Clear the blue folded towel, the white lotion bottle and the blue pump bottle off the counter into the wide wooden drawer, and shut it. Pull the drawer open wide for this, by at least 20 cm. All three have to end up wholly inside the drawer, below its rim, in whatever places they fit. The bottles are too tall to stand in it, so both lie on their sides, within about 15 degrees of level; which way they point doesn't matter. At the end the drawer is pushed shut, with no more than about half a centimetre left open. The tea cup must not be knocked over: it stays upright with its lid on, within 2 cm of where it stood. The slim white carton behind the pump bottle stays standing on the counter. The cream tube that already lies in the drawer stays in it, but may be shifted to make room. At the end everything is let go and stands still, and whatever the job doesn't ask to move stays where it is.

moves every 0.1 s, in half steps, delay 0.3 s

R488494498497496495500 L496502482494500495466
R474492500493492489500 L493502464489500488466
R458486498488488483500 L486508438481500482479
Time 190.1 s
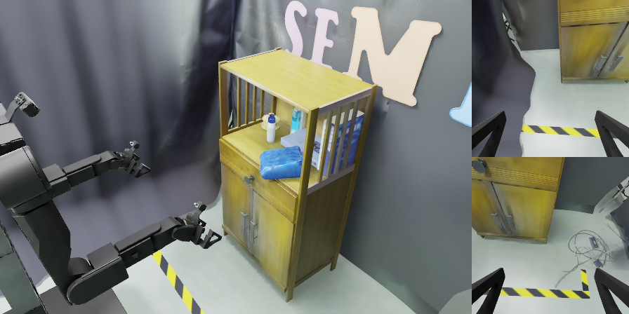C535 R483750487571555545560487421099e395726409 L399751594560555558563511423100e304726524

R448486497485484480500 L485510422478500480500
R454484500488486483500 L488502434482500484500
R457480499487486482500 L489498437482500481500
R452478500486484479500 L487496436479500478500
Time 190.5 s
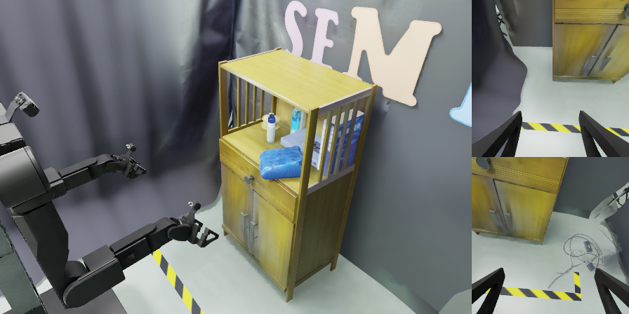C535 R478748486573551545563475426099e393726406 L397754584565557551563497423065e301727518

R452484500488486483500 L484502439482500484500
R453486498488486483500 L484504436482498484500
R453480501488484480500 L487498433479498478500
R456482498488486483500 L487500436481500482500
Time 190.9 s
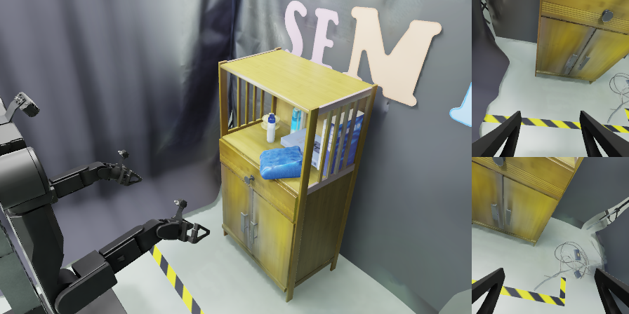C535 R471745485575547546565460435099e389725400 L394756571571556543562480424065e296728507

R453484498487486484500 L483504438482498484500
R449480500487484482500 L484500436481498479500e463488463
R452482500490486484500 L486502438481500482500e464488471
R450486499490486484500 L485508432483504486500
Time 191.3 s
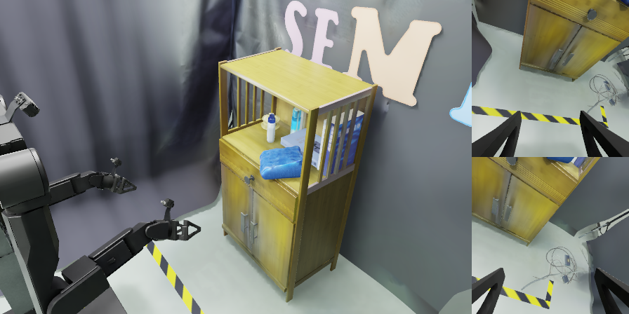C535 R464742485577542549564446445099e387724394 L392757559578552536558462428065e291727497

R450480499487484482500 L487502433481500482500
R453484498487484484500 L489502437482500484500
R452482500488484483500 L490504429478500483500e466484475
R449482500488484480500 L490504429478500480500e462484483
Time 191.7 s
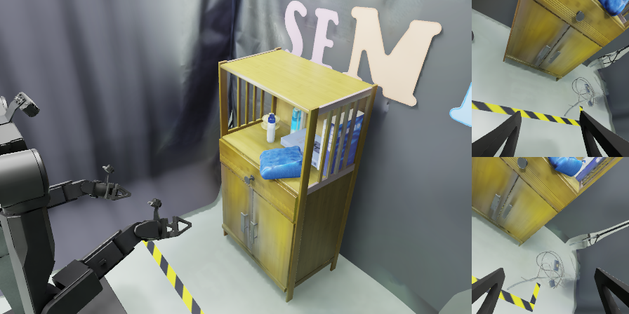C535 R456739484577537552560433457099e385722388 L388759548583546530553446435065e285725491

R450486499488486486500 L488510429483506486500
R450486499488486486500 L478518434482502488500
R452478500488484480500 L482518429478502485500
R452484500488486486500 L482520429479502488500e469484491
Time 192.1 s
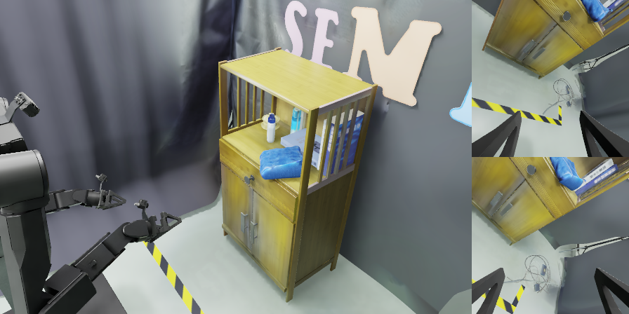C535 R448737483577533555555422469099e385719383 L387759534589539524545430444065e279722485

R446484498487484484500 L490516454487500494500e478490505
R437478499485480478500 L499508479496504499500
R428478494480478477500 L497504500
R428480494480478477500
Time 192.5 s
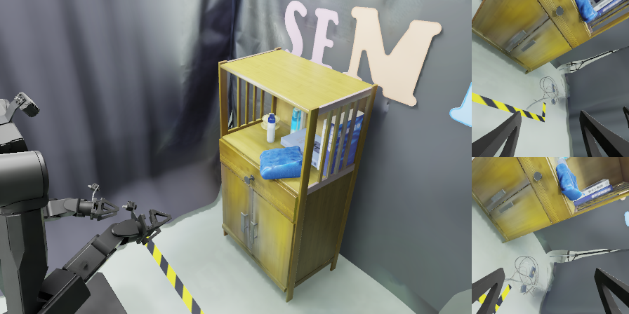C535 R441733482576527558545413482099e385717378 L384761523593533520538420453065e275720482

R434476499486480479500
R443480498487484484500 Le491500524
R453484498490486487500 Le490500525
R469486501496490492500
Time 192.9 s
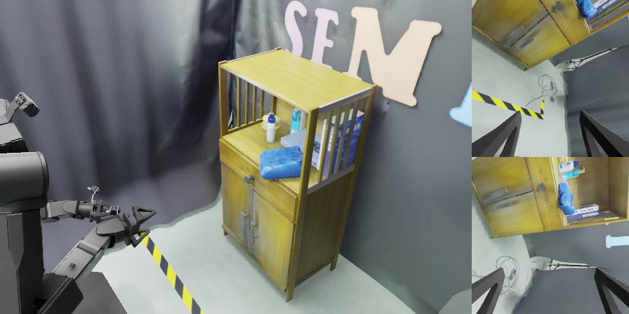C535 R429729481573523565530405500099e385713373 L384762523592533520538421453065e273720483

R473492499495492493500 L503498500
R472492500493492492500 L504498501
R470492499494492495500
R473492499495492496500
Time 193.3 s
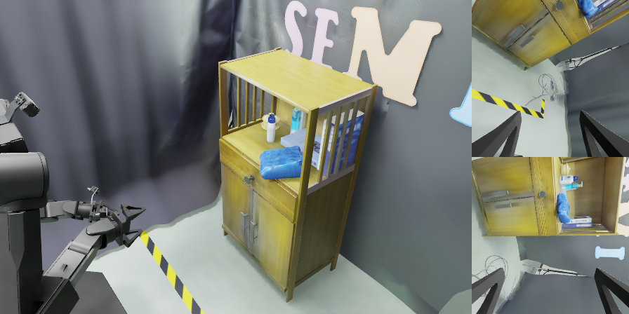C535 R424727480571521567521403507099e386711370 L383762523592533519538421453065e272720485

R476490499497492495500 L504496501e495500516
R476494499497494495500 L502496501e495500516
R476494499495494496500 L502496501
R479496501497494498500 L501496506
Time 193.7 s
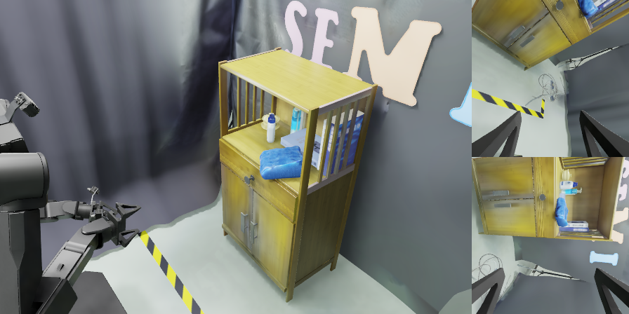C535 R420726480569520569517402512099e387711369 L384762523592533520539420454065e272720486

R484494500 L501496506
R490498500 L502496504
R490498500 L500496503
R490498500
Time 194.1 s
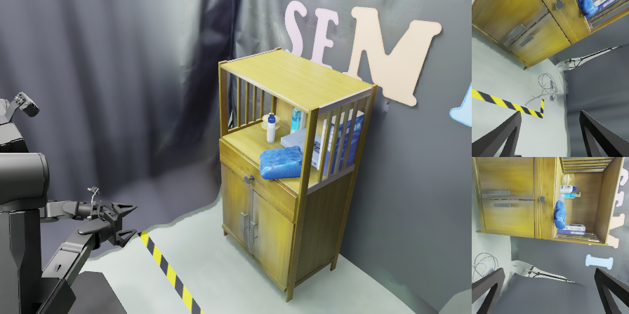C535 R418725480568520570514402515099e387710368 L384762523593533519538420453065e272720487

R490498500
R493498499
R497498500
hold
hold
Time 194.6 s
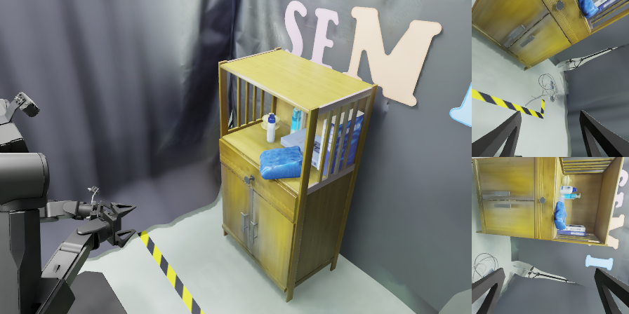C535 R417725480568520571514402515099e387710368 L384762523592533519538421453065e272720487

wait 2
B505499499
B510499499
B515499499
B519498499
B520498499
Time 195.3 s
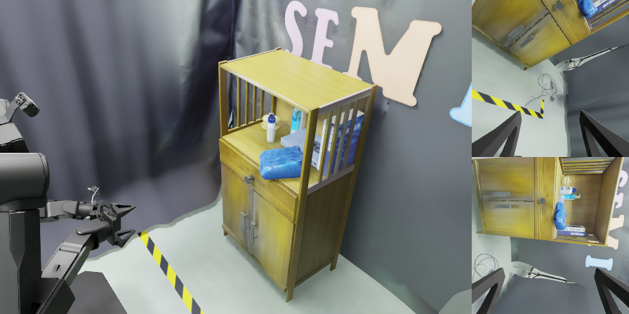C535 R417725480568520571514402515099e388710368 L384762523592533519538420453065e273720488

B521498499
B520498499
B520497499
B520497498
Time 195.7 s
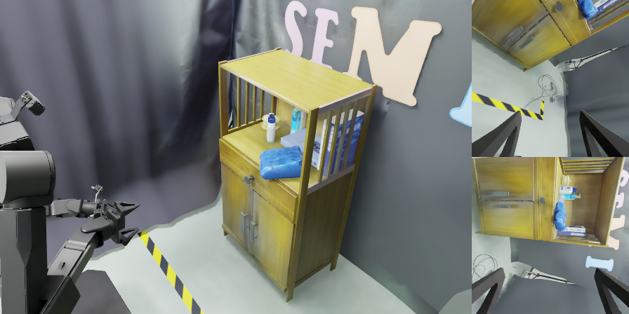C535 R421725483568520571514402515099e391710371 L388762526593533519538420453065e276720490

B520497498
B521497498
B521498499
B521498499
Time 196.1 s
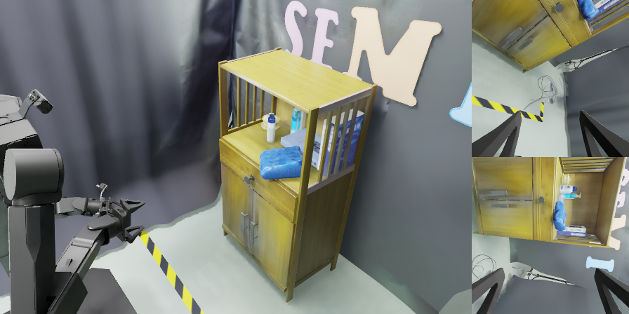C535 R425725485568520570514402515099e395710373 L392762528593533519538420453065e280720493

B521498499
B520498499
B520497499
B520497499
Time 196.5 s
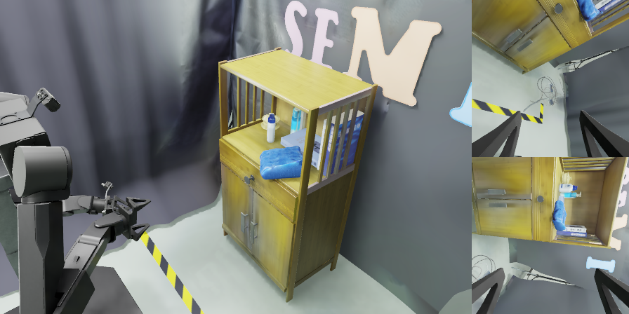C535 R430725488568520570514402515099e399710376 L397762531593533519538420453065e284720496

B520497498
B520497498
B521498498
B521498499
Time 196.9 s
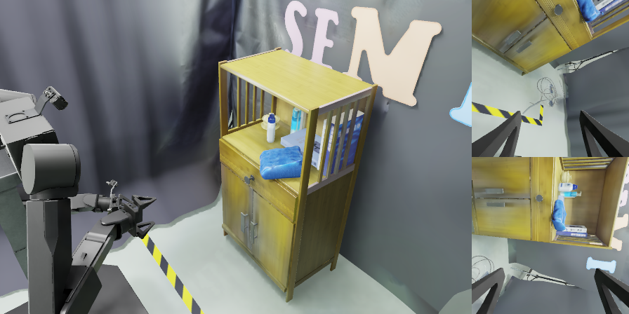C535 R434725490568520570514402515099e403710378 L401762533593533518538420453065e288720499

B521498499
B521498499
B520497499
B520497499
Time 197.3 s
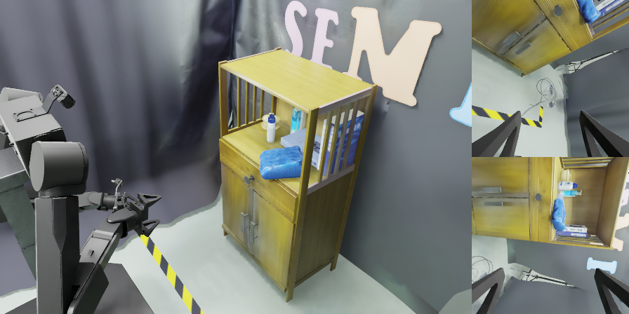C535 R438725492568520570514402515099e407710381 L405762536593533518537420452065e293720501

B520497498
B520497498
B520498498
B521498499
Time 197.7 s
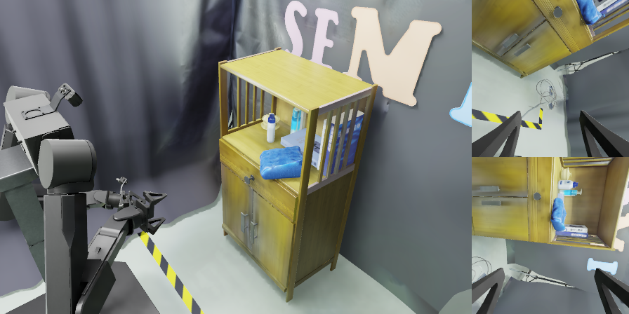C535 R442725495569520570514402515099e411710383 L410762539593533518537420452065e297720504

B521498499
B521498499
B521497499
B520497499
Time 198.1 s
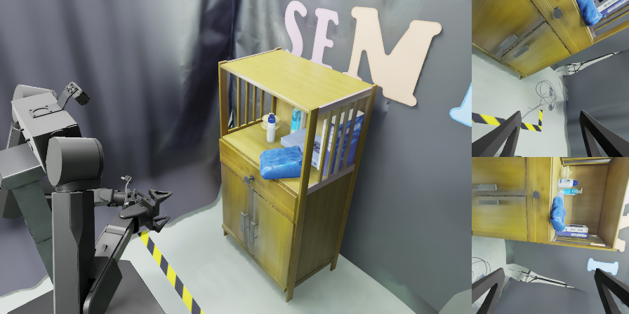C535 R446725497569520570514402515099e415710386 L414762541593533518537420452065e301720507

B520497498
B520497498
B520498498
B521498499
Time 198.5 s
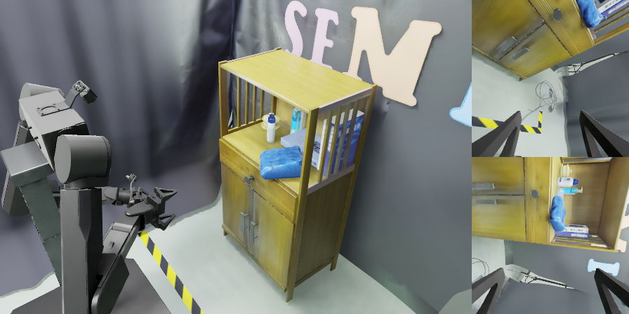C535 R451725500569520569514402515099e419710388 L418762544593533517537420452065e306720510

B521498499
B521498499
B520497499
B520497498
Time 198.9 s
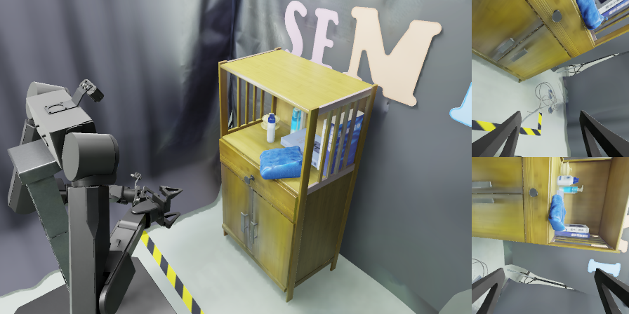C535 R455725502569520569514402515099e423710391 L423762546593533517537420452065e310720513

B520497498
B520497499
B521498499
B521498499
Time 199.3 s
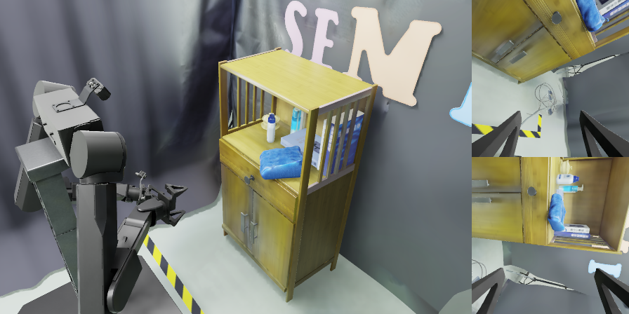C535 R459725504569520569514402515099e427710393 L427762548593533517537420452065e314720515

B521498498
B521498498
B520497499
B520497499
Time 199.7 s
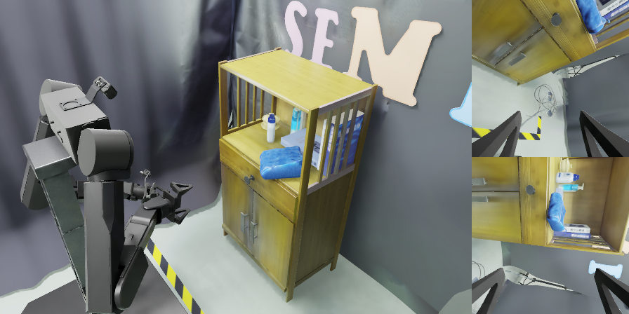C535 R464725507569520569514402515099e431710396 L432762551593533517537420452065e319720518

B520497499
B520497498
B520498498
B521498498
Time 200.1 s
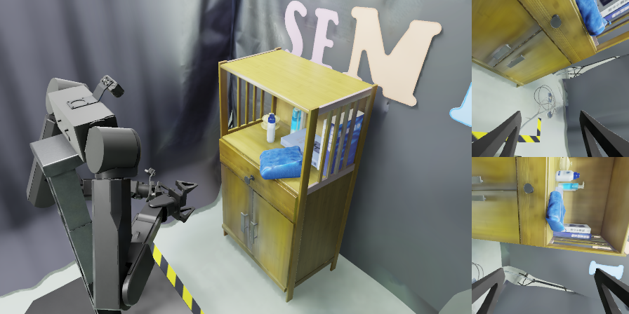C535 R468725509570520569514402515099e435710398 L436762553593533516537420452065e323720521

B521498499
B521498499
B521497499
B520497499
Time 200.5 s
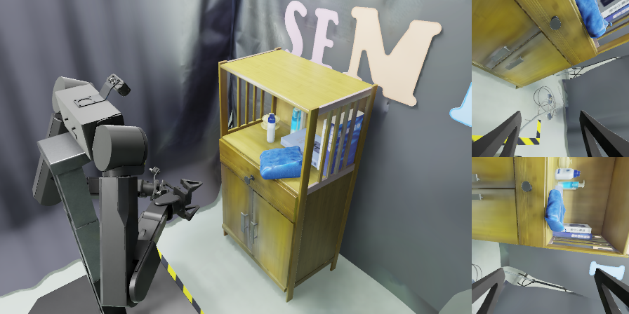C535 R472725512570520569514402514099e439710401 L440762556593533516536420452065e327720523

B520497498
B520497498
B520498499
B521498499
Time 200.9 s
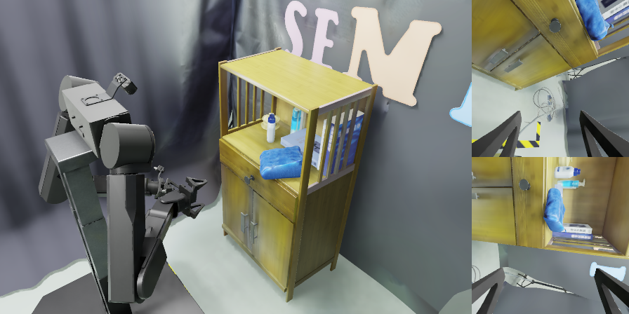C535 R477725514570520568514402514099e443710403 L445762558593533516536420452065e332720526

B521498499
B521498498
B520497498
B520497499
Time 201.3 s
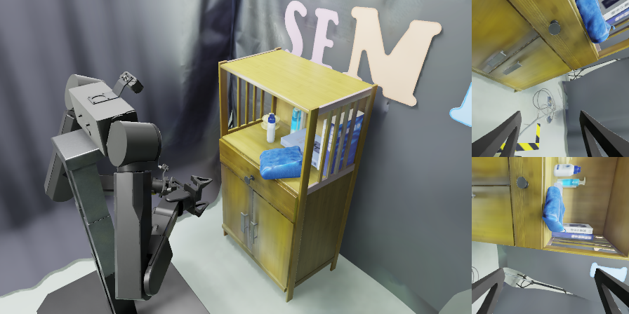C535 R481725516570520568514402514099e447710405 L449762561593533516536420452065e336720529

B520497499
B520497499
B521498499
B521498498
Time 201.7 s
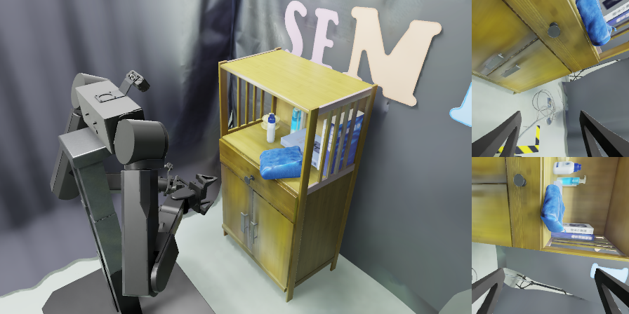C535 R485725519570520568515402514099e451710408 L454762563593533515536420451065e340720532

B521498498
B521498498
B520497499
B520497499
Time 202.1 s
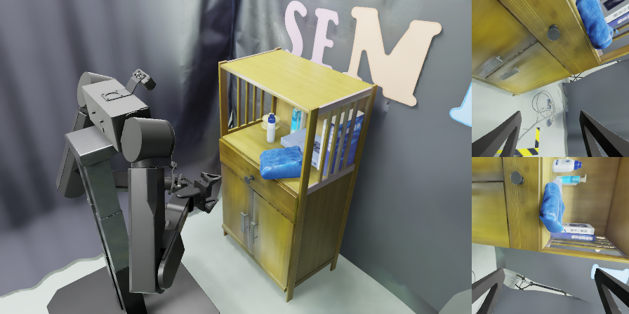C535 R490725521571520568515402514099e455710410 L458762566593533515536420451065e345720534

B520497499
B520498499
B521498499
B521498498
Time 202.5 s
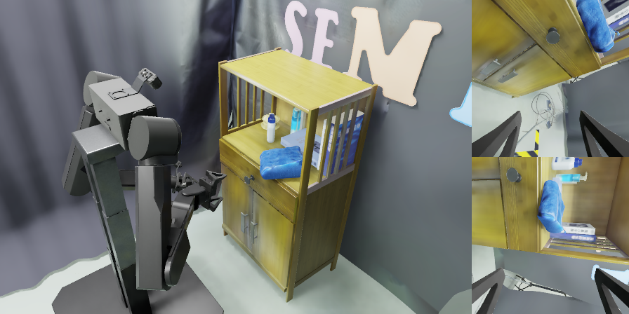C535 R494725523571520568515402514099e459710413 L463762568593533515536420451065e349720537

B521498498
B521497499
B520497499
B520497499
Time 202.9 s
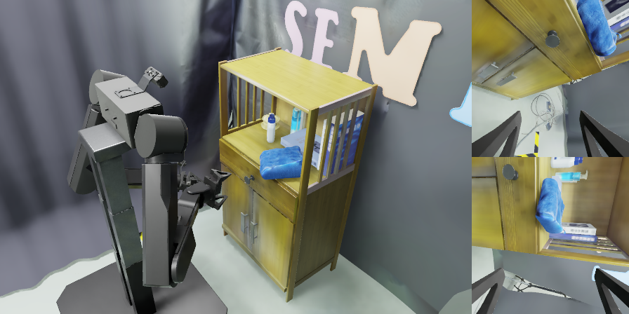C535 R498725526571520567515402514099e463710415 L467762570593533515536420451065e353720540

B520497498
B520498498
B520498498
B521498499
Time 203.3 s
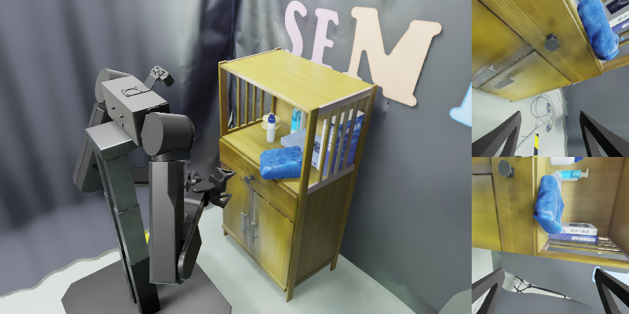C535 R503725528571520567515402514099e467710417 L472762573593533515536420451065e358720542

B521498499
B521497499
B521497499
B520497499
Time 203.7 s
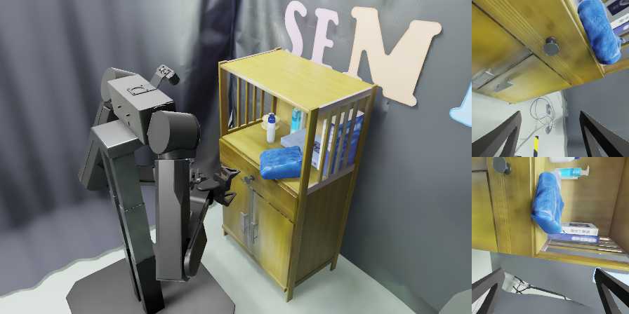C535 R507725530571520567515402514099e471710420 L476762575593533514536420451065e362720545

B520497498
B520498498
B520498499
B521498499
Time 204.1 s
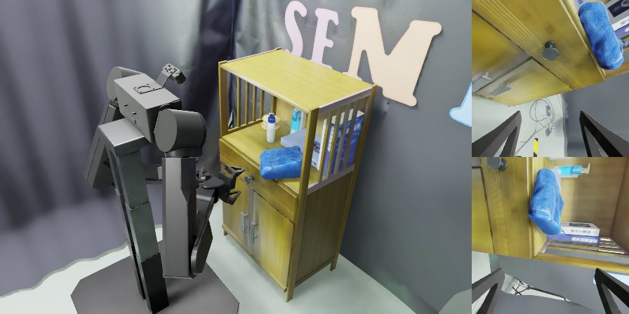C535 R511725532571520567515402514099e475710422 L481762577593533514535420451065e367720548

B521498499
B521497498
B521497498
B520497499
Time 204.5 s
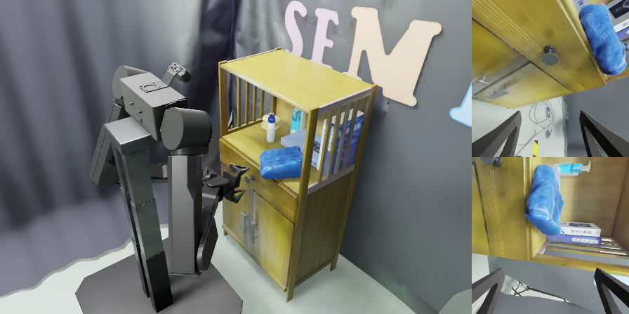C535 R516725535572520567515402514099e479710424 L485762580593533514535420451065e371720550

B520497499
B520498499
B520498498
B520498498
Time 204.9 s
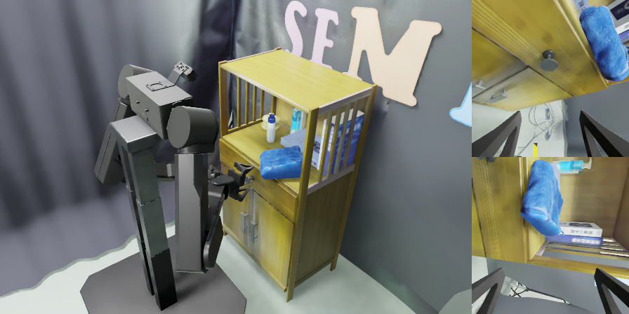C535 R520725537572520567515402514099e483710427 L490762582593533514535420451065e376720553

B521498499
B516498499
B511498499
B506499499
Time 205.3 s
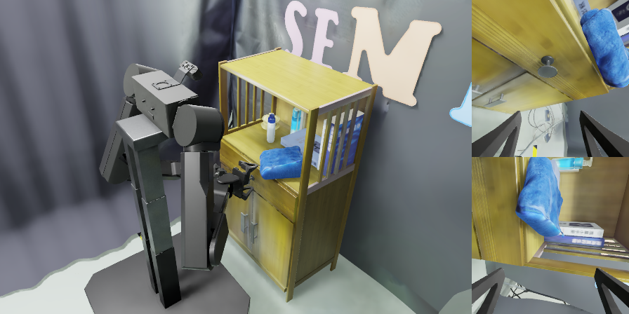C535 R524725539572520566515402514099e487710429 L494762584593533513535420451065e380720555

hold
hold
hold
hold
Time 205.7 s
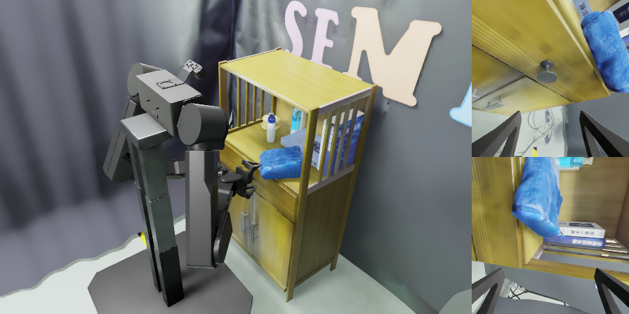C535 R527725540572520566515402514099e489710430 L496762585594533513535420451065e382720557

L517506504
L533514508
L559522514
L570530515
L561528506
L560532505
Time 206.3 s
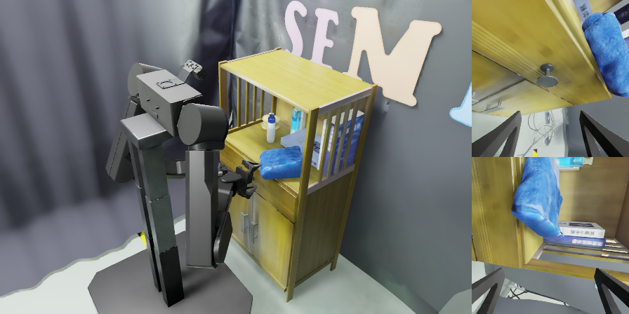C535 R527725540572520566515402514099e489710430 L501763588594532514535421450065e387722559

L563536505497500505500
L549528500e547512528
L544516496e537508528
L536520494
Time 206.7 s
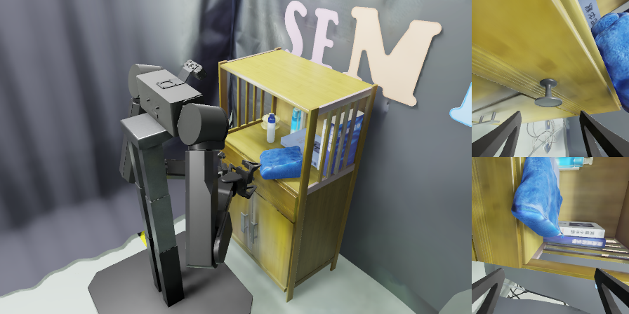C535 R527725540572520566515402514099e489710430 L513768591593533514536421451065e397726564

L521524505499500504460
L510510502501500503460
L499508494499500502460
L500504493498502499460
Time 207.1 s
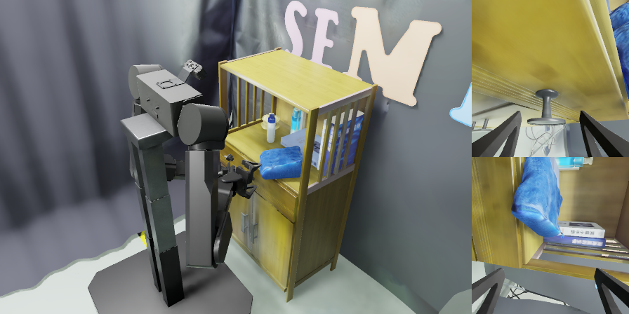C535 R527725540572520566515402514099e489710430 L521770592593533514535421451052e404728567

L498504492500502500460
L499506492500502500460
L490504486
L482504480
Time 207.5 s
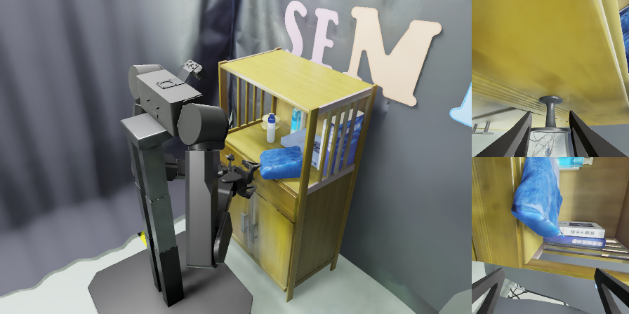C535 R527725540572520566515402514099e489710430 L521771592593533515536421451041e405728568

L459502464
L434502447
L437504447
R498502513500504500500 L441502449e441482483
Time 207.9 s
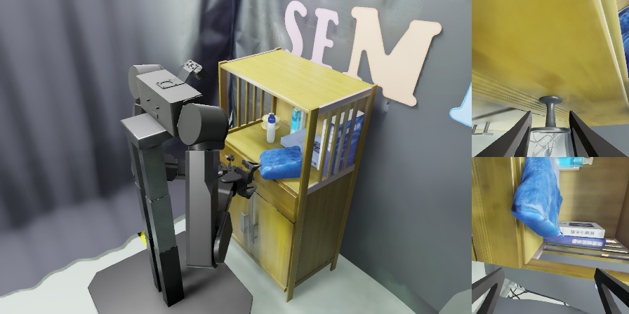C535 R527725540572520566515402514099e489710430 L519771591593533515536421451041e403727567

R499504526500510500500 L439502451e441480486
R497504537502510501500 L431502442
R498508555502516501500 L425502440
R500516563500520500500 L425502440
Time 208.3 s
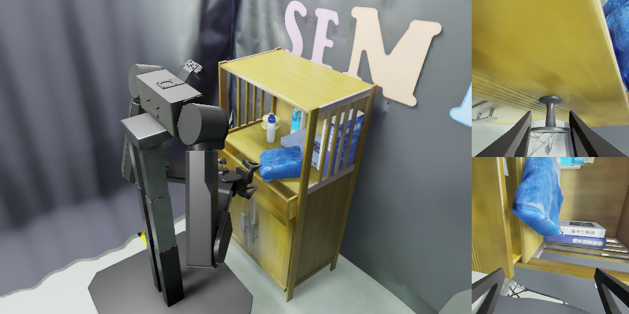C535 R526725541574521564515402514099e488712433 L509771584593532516536421451041e394725562

R495516574503520502500 L428502443
R495520570499520502500 L428502443
R497522571499520502500 L428502443
R496520573501518503500 L428502443
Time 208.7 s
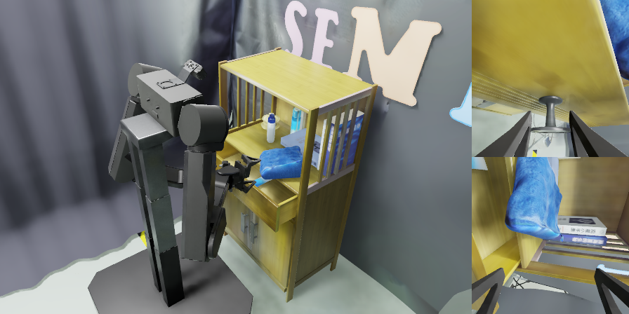C535 R527726551582519554516402511099e482720447 L497771576593532516535420451041e384721558

R496520568499518502500 L431502445
R495518560497516501500 L438502449
R493518556498512503500 L446502458
R494514547499510502500 L453502462
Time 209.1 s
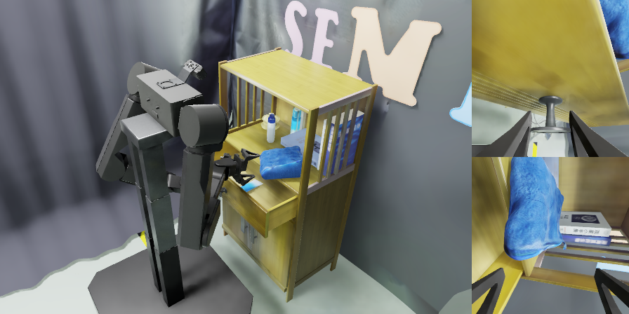C535 R527729563589519541518402508099e477727465 L486771567593532516535420451041e375716554

R498510535500508500500 L463502469
R497508522e517502524 L466502472
R498504510e525500510 L469502474
R498502510 L469502474
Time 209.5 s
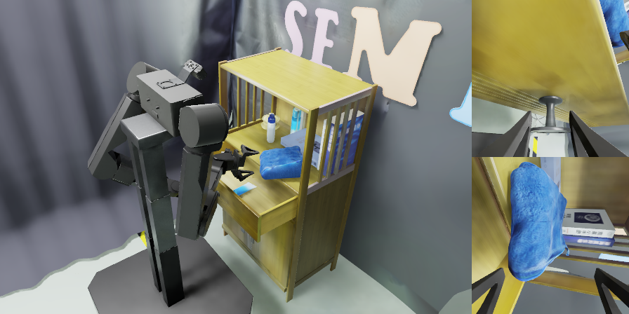C535 R526731571592520533519402507099e475729475 L479770563593532516535420451041e371712552

R501506503 L473500476
R499506504 L473500476
R499506504 L473500476
R501504503e522500500 L473502476
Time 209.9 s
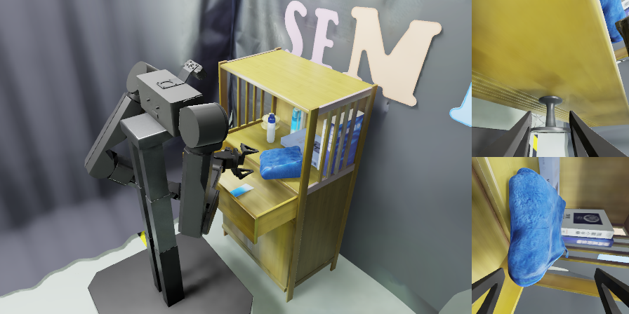C535 R526730572592520533519402506099e477729478 L476770561593532515535420451041e368710551

Re520500499 L479500481
L484500484
L488500486
L486500485
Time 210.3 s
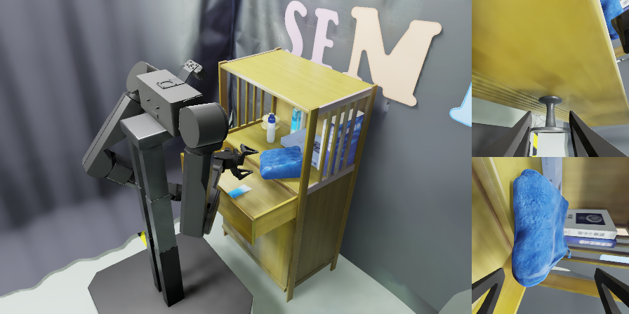C535 R526731572592520533519402507099e478729478 L474771559593532515535420451041e367709550

L486500485
L486500485
L489500488
L494500491
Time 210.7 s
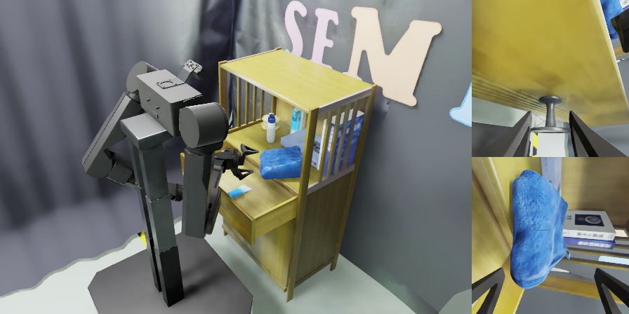C535 R526731572592520533519402507099e479729478 L474771559593532515535420451041e367709550

L497500493
L499500494
L501500496
R516512499
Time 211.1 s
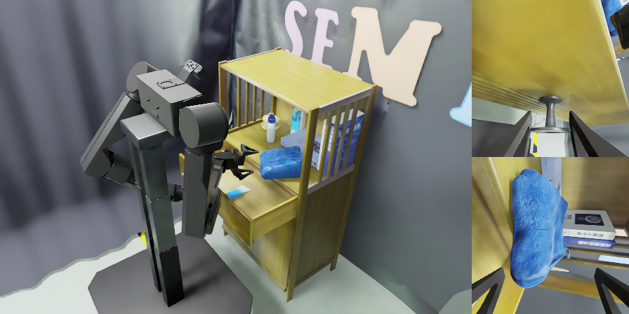C535 R526731572592520533519402507099e480729478 L473771558593533515536421451041e366708550

R532524496
R558530501
R578526508 L501500496
R571516513 L501500496
R562512512
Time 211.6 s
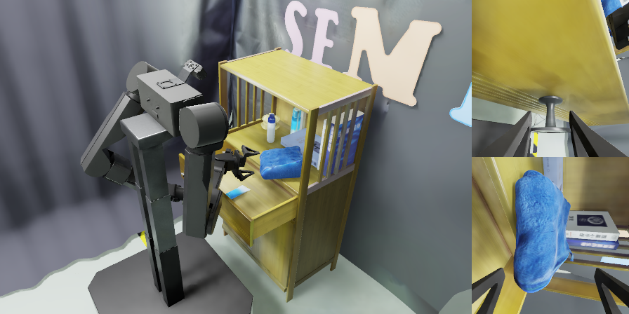C535 R530735572592521534520402507099e482729478 L473771558593533515536421451041e366708550

R558514511e547494516
R543506505498502499460e538496509 L501498496
R524498500498502496460
R504498498500500500460 L501500496
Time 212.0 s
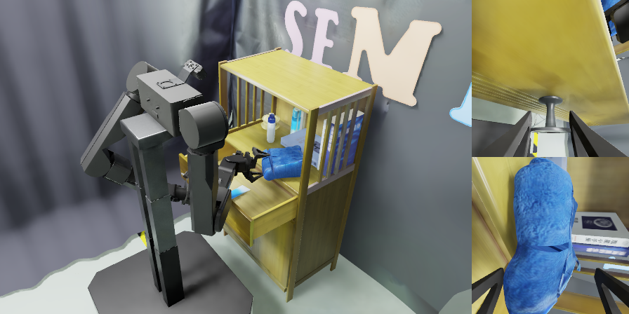C535 R541738576592522534521402506099e488729481 L473771558593533515536421451041e366708550

R503498499500500500460 L501500496
R504496498500500500460
R502496497500500500460
R502496497500502500460
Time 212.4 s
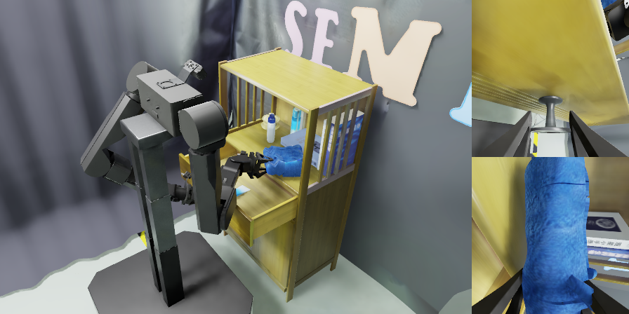C535 R544738576592520533519402507049e492728482 L473771558593533515536421451041e366708550

R504496498500502500460
R499482497
R497470498
R493438495506498499490
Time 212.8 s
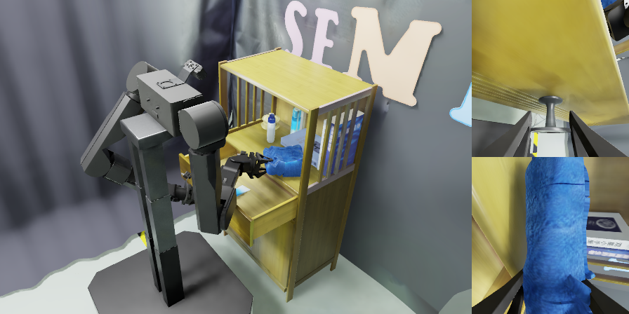C535 R544739576592521533519402508049e492728482 L473771558593533515536421451041e366708550

R490420493
R486414475505488503490 L501498496
R483418461504478508490
R486424439503474507490
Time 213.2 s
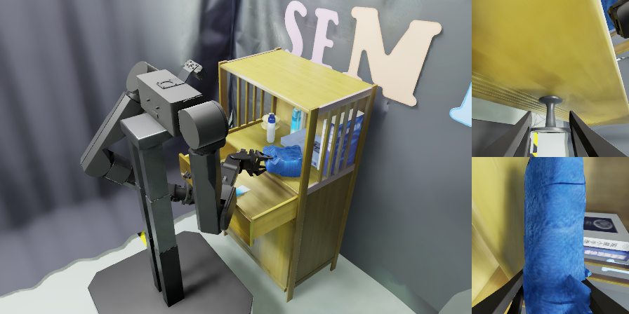C535 R543732575592522533519402510049e493728479 L473771558593533515536421451041e366708550

R491426433504472508490 L501500496
R489428432504468508490
R490428430503468507490e546462405
R492428431503470507490
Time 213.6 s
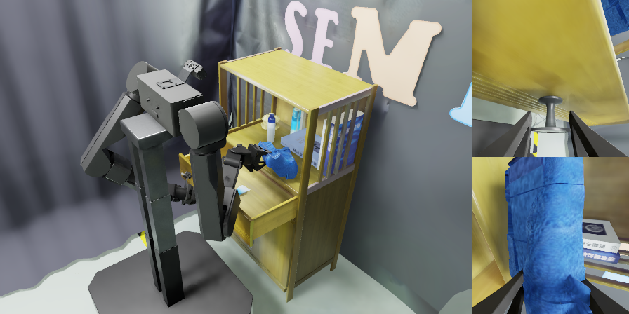C535 R539722567581531549526405517049e497725468 L473771558593533515536421451041e366708550

R492428434504470505490
R495448458504484501490
R501468481
R496484502
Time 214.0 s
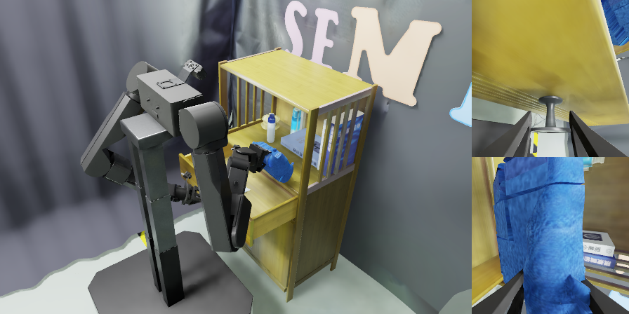C535 R537713555564539567530408525049e504719452 L473771558593533515536421451041e366708550

R495486504
R496486502
R496486502
R497488500
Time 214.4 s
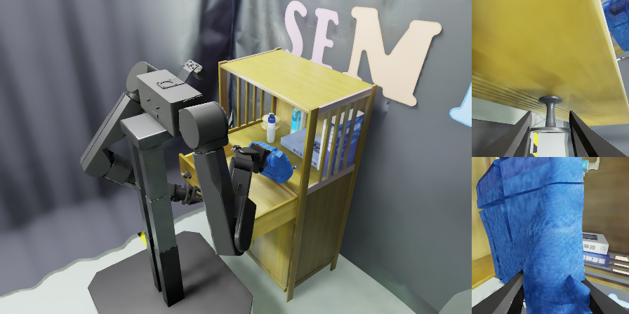C535 R537711552563538567529408526049e507716447 L473771558593533515536421451041e366708550

R499494502
hold
hold
hold
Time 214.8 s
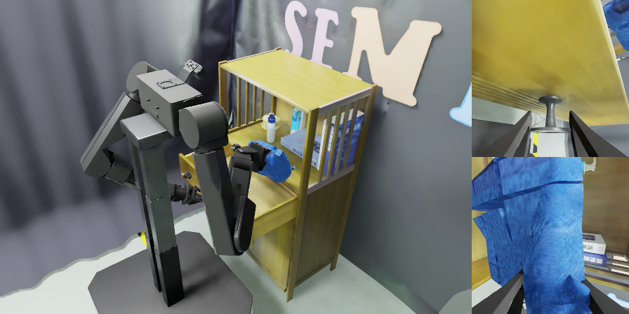C535 R537709552563537568528407524049e506716447 L473771558593533515536421451041e366708550

hold
hold
R494510491495498507490 L500500497499500502521
R490520483492494511490 L500500497499500502521
R484542477489490519490 L500498497500500500520
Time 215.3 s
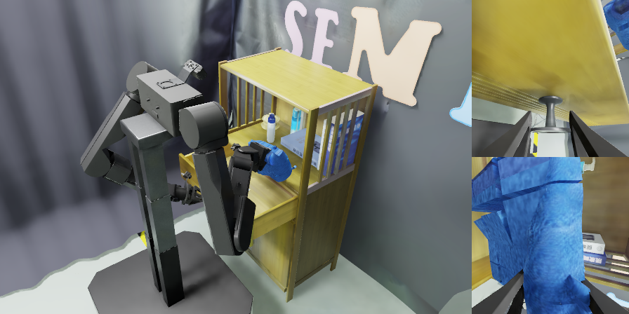C535 R537709552563537568528407524049e506716446 L473771558593533515536421451041e366708550

R487560469484490523490 L502498514501498498505
R495554472484494516490 L506498516
R507564483486498512490 L493490514
R509576494488498514490 L476484513
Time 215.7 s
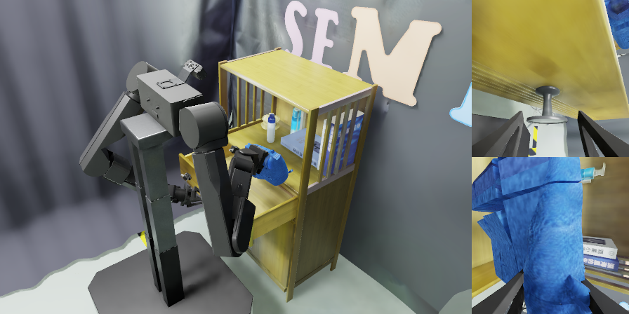C535 R533715549554548570537413531049e505715444 L472771555593534512535420451061e365708550

R510590492484500516490e512490494 L466478510
R508594491483500515490e512492496 L458458512508498503527
R506592495483498515490 L459440517515498503527
R508588496485500514490 L466426520517500500516
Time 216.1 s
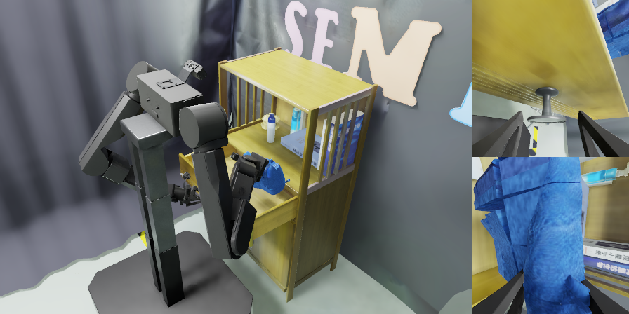C535 R534726548549555567544418536048e505713441 L469769556593534512535421450061e363705550

R502578494486500517490 L479422527520500499500
R492572490485500519490 L488418531526500501500
R489564492486500520490 L491414530526500501500
R480554486485500521490 L491414530524500500500
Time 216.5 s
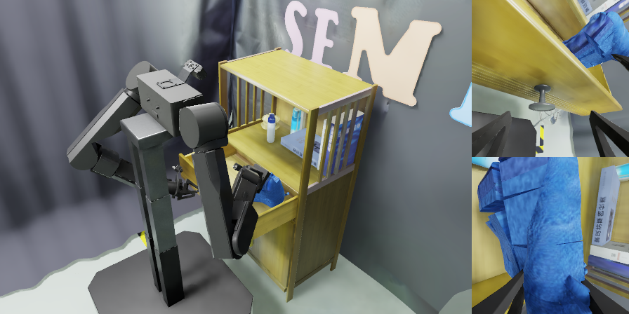C535 R534742546543566562551426544048e505713441 L462759558592535516538428442087e355697548

R475550480482500522490 L492414533526500501500
R479542478484502520490 L493418531525500503500
R480540479485502521490 L503418538525500503500
R482542480485502521490 L511422544528500502500
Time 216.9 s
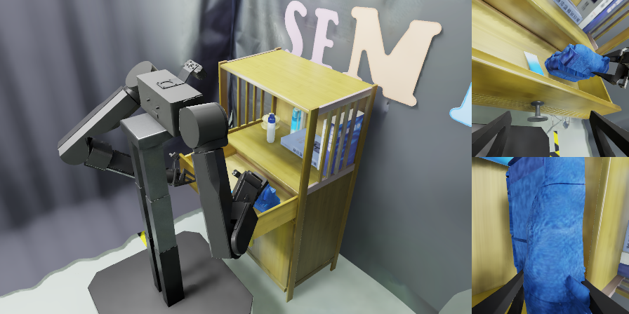C535 R529752544532577555560438551048e504714442 L460745563591535521539441430087e350690546

R484542481485502519490 L516424547527500499500
R489538488487502518490 L526438550522500500500
R491534492489502516490 L536450557522500500500
R497534491487502515490 L548452565522498496500
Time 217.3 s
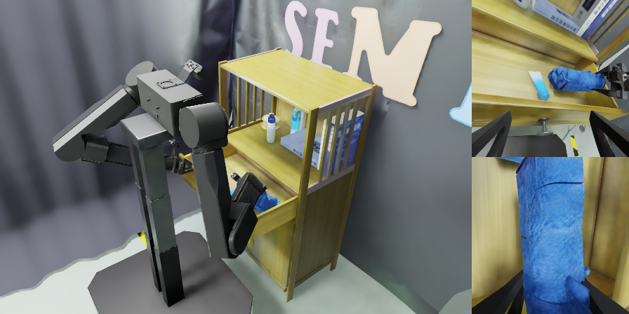C535 R525758541523585548567451555048e502716444 L461733570590534526540455420087e348687545

R501524496492500511520 L560458568521498495500
R508516498497502505520 L560470564517498497500
R509508497497502501518 L563476563515498496500
R507506497 L562478565515498496500
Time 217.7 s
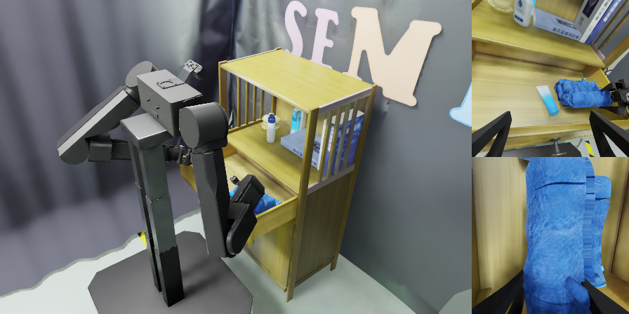C535 R522763539514589542571461558048e501717445 L467728579589535529541467415087e352693547

R506506499 L561482562515498496500
R506506499 L560488561516498499500
R504474498503502499500 L558496560512498501500
R499442497504502498500 L558496560512498501500
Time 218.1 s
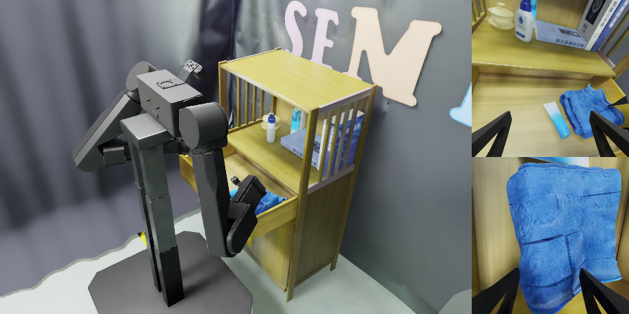C535 R523763539515590542572461558066e501717446 L479724590590531532540475412087e361705554

R497418501509502494500 L557496562513498499500
R493442507509500497500 L536498542508498498500
R489446502508500498500 L535500541509498501500e544526521
R486438495506502499500 L543502547509498504500e553528529
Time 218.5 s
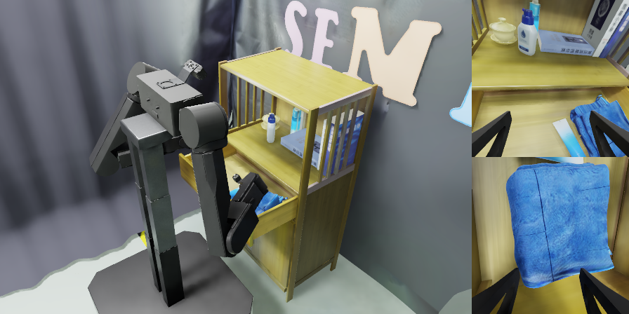C535 R525755539517589543573459556066e501717446 L490723600589529534540482410087e372714561

R491418499509502494500 L560494564512496501500
R491444503508500496500e502496494 L542490544508498498500
R493476503505500496500e506494492 L537498541507498500500
R492496497 L543504547508498503500
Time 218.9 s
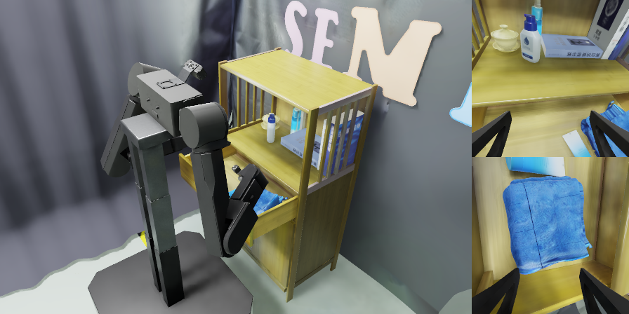C535 R524744538519587545573457553066e500718446 L497723608589528536541489409087e380719567

R493498493 L560498561512498501500
R496496495 L563492563512500501500
R496498495 L558502560508500503500
R495498497 L558504560508498503500
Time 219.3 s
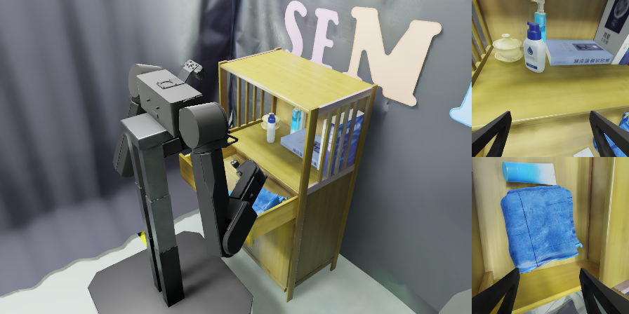C535 R523741540520586548573455551066e499718446 L506722615588526539542493409087e390723574

R498500496 L562504558506498502500
L564506555
L561506549504500501500
L539504535
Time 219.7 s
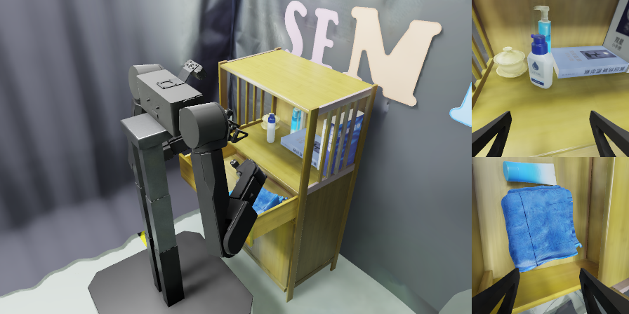C535 R523741539520585548573454551066e500717445 L517723625588526540542498409087e401726583

L533506526
L533506523
L536500525
L532498520
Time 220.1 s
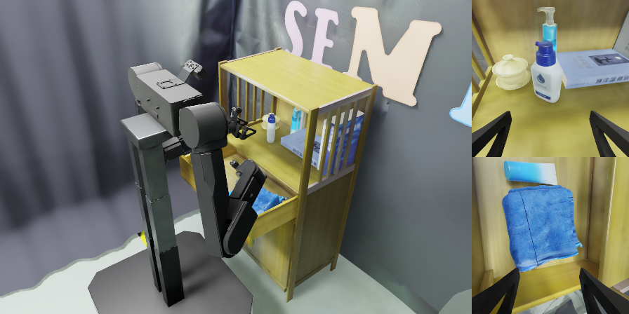C535 R523741539520586548573454552066e500717445 L524724632588526541542500409087e410726589

L525500513
L523502509
L523496509
L523496509498500499500
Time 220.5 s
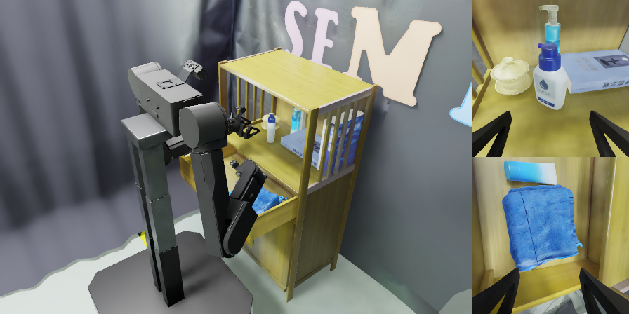C535 R523741539520586548573455552066e500717445 L529725636587526541543501410087e414726592

L522496510
L521496508
L518496503
L514494500
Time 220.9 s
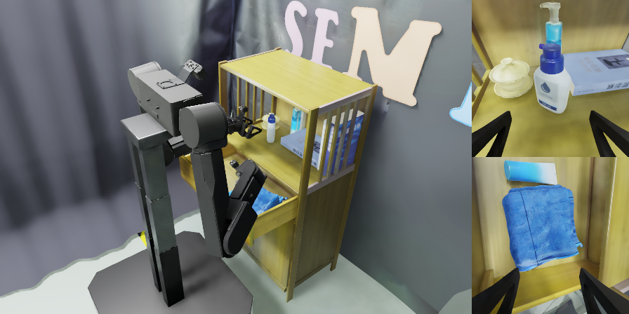C535 R523741539520586548572455552066e500717445 L531726638587526542543501410087e416726593

L512494496
L512492496
L512492496
L512492496
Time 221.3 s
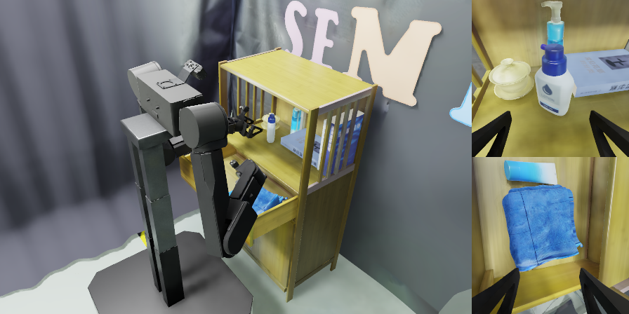C535 R523741539520586548572455552066e500717445 L532726639587526542543501410087e418726594

L509494497
L504496498
hold
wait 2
R480492494506502499460 L523504509500506500500
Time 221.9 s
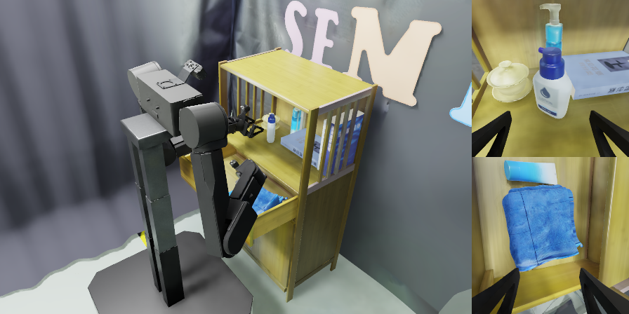C535 R523741539520586548572455552066e499717444 L533725639587526541543500410087e419725595

R462488488511504495460 L543510518500514500500
R436484480515506493460 L559518534502510501500
R429476480517508493469 L558524543503504502500
R420474481519504497485 L554532538501504506500
R422476482519506494500 L545530526501502506500
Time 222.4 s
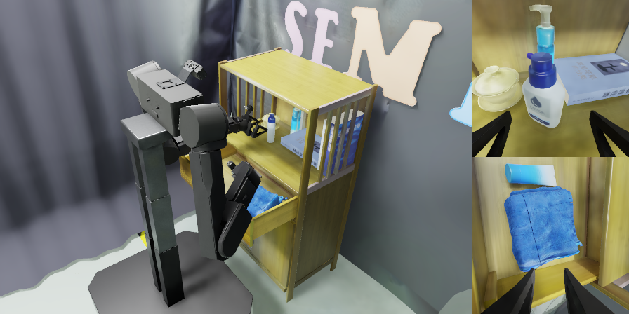C535 R518740536527582551572448546016e492715440 L542725640591523535536499407087e425724598

R423480478517506493500 L534522521
R417486479516504499500 L528520512
R428514484513504499500 L518514505499500504460
R437540493514504498500e456466472 L505508503500500503460
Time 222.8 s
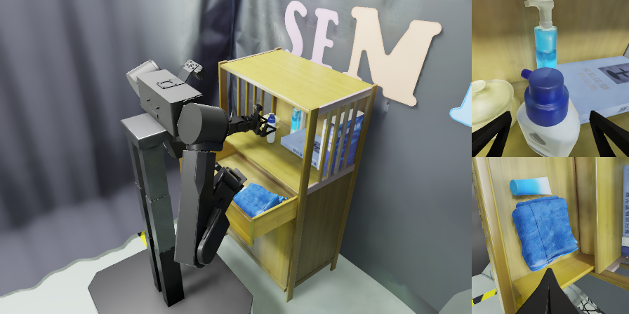C535 R505736533536572560570437534000e477709429 L551729646591524534535500406087e433721604

R442560489506504502500e467476482 L499504502502500501460
R458584490495500504500 L497504501502500501460
R482588502493500503500 L497504501501500503460
R491590506493500503500 L497504501501500503460
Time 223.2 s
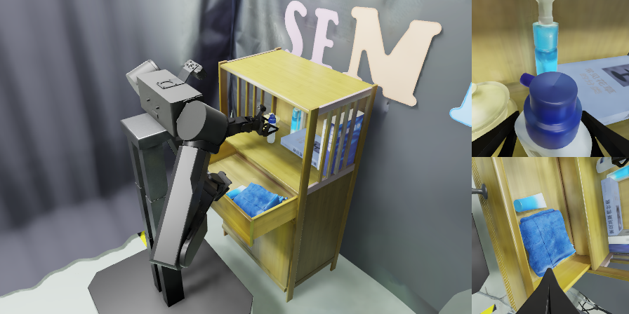C535 R494738531541562567568431523000e467703423 L554730647591525534535499406067e437720605

R495586514 L497504501
R498586513 L497504501
R496588512 L496504502
R497558508 L497504501
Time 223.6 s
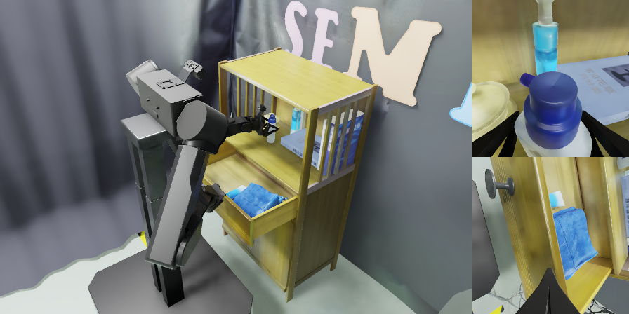C535 R491752531540563566569431524000e464704424 L554730647591525534535500406067e437720605

R499530504 L497504501
R503508507 L488482496
R504506508 L482464495
R505506506 L482456495
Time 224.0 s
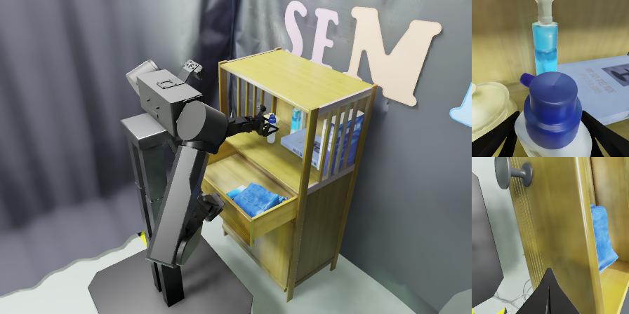C535 R490762532539565565569432526000e464706427 L554730647591525533535500406067e436720605

R505506506 L481450496503500492490
R504504505 L481450504503498492490
L478454507503498492490
L479460505502498494490
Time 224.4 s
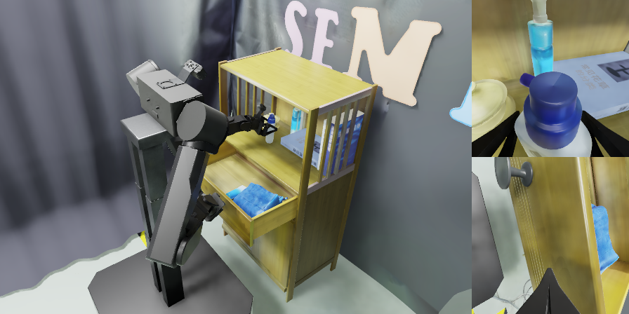C535 R490762532540565565569432525000e464707427 L552728644590529532534500406067e435721604

L482464505502498494490
L482462505500498493490
L482464505500498493490
L483464507502498494490
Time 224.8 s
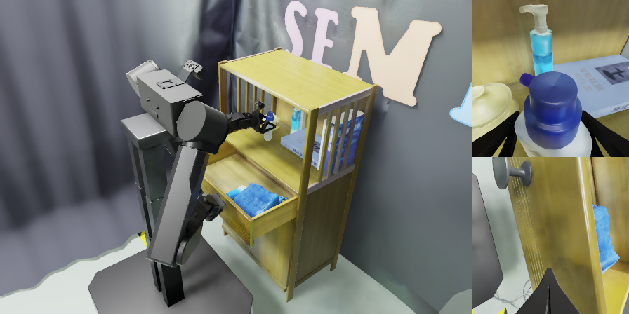C535 R490763533540565565569432525000e464707428 L550724643590528533534501406067e433721604

L485468507
L489472509502500494490
L489476509502500494490
L489480509
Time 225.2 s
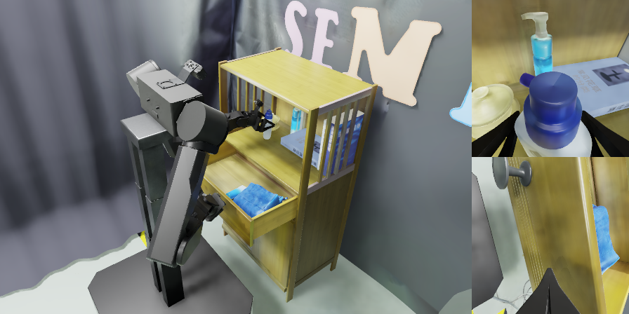C535 R490763533540565565569432525000e464707428 L548722643590528533534501406067e432722604

L492480509502498494490
L493480507502498494490
L493480507
L494484505
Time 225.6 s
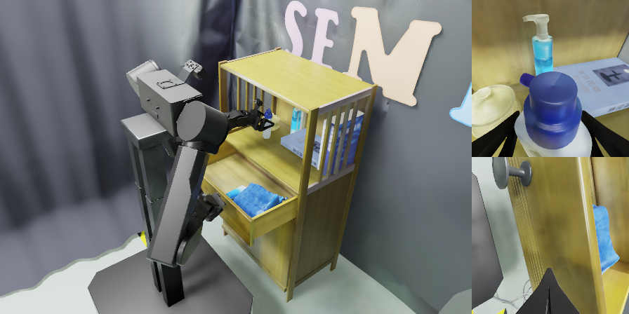C535 R490763533540565565569432525000e464707428 L548721643590528533534500406067e432721604

L495490504
L496494502
L500496500
L499498502
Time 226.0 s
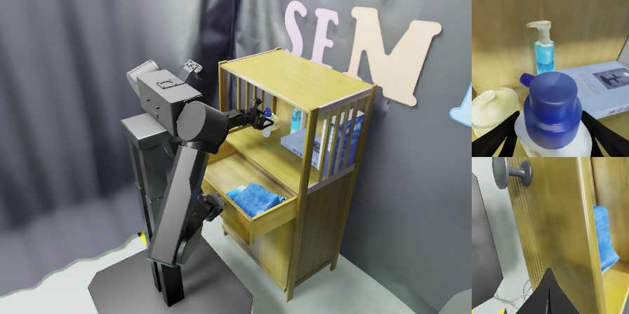C535 R490763533540565565569432525000e464707428 L547719644591526533534501406067e431722604

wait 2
L489502492497500508490
L477504481494500515490
L456504465490498522490
L446504455488498528490
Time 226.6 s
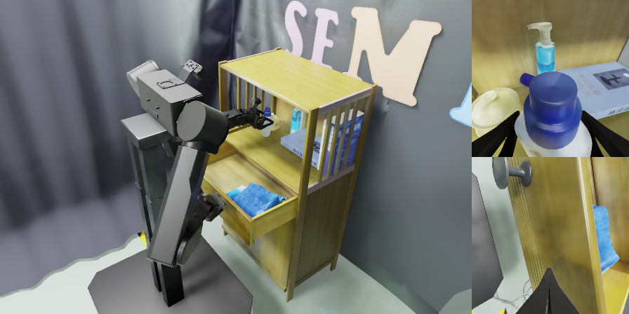C535 R490763533540565565569432525000e464707428 L546720643590528533535500406067e430722603

L465494463494500515490
L467492463494502515490
L455504456489500526490
L466498462493500517490
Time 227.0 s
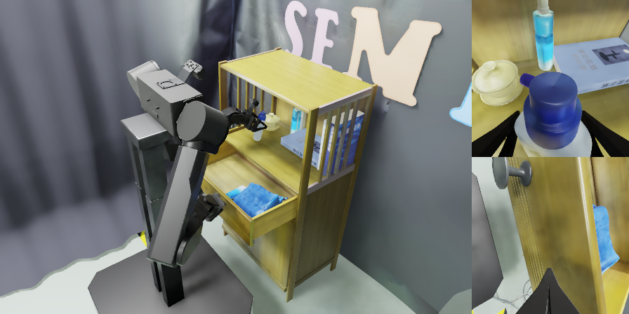C535 R490763533540565565569432525000e464707428 L537722637583545532536499407067e426723601

L464500458493502517490
L457508450490502525490
L464504453493502517490
L463506452492502519490
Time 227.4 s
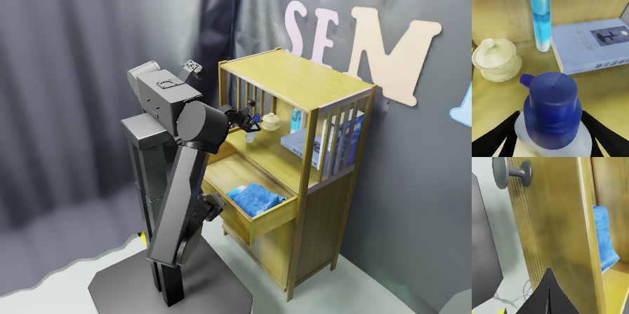C535 R490763533540565565569432525000e464707428 L528724632573561529538498407067e422724598

L455510449489500526490
L463506452494502520490
L465508449492502519490
L456516445489500526490
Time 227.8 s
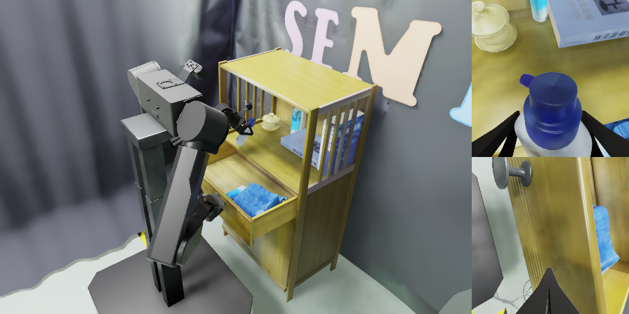C535 R490763533540565565569432525000e464707428 L518726625561575525539499408067e419725596

L468510451489502519490
L469514449489502519490e477468582
L458522449486500527490e485388721
L465514473503512527490
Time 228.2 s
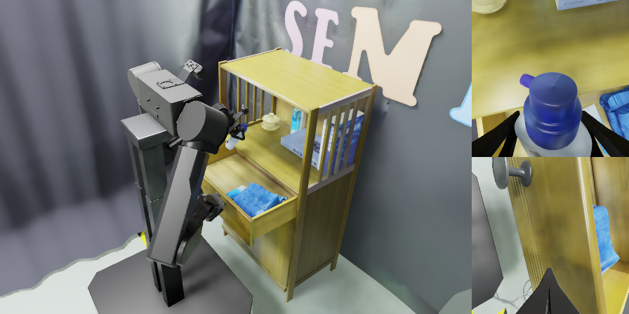C535 R490763533540565565569432525000e464707428 L509729617548585520540499408067e417722601

L467508484503510527490
L464522458491506530490
L473516472500510522490e557416583
L475516483500506522490
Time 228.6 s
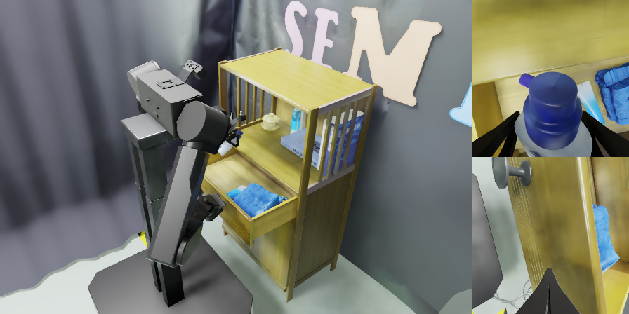C535 R490763533540565565569432525000e464707428 L501733610533594511544495410067e416709625

L466526472492500529490
L459542461488504535490
L459542474490504535490
L471558489493498531490e535486505
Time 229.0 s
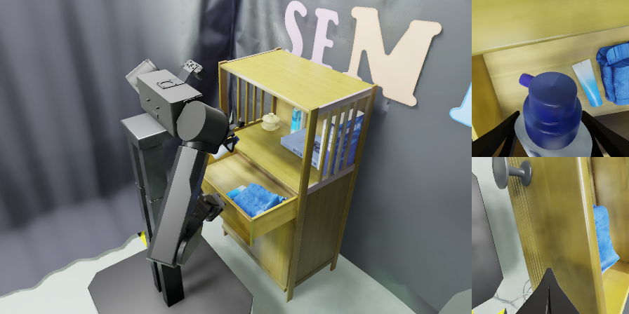C535 R490763533540565565569432525000e464707428 L494739602515599503543497410067e425695639

L487572501497500525490
L497572508500498522490
L498578499495496521490
L499584494495498518490e531514483
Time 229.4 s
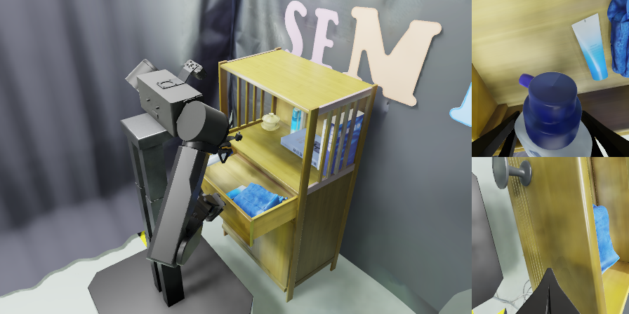C535 R490763533540565565569432525000e464707428 L486748597495600496541498409067e432692641

L499588502496496519490e535510485
L504554512504500512490
L517550514
L511562505e519512484
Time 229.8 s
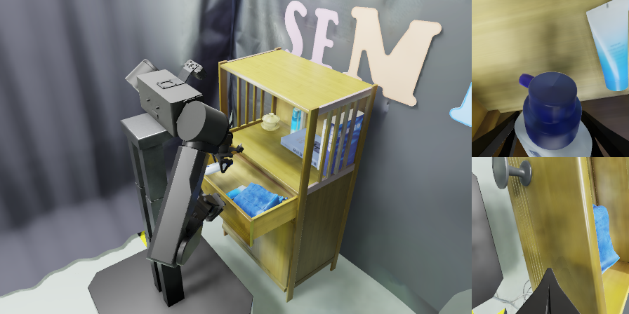C535 R490763533540565565569432525000e464707428 L484764595482598490542498409067e434695638

L504564501e519514484
L493552500503500507490
L496542499
L496530495499500504518
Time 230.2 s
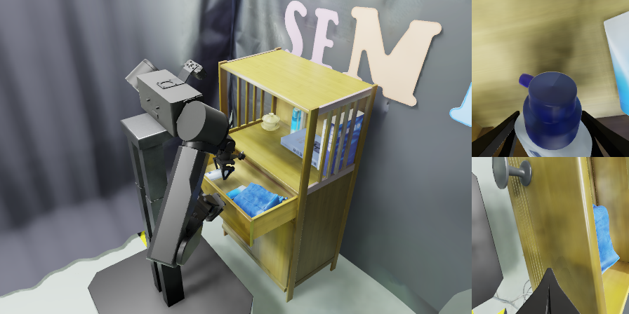C535 R490763533540565565569432525000e464707428 L487773597483598490543499410067e437697636

L495518494499500504518
L501508496501500503517
L501506496
L501506496
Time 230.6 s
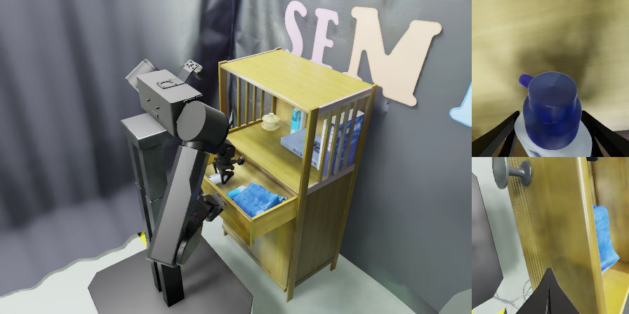C535 R490763533540565565569432525000e464707428 L486777598482598491543500410080e437698635

L501506496
L501506498
L500480500505500496500
L497454501506500492500
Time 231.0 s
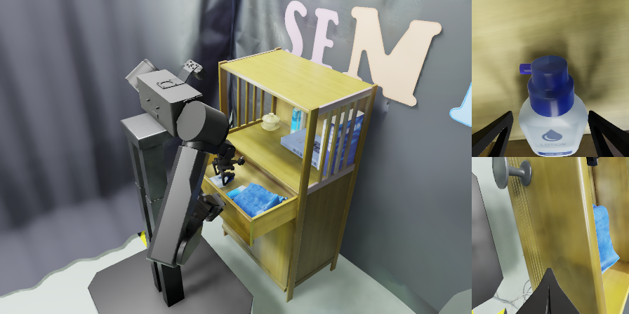C535 R490763533540565565569432525000e464707428 L487777597482598491543500410084e437698635

L498410492508504481500
L498380499513502475500
L512368501513504468484
L523370502515506464484
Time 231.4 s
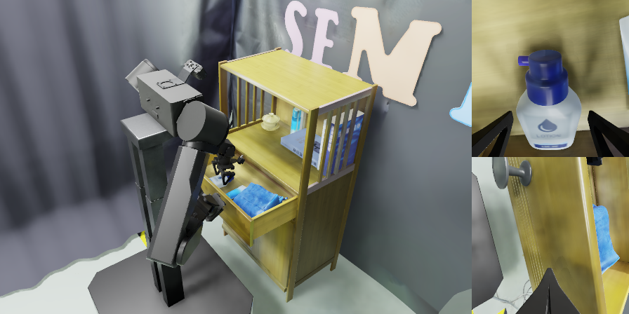C535 R490763533540565565569432525000e464707428 L486772597485599495546503411084e437697636

L531400507517504465491e519454528
L542422517519504462500
L546438525521502463500
L543442525518500467500
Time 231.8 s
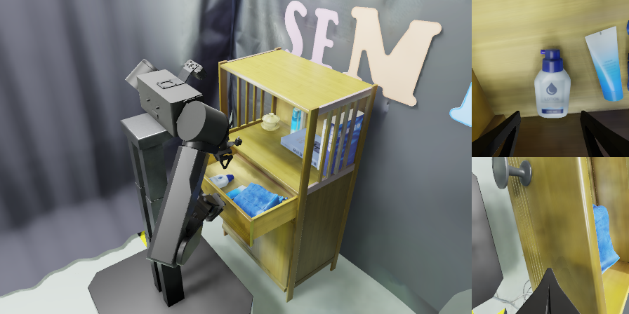C535 R490763533540565565569432525000e464707428 L490750598507599507547503412067e437690641

L548444529520498465500
L553442529521500463500
L554450530520500465500e489512495
L558452533520500465500e481522489
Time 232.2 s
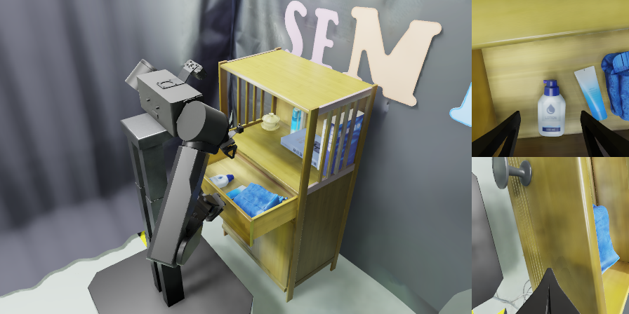C535 R490763533540565565569432525000e464707428 L500740604532592522550504413067e439688642

L530482521508494481500
L530496521509496484500
L553482532514498476500
L542488531511494481500
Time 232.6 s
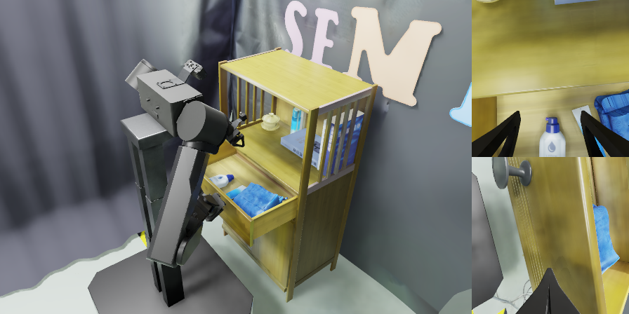C535 R490763533540565565569432525000e464707428 L509732610550580533551504414067e438689642

L543494532511494481500e481538475
L552494534513496478500e478544468
L544502535508492481500
L547498540511494481500
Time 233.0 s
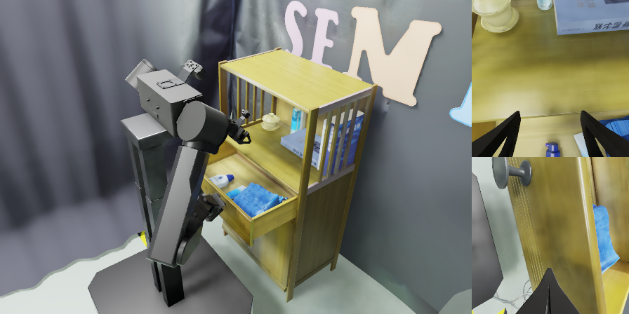C535 R490763533540565565569432525000e464707428 L520727615563566541551504414067e436693639

L557488544514494476500
L547498538511494481500
L547504538509496484500
L551502543511496481500
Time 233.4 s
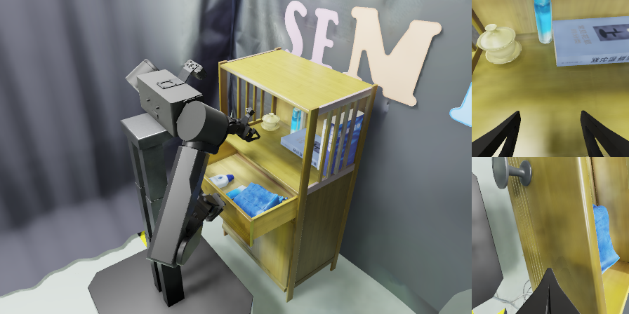C535 R490763533540565565569432525000e464707428 L531725622572549548554503416067e435699634

L555500548512492479500
L555508548509494484500
L556512546508494489500
L554506552508492489500
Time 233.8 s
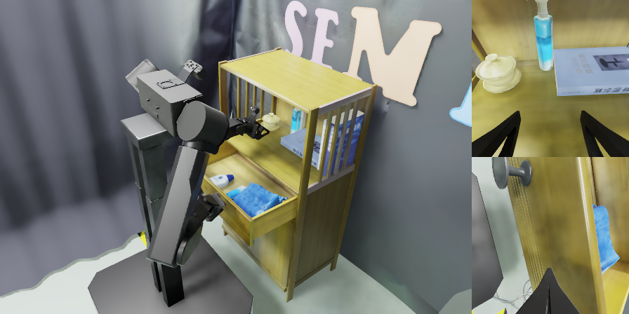C535 R490763533540565565569432525000e464707428 L542722629579532553555502417067e438702631

L545500541506496492500e526506484
L540488540505496493500e525500488
L536488540506496492500
L535490534505496493500
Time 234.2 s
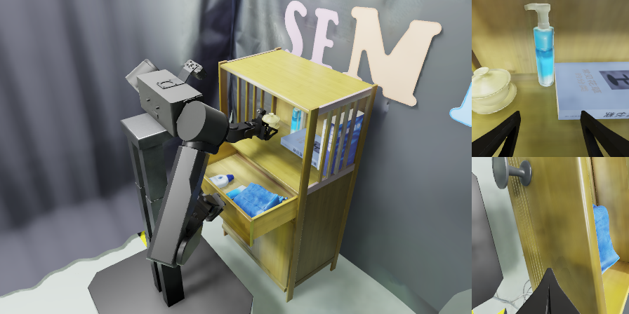C535 R490763533540565565569432525000e464707428 L552726635580525554556501417067e443705627

L530490531503496495500
L526488525
L521488522
L519486518502498497500
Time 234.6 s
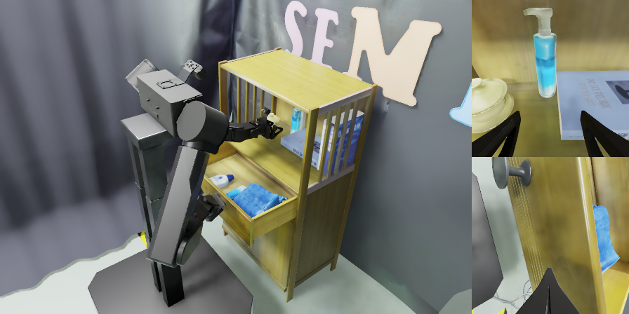C535 R490763533540565565569432525000e464707428 L557726640580520556557501418067e446705625

L520484516502498494500
L520486516
L519486518501498496500
L516482516
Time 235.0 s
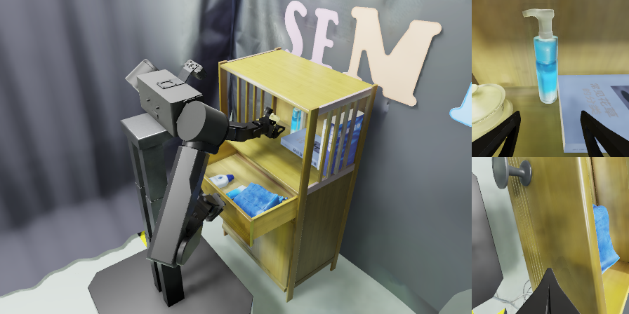C535 R490763533540565565569432525000e464707428 L560727642580519557557501418067e449705624

L511484512
L507484507
L507484507
L507482507
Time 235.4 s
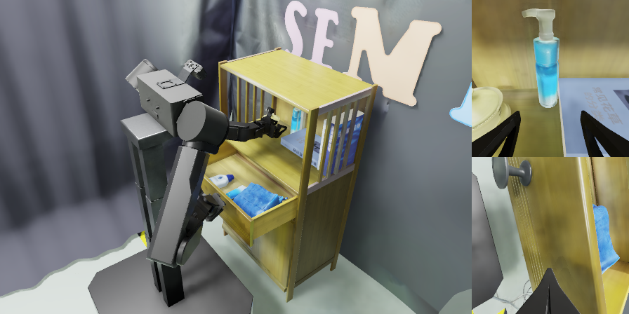C535 R490763533540565565569432525000e464707428 L562727643580518557558501418067e451704624

L507482507
L507484505
L503492502
hold
hold
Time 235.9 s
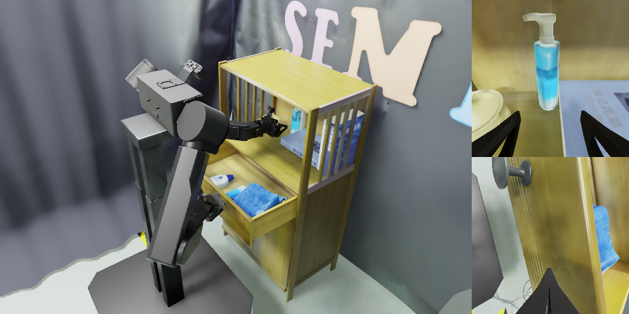C535 R490763533540565565569432525000e464707428 L562725644580517557558500419067e451704624

hold
L515504513
L532508524
L545510544
L553512554
L546518554
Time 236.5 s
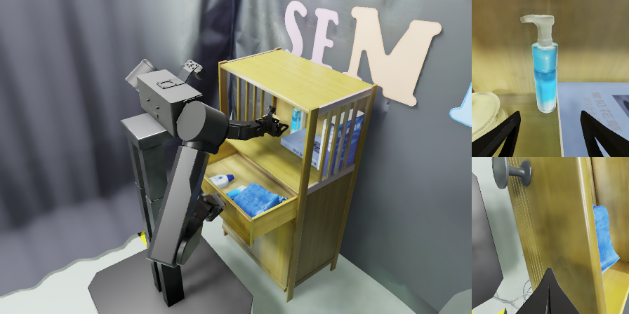C535 R490763533540565565569432525000e464707428 L566726645581517556557499418067e455702624

L544522552502496504500
L547524552
L532520542501496506500
L524514539501494506500
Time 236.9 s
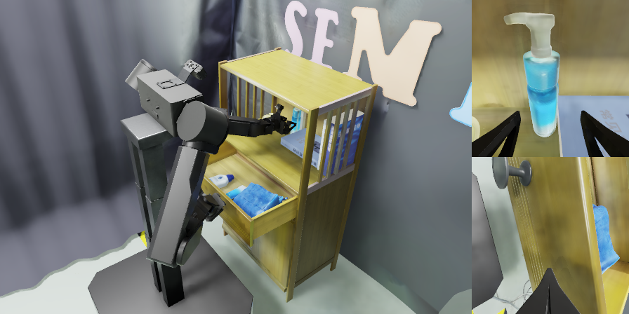C535 R490763533540565565569432525000e464707428 L577727652582515555556499417067e465697622

L522518535
L513516526501496503460
L500508517502496504460
L492510509501498503460
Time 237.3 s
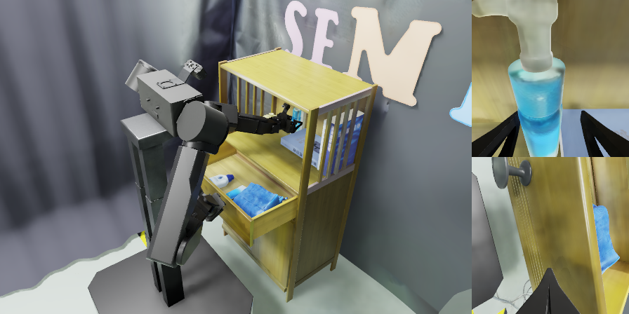C535 R490763533540565565569432525000e464707428 L585729658582516555556499417067e475691620

L492510504501500503460
L492510504501500503460
L492510504501500503460
L481488496
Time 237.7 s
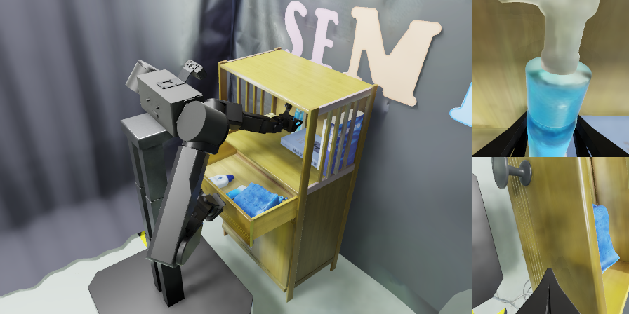C535 R490763533540565565569432525000e464707428 L586729660581515557557500418045e479688619

L472464488
L463442469502504497490
L467424456502506494490
L492428455504510488490e458522512
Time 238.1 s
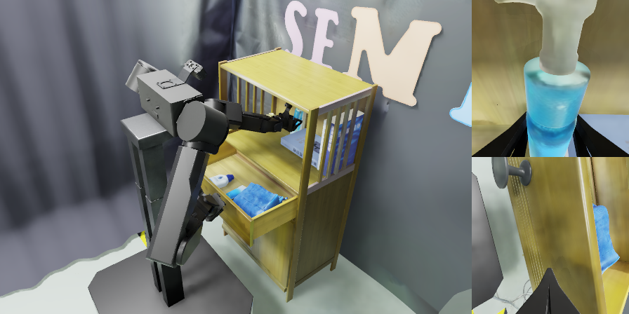C535 R490763533540565565569432525000e464707428 L583728660579519559560500420045e475690620

L508450467505510489490e483512500
L502482490
L502494490
L502492490
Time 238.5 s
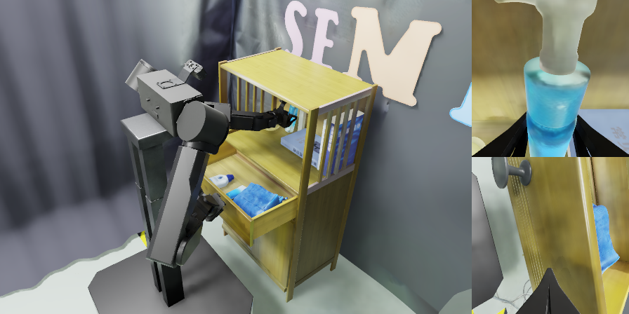C535 R490763533540565565569432525000e464707428 L578719657580517557558501419045e466695625

L502490490
L502490490
L503492492
L502494497
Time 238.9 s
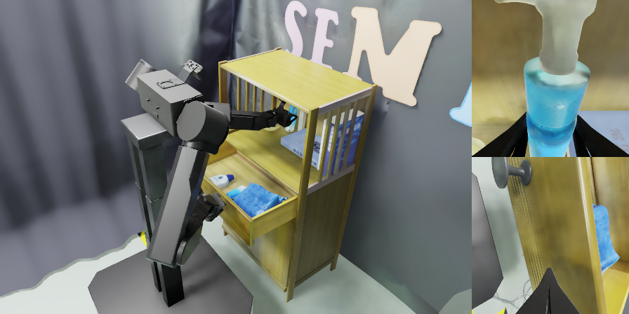C535 R490763533540565565569432525000e464707428 L578720656580517557558501419045e465695624

L501496498
L502496497
hold
hold
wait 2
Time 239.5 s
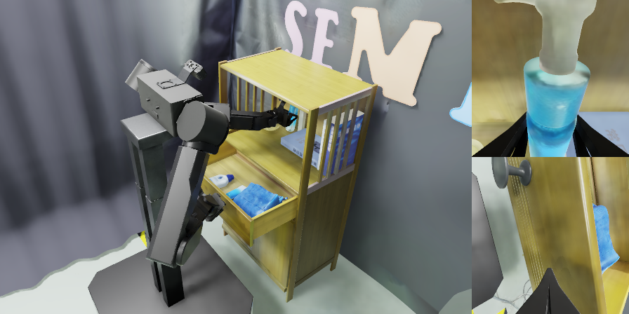C535 R490763533540565565569432525000e464707428 L578719655581517557557500418045e465695624

hold
L480500491498500503490
L460502480495500507490
L441502466494504508490
L429506473495502511490
L428502467495504511490
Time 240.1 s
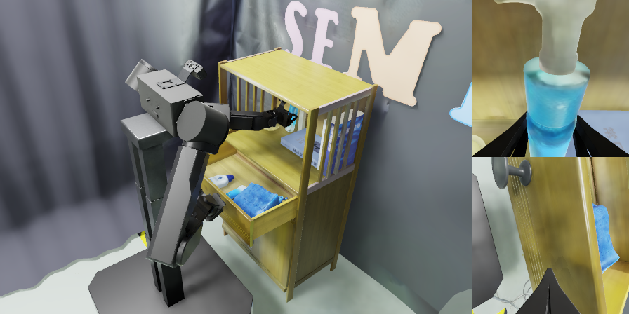C535 R490763533540565565569432525000e464707428 L576719652580520557558499418045e462697625

L458496473498504506490
L459494472499504504490
L444502471496502509490
L429506466495504511490
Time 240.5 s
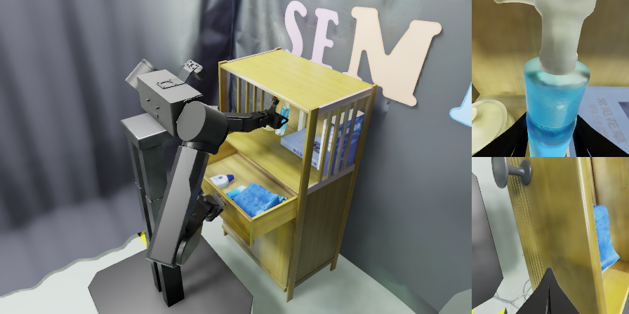C535 R490763533540565565569432525000e464707428 L563720647579528555558499418045e452701627

L450510478497504508490
L454506475497504508490e459510503
L442504475494502513490e453508504
L427508469491502513490
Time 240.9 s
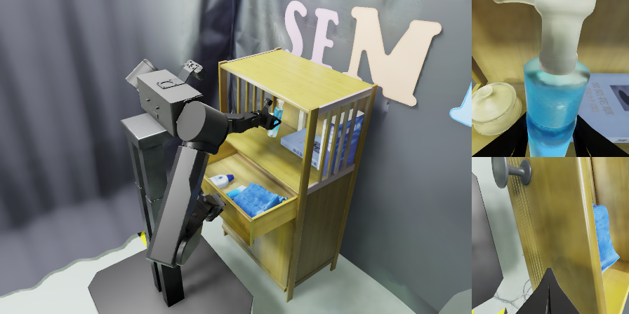C535 R490763533540565565569432525000e464707428 L554721641577534554557499418045e444702629

L449504486497502508490
L453502484497504508490
L441508476493502514490
L424512472490504518490
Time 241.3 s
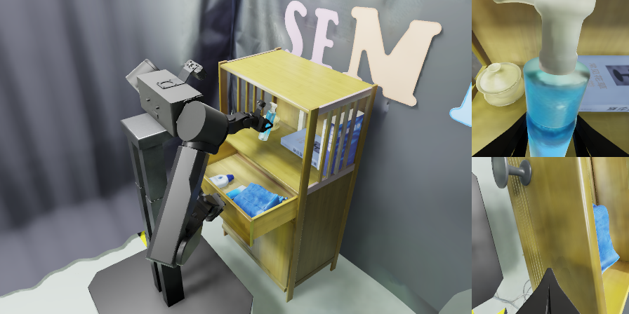C535 R490763533540565565569432525000e464707428 L543721636575541552557499418045e437704630

L450510480494504513490
L450508485494504513490
L437512483490504518490
L420512481490504522490
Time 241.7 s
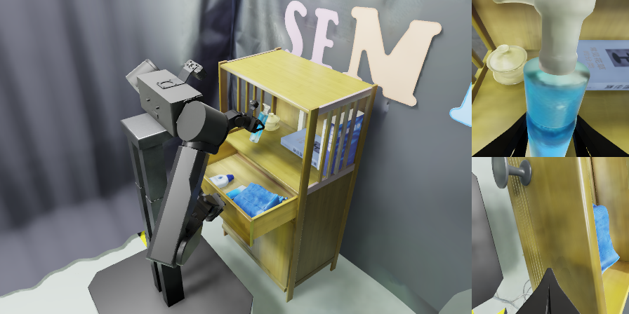C535 R490763533540565565569432525000e464707428 L533722632572551548556499417045e430702632

L419518480487504525490
L423516478486504524490e451484515
L431514487488504521490e456486511
L429516490487502523490
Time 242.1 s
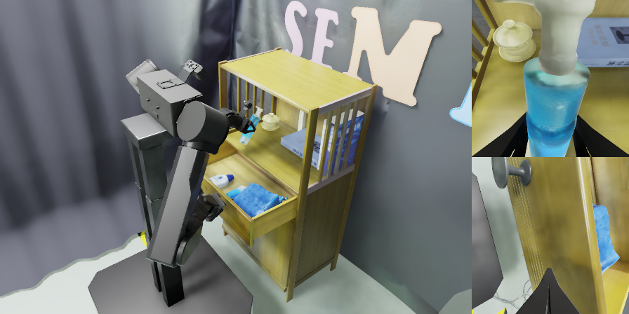C535 R490763533540565565569432525000e464707428 L521724628564564542555499417045e423700635

L424516494485502526490
L437512496488502521490
L437520493487502523490
L430526488483502527490
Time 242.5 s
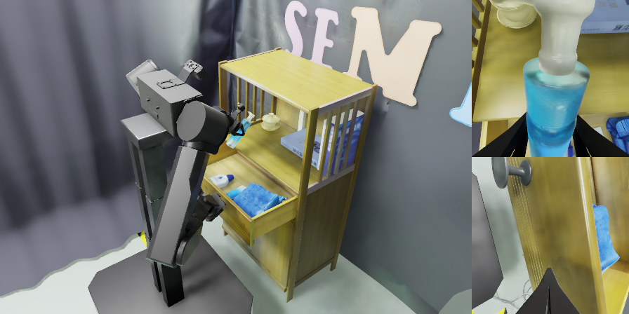C535 R490763533540565565569432525000e464707428 L508727624554577533553499415045e416697637

L442520496490500522490
L443524497488500524490
L438534488481502531490
L451526497490502522490
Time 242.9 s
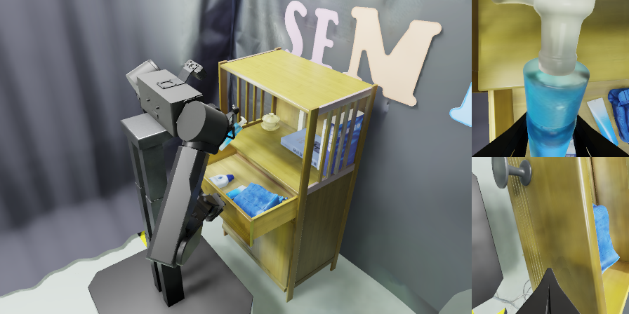C535 R490763533540565565569432525000e464707428 L497731622543587525552498415045e411693640

L448528501490502522490
L440538492481502531490e485468519
L426550495479500537490e485462521
L430552503484502537490
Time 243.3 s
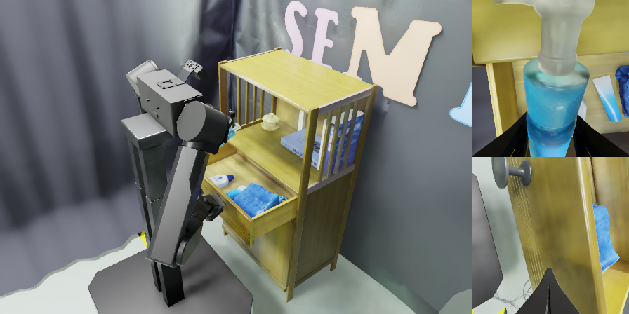C535 R490763533540565565569432525000e464707428 L489735619530594514551497414044e407690641

L455558513488502531490
L469570517491500528490
L473576515489496526490
L480582511491496523490e525504503
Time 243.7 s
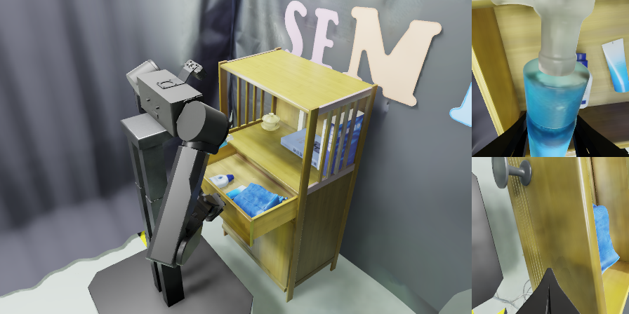C535 R490763533540565565569432525000e464707428 L478744615510600498549494413044e406688643

L488586506491498520490e532508500
L491584513494500520490
L499550519498496510490
L496552517502496508490
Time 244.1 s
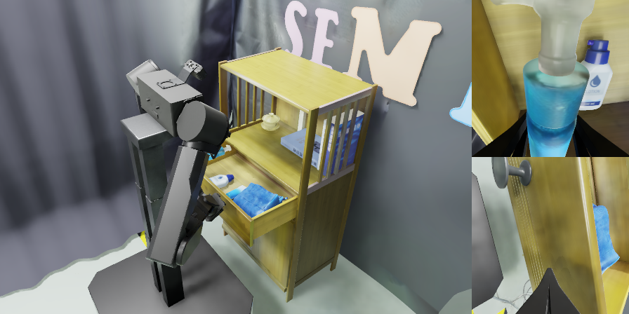C535 R490763533540565565569432525000e464707428 L474759615496599491548494413044e408689642

L494564513
L488568506500498507490
L479556502499496509490
L476548500499498509490
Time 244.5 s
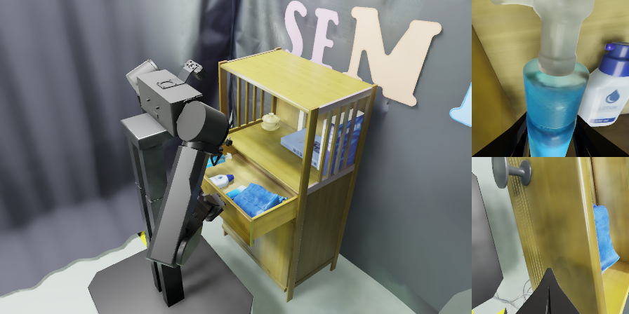C535 R490763533540565565569432525000e464707428 L477769617495599491549494413044e411692641

L480534501497498508516
L481520499497498508516
L482512502498498506515
L483512503498498506500
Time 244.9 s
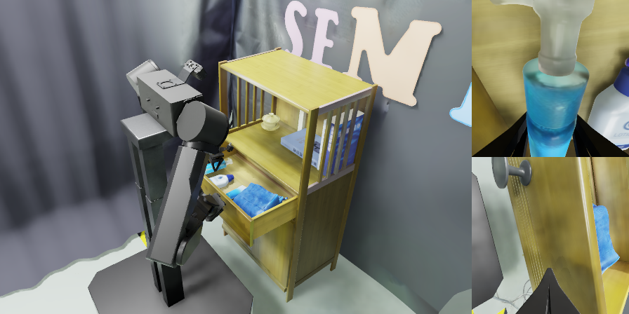C535 R490763533540565565569432525000e464707428 L476776617494599490549495413045e413695639

L482512502498498506500
L482512502500498507500
L486510503
L490488500
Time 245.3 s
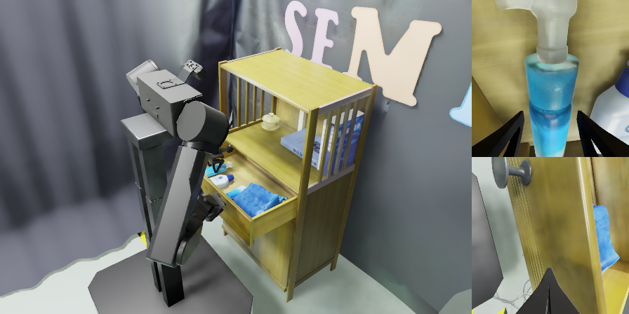C535 R490763533540565565569432525000e464707428 L476776617494599490550494413059e413695638

L493466500
L502430497
L505402503
L515386510504504491500
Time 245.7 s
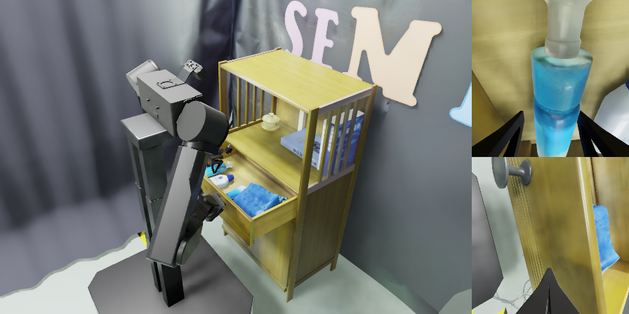C535 R490763533540565565569432525000e464707428 L474776616490599489551495414059e412694639

L519380511507504486500e498434542
L512386508510504478500e485432539
L501388506514506473500
L492398502517504473500
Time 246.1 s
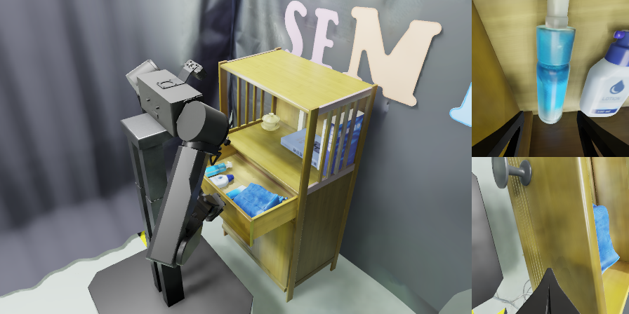C535 R490763533540565565569432525000e464707428 L473759617491599490553496415059e409688643

L493404500517504468500
L496438495509504480500
L493470495502504494500
L501490498
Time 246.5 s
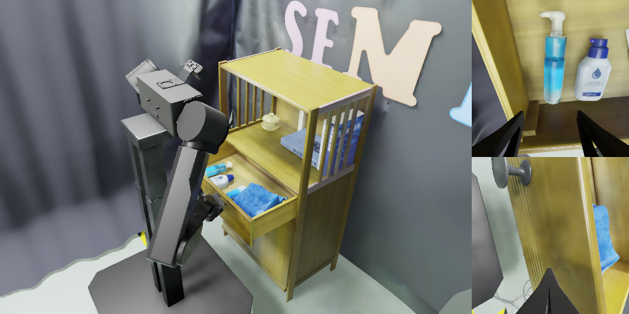C535 R490763533540565565569432525000e464707428 L472741618508600501551496414059e405679648

L501492498
L503492499
L503492499
L503492499
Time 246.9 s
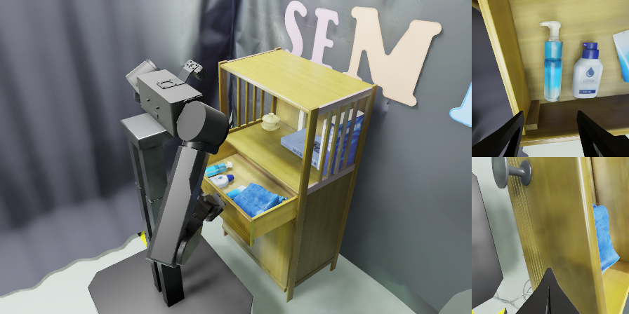C535 R490763533540565565569432525000e464707428 L471739618510599501550496413059e402676648

L503492499
L502494501
L501496503
L501496503
L501496503
L502496504
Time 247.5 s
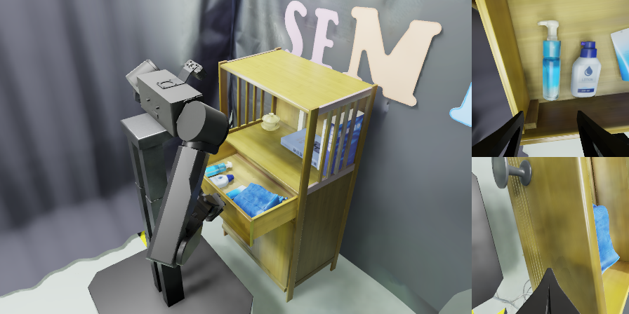C535 R490763533540565565569432525000e464707428 L471738617511599501549495413059e402676648

L501498506
L501498506
L499498504
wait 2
R507498505
R515498510
R523496516
R525496517
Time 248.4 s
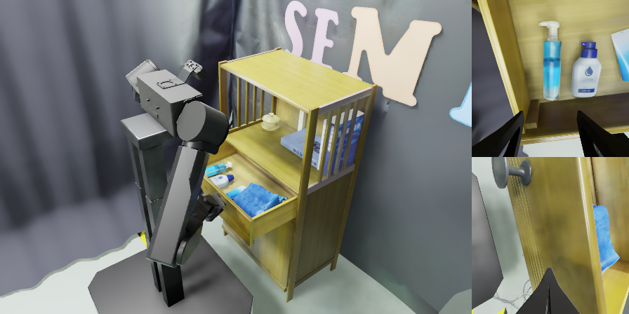C535 R490763533540565565569432526000e464708428 L471738618511599501549496413059e402676648

R525496517
R523496516
R532496520
R544494528
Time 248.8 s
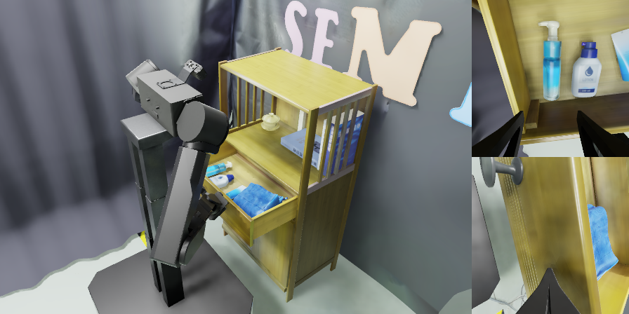C535 R494763535539565565569432526000e466709430 L471738618511599501549496413059e402676648

R560492537
R566492541504504498500
R573492546505504496500
R578492549503504495500
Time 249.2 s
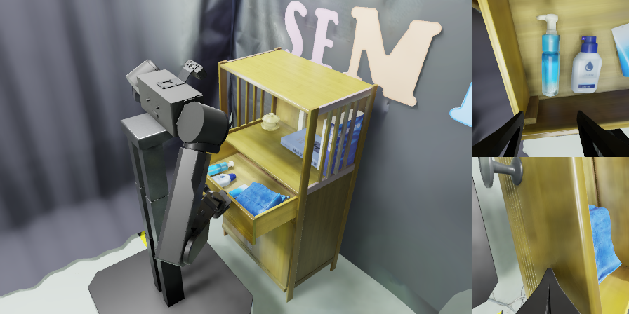C535 R498763539538566565570434527000e470713434 L471738618511599501549496413059e402676648

R566492538
R566492538
R566496538
R565496540
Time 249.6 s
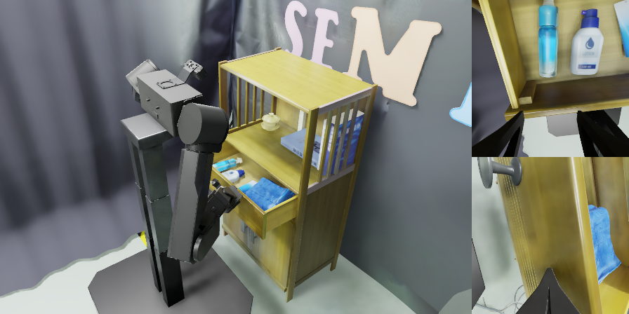C535 R510763547539565565569433526000e476718441 L471738618511599501549496413059e402676648

R569496541
R569496541
R566496538
R570496539
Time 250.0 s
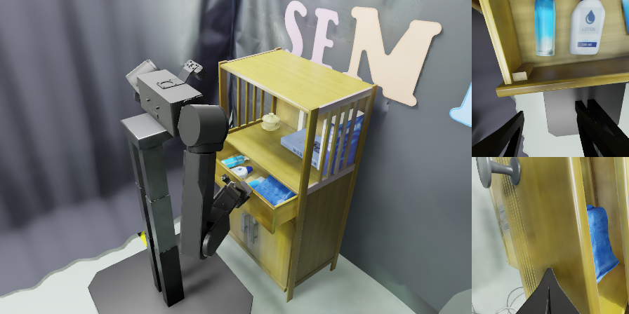C535 R519763554539565565569433526000e483721448 L471738618511599501549496413059e402676648

R569498538
R567498537
R559498531e545502533
R547496523e538500526
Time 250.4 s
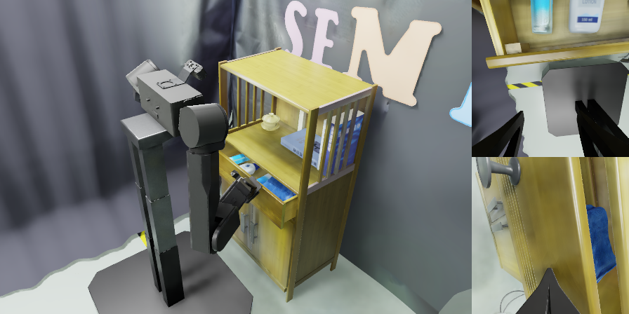C535 R530763562539565565569432526000e490724456 L471738618511599501549496413059e402676648

R541498518
R530496513
R528498509
R525498510
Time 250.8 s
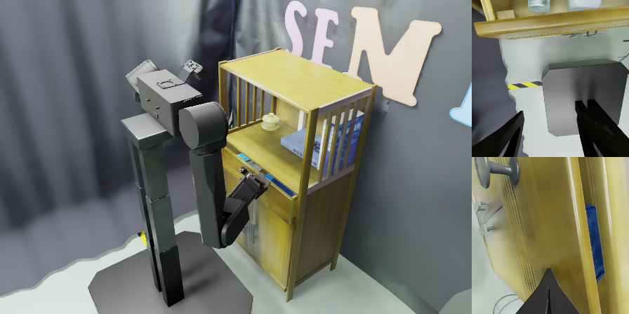C535 R538763567539565565569432525000e497724462 L471738618511599501549496413059e402676648

R526498511
R525498510
R523498509
R524498507
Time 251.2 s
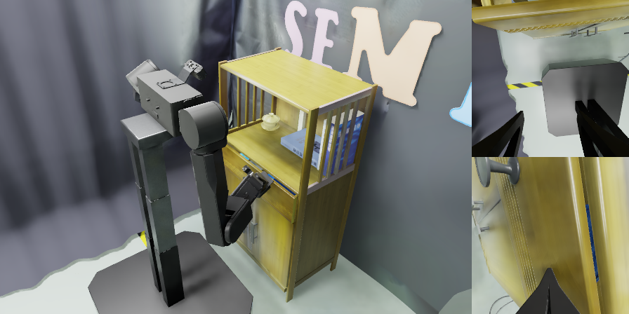C535 R541763569540565565569432526000e499725464 L471738618511599501549496413059e402676648

R523498506
R523498506
R524498504
R521498505
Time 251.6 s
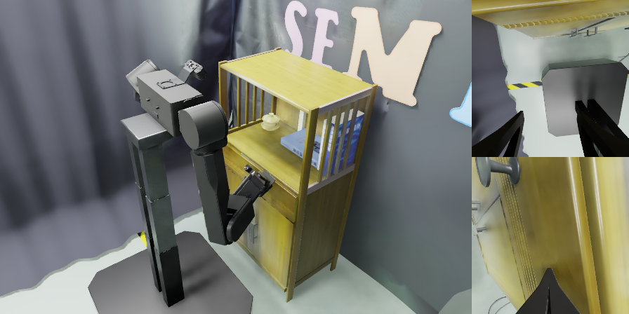C535 R542763570539565565569432526000e500725465 L471738617511599501549496413059e402676648

R524498504
R522498503
R522498503
R522498503
R522498503
R500472483500502500540
R480448462500504500540
R462420449505502496540
R453412445508500496522
R465448463504498498508
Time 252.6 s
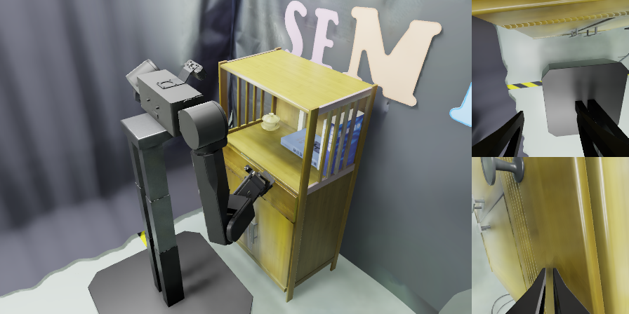C535 R540761567539567563570434526028e499724463 L471738618511599501549496413059e402676648

R484476484
R501492496
R503496495
R503496495
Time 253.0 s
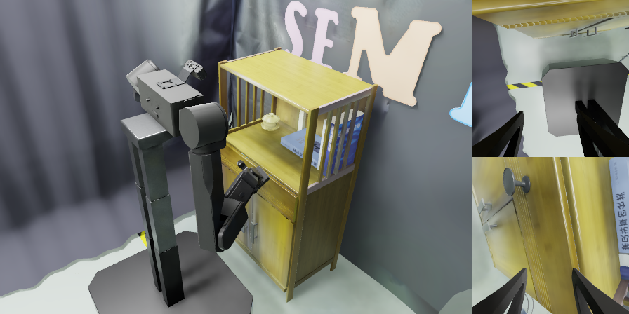C535 R533751561540565565569432525049e494723456 L471738618511599501549496413059e402676648

R502496494
R502496497
R499496497
hold
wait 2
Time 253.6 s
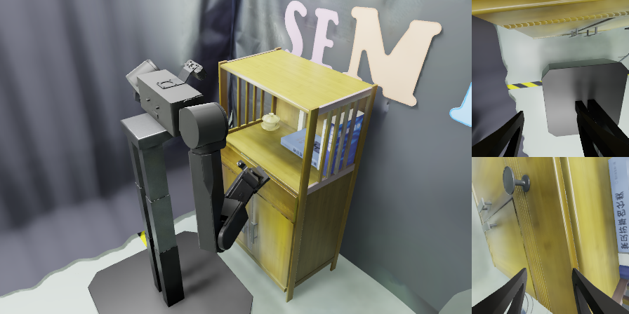C535 R534750560540564565569432525049e494723455 L471738618511599501549496413059e402676648

hold
hold
hold
hold
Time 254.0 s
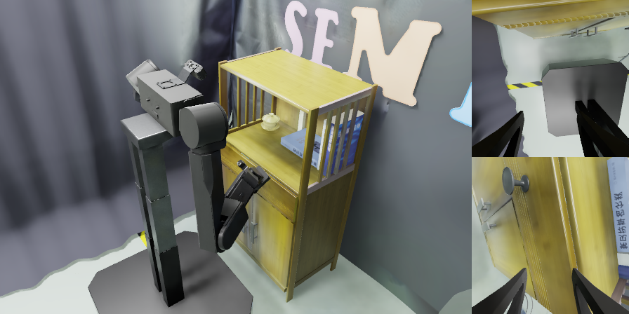C535 R534750560540564565569432525049e494723455 L471738618511599501549496413059e402676648

hold
hold
hold
hold
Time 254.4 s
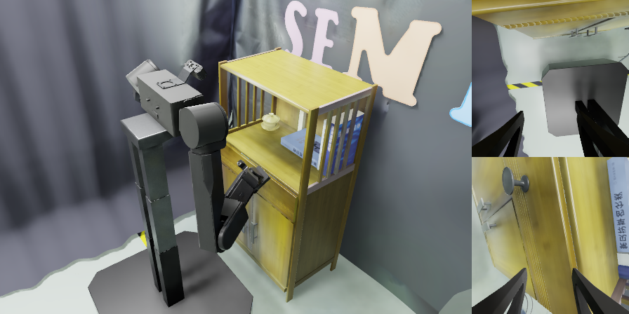C535 R534750560540564565569432525049e494723455 L471738618511599501549496413059e402676648

hold
hold
hold
hold
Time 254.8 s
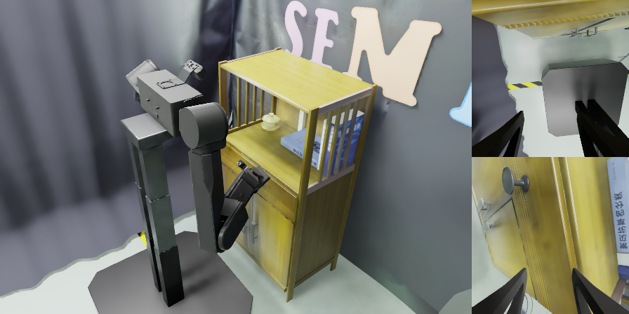C535 R534750560540564565569432525049e494723455 L471738618511599501549496413059e402676648

done
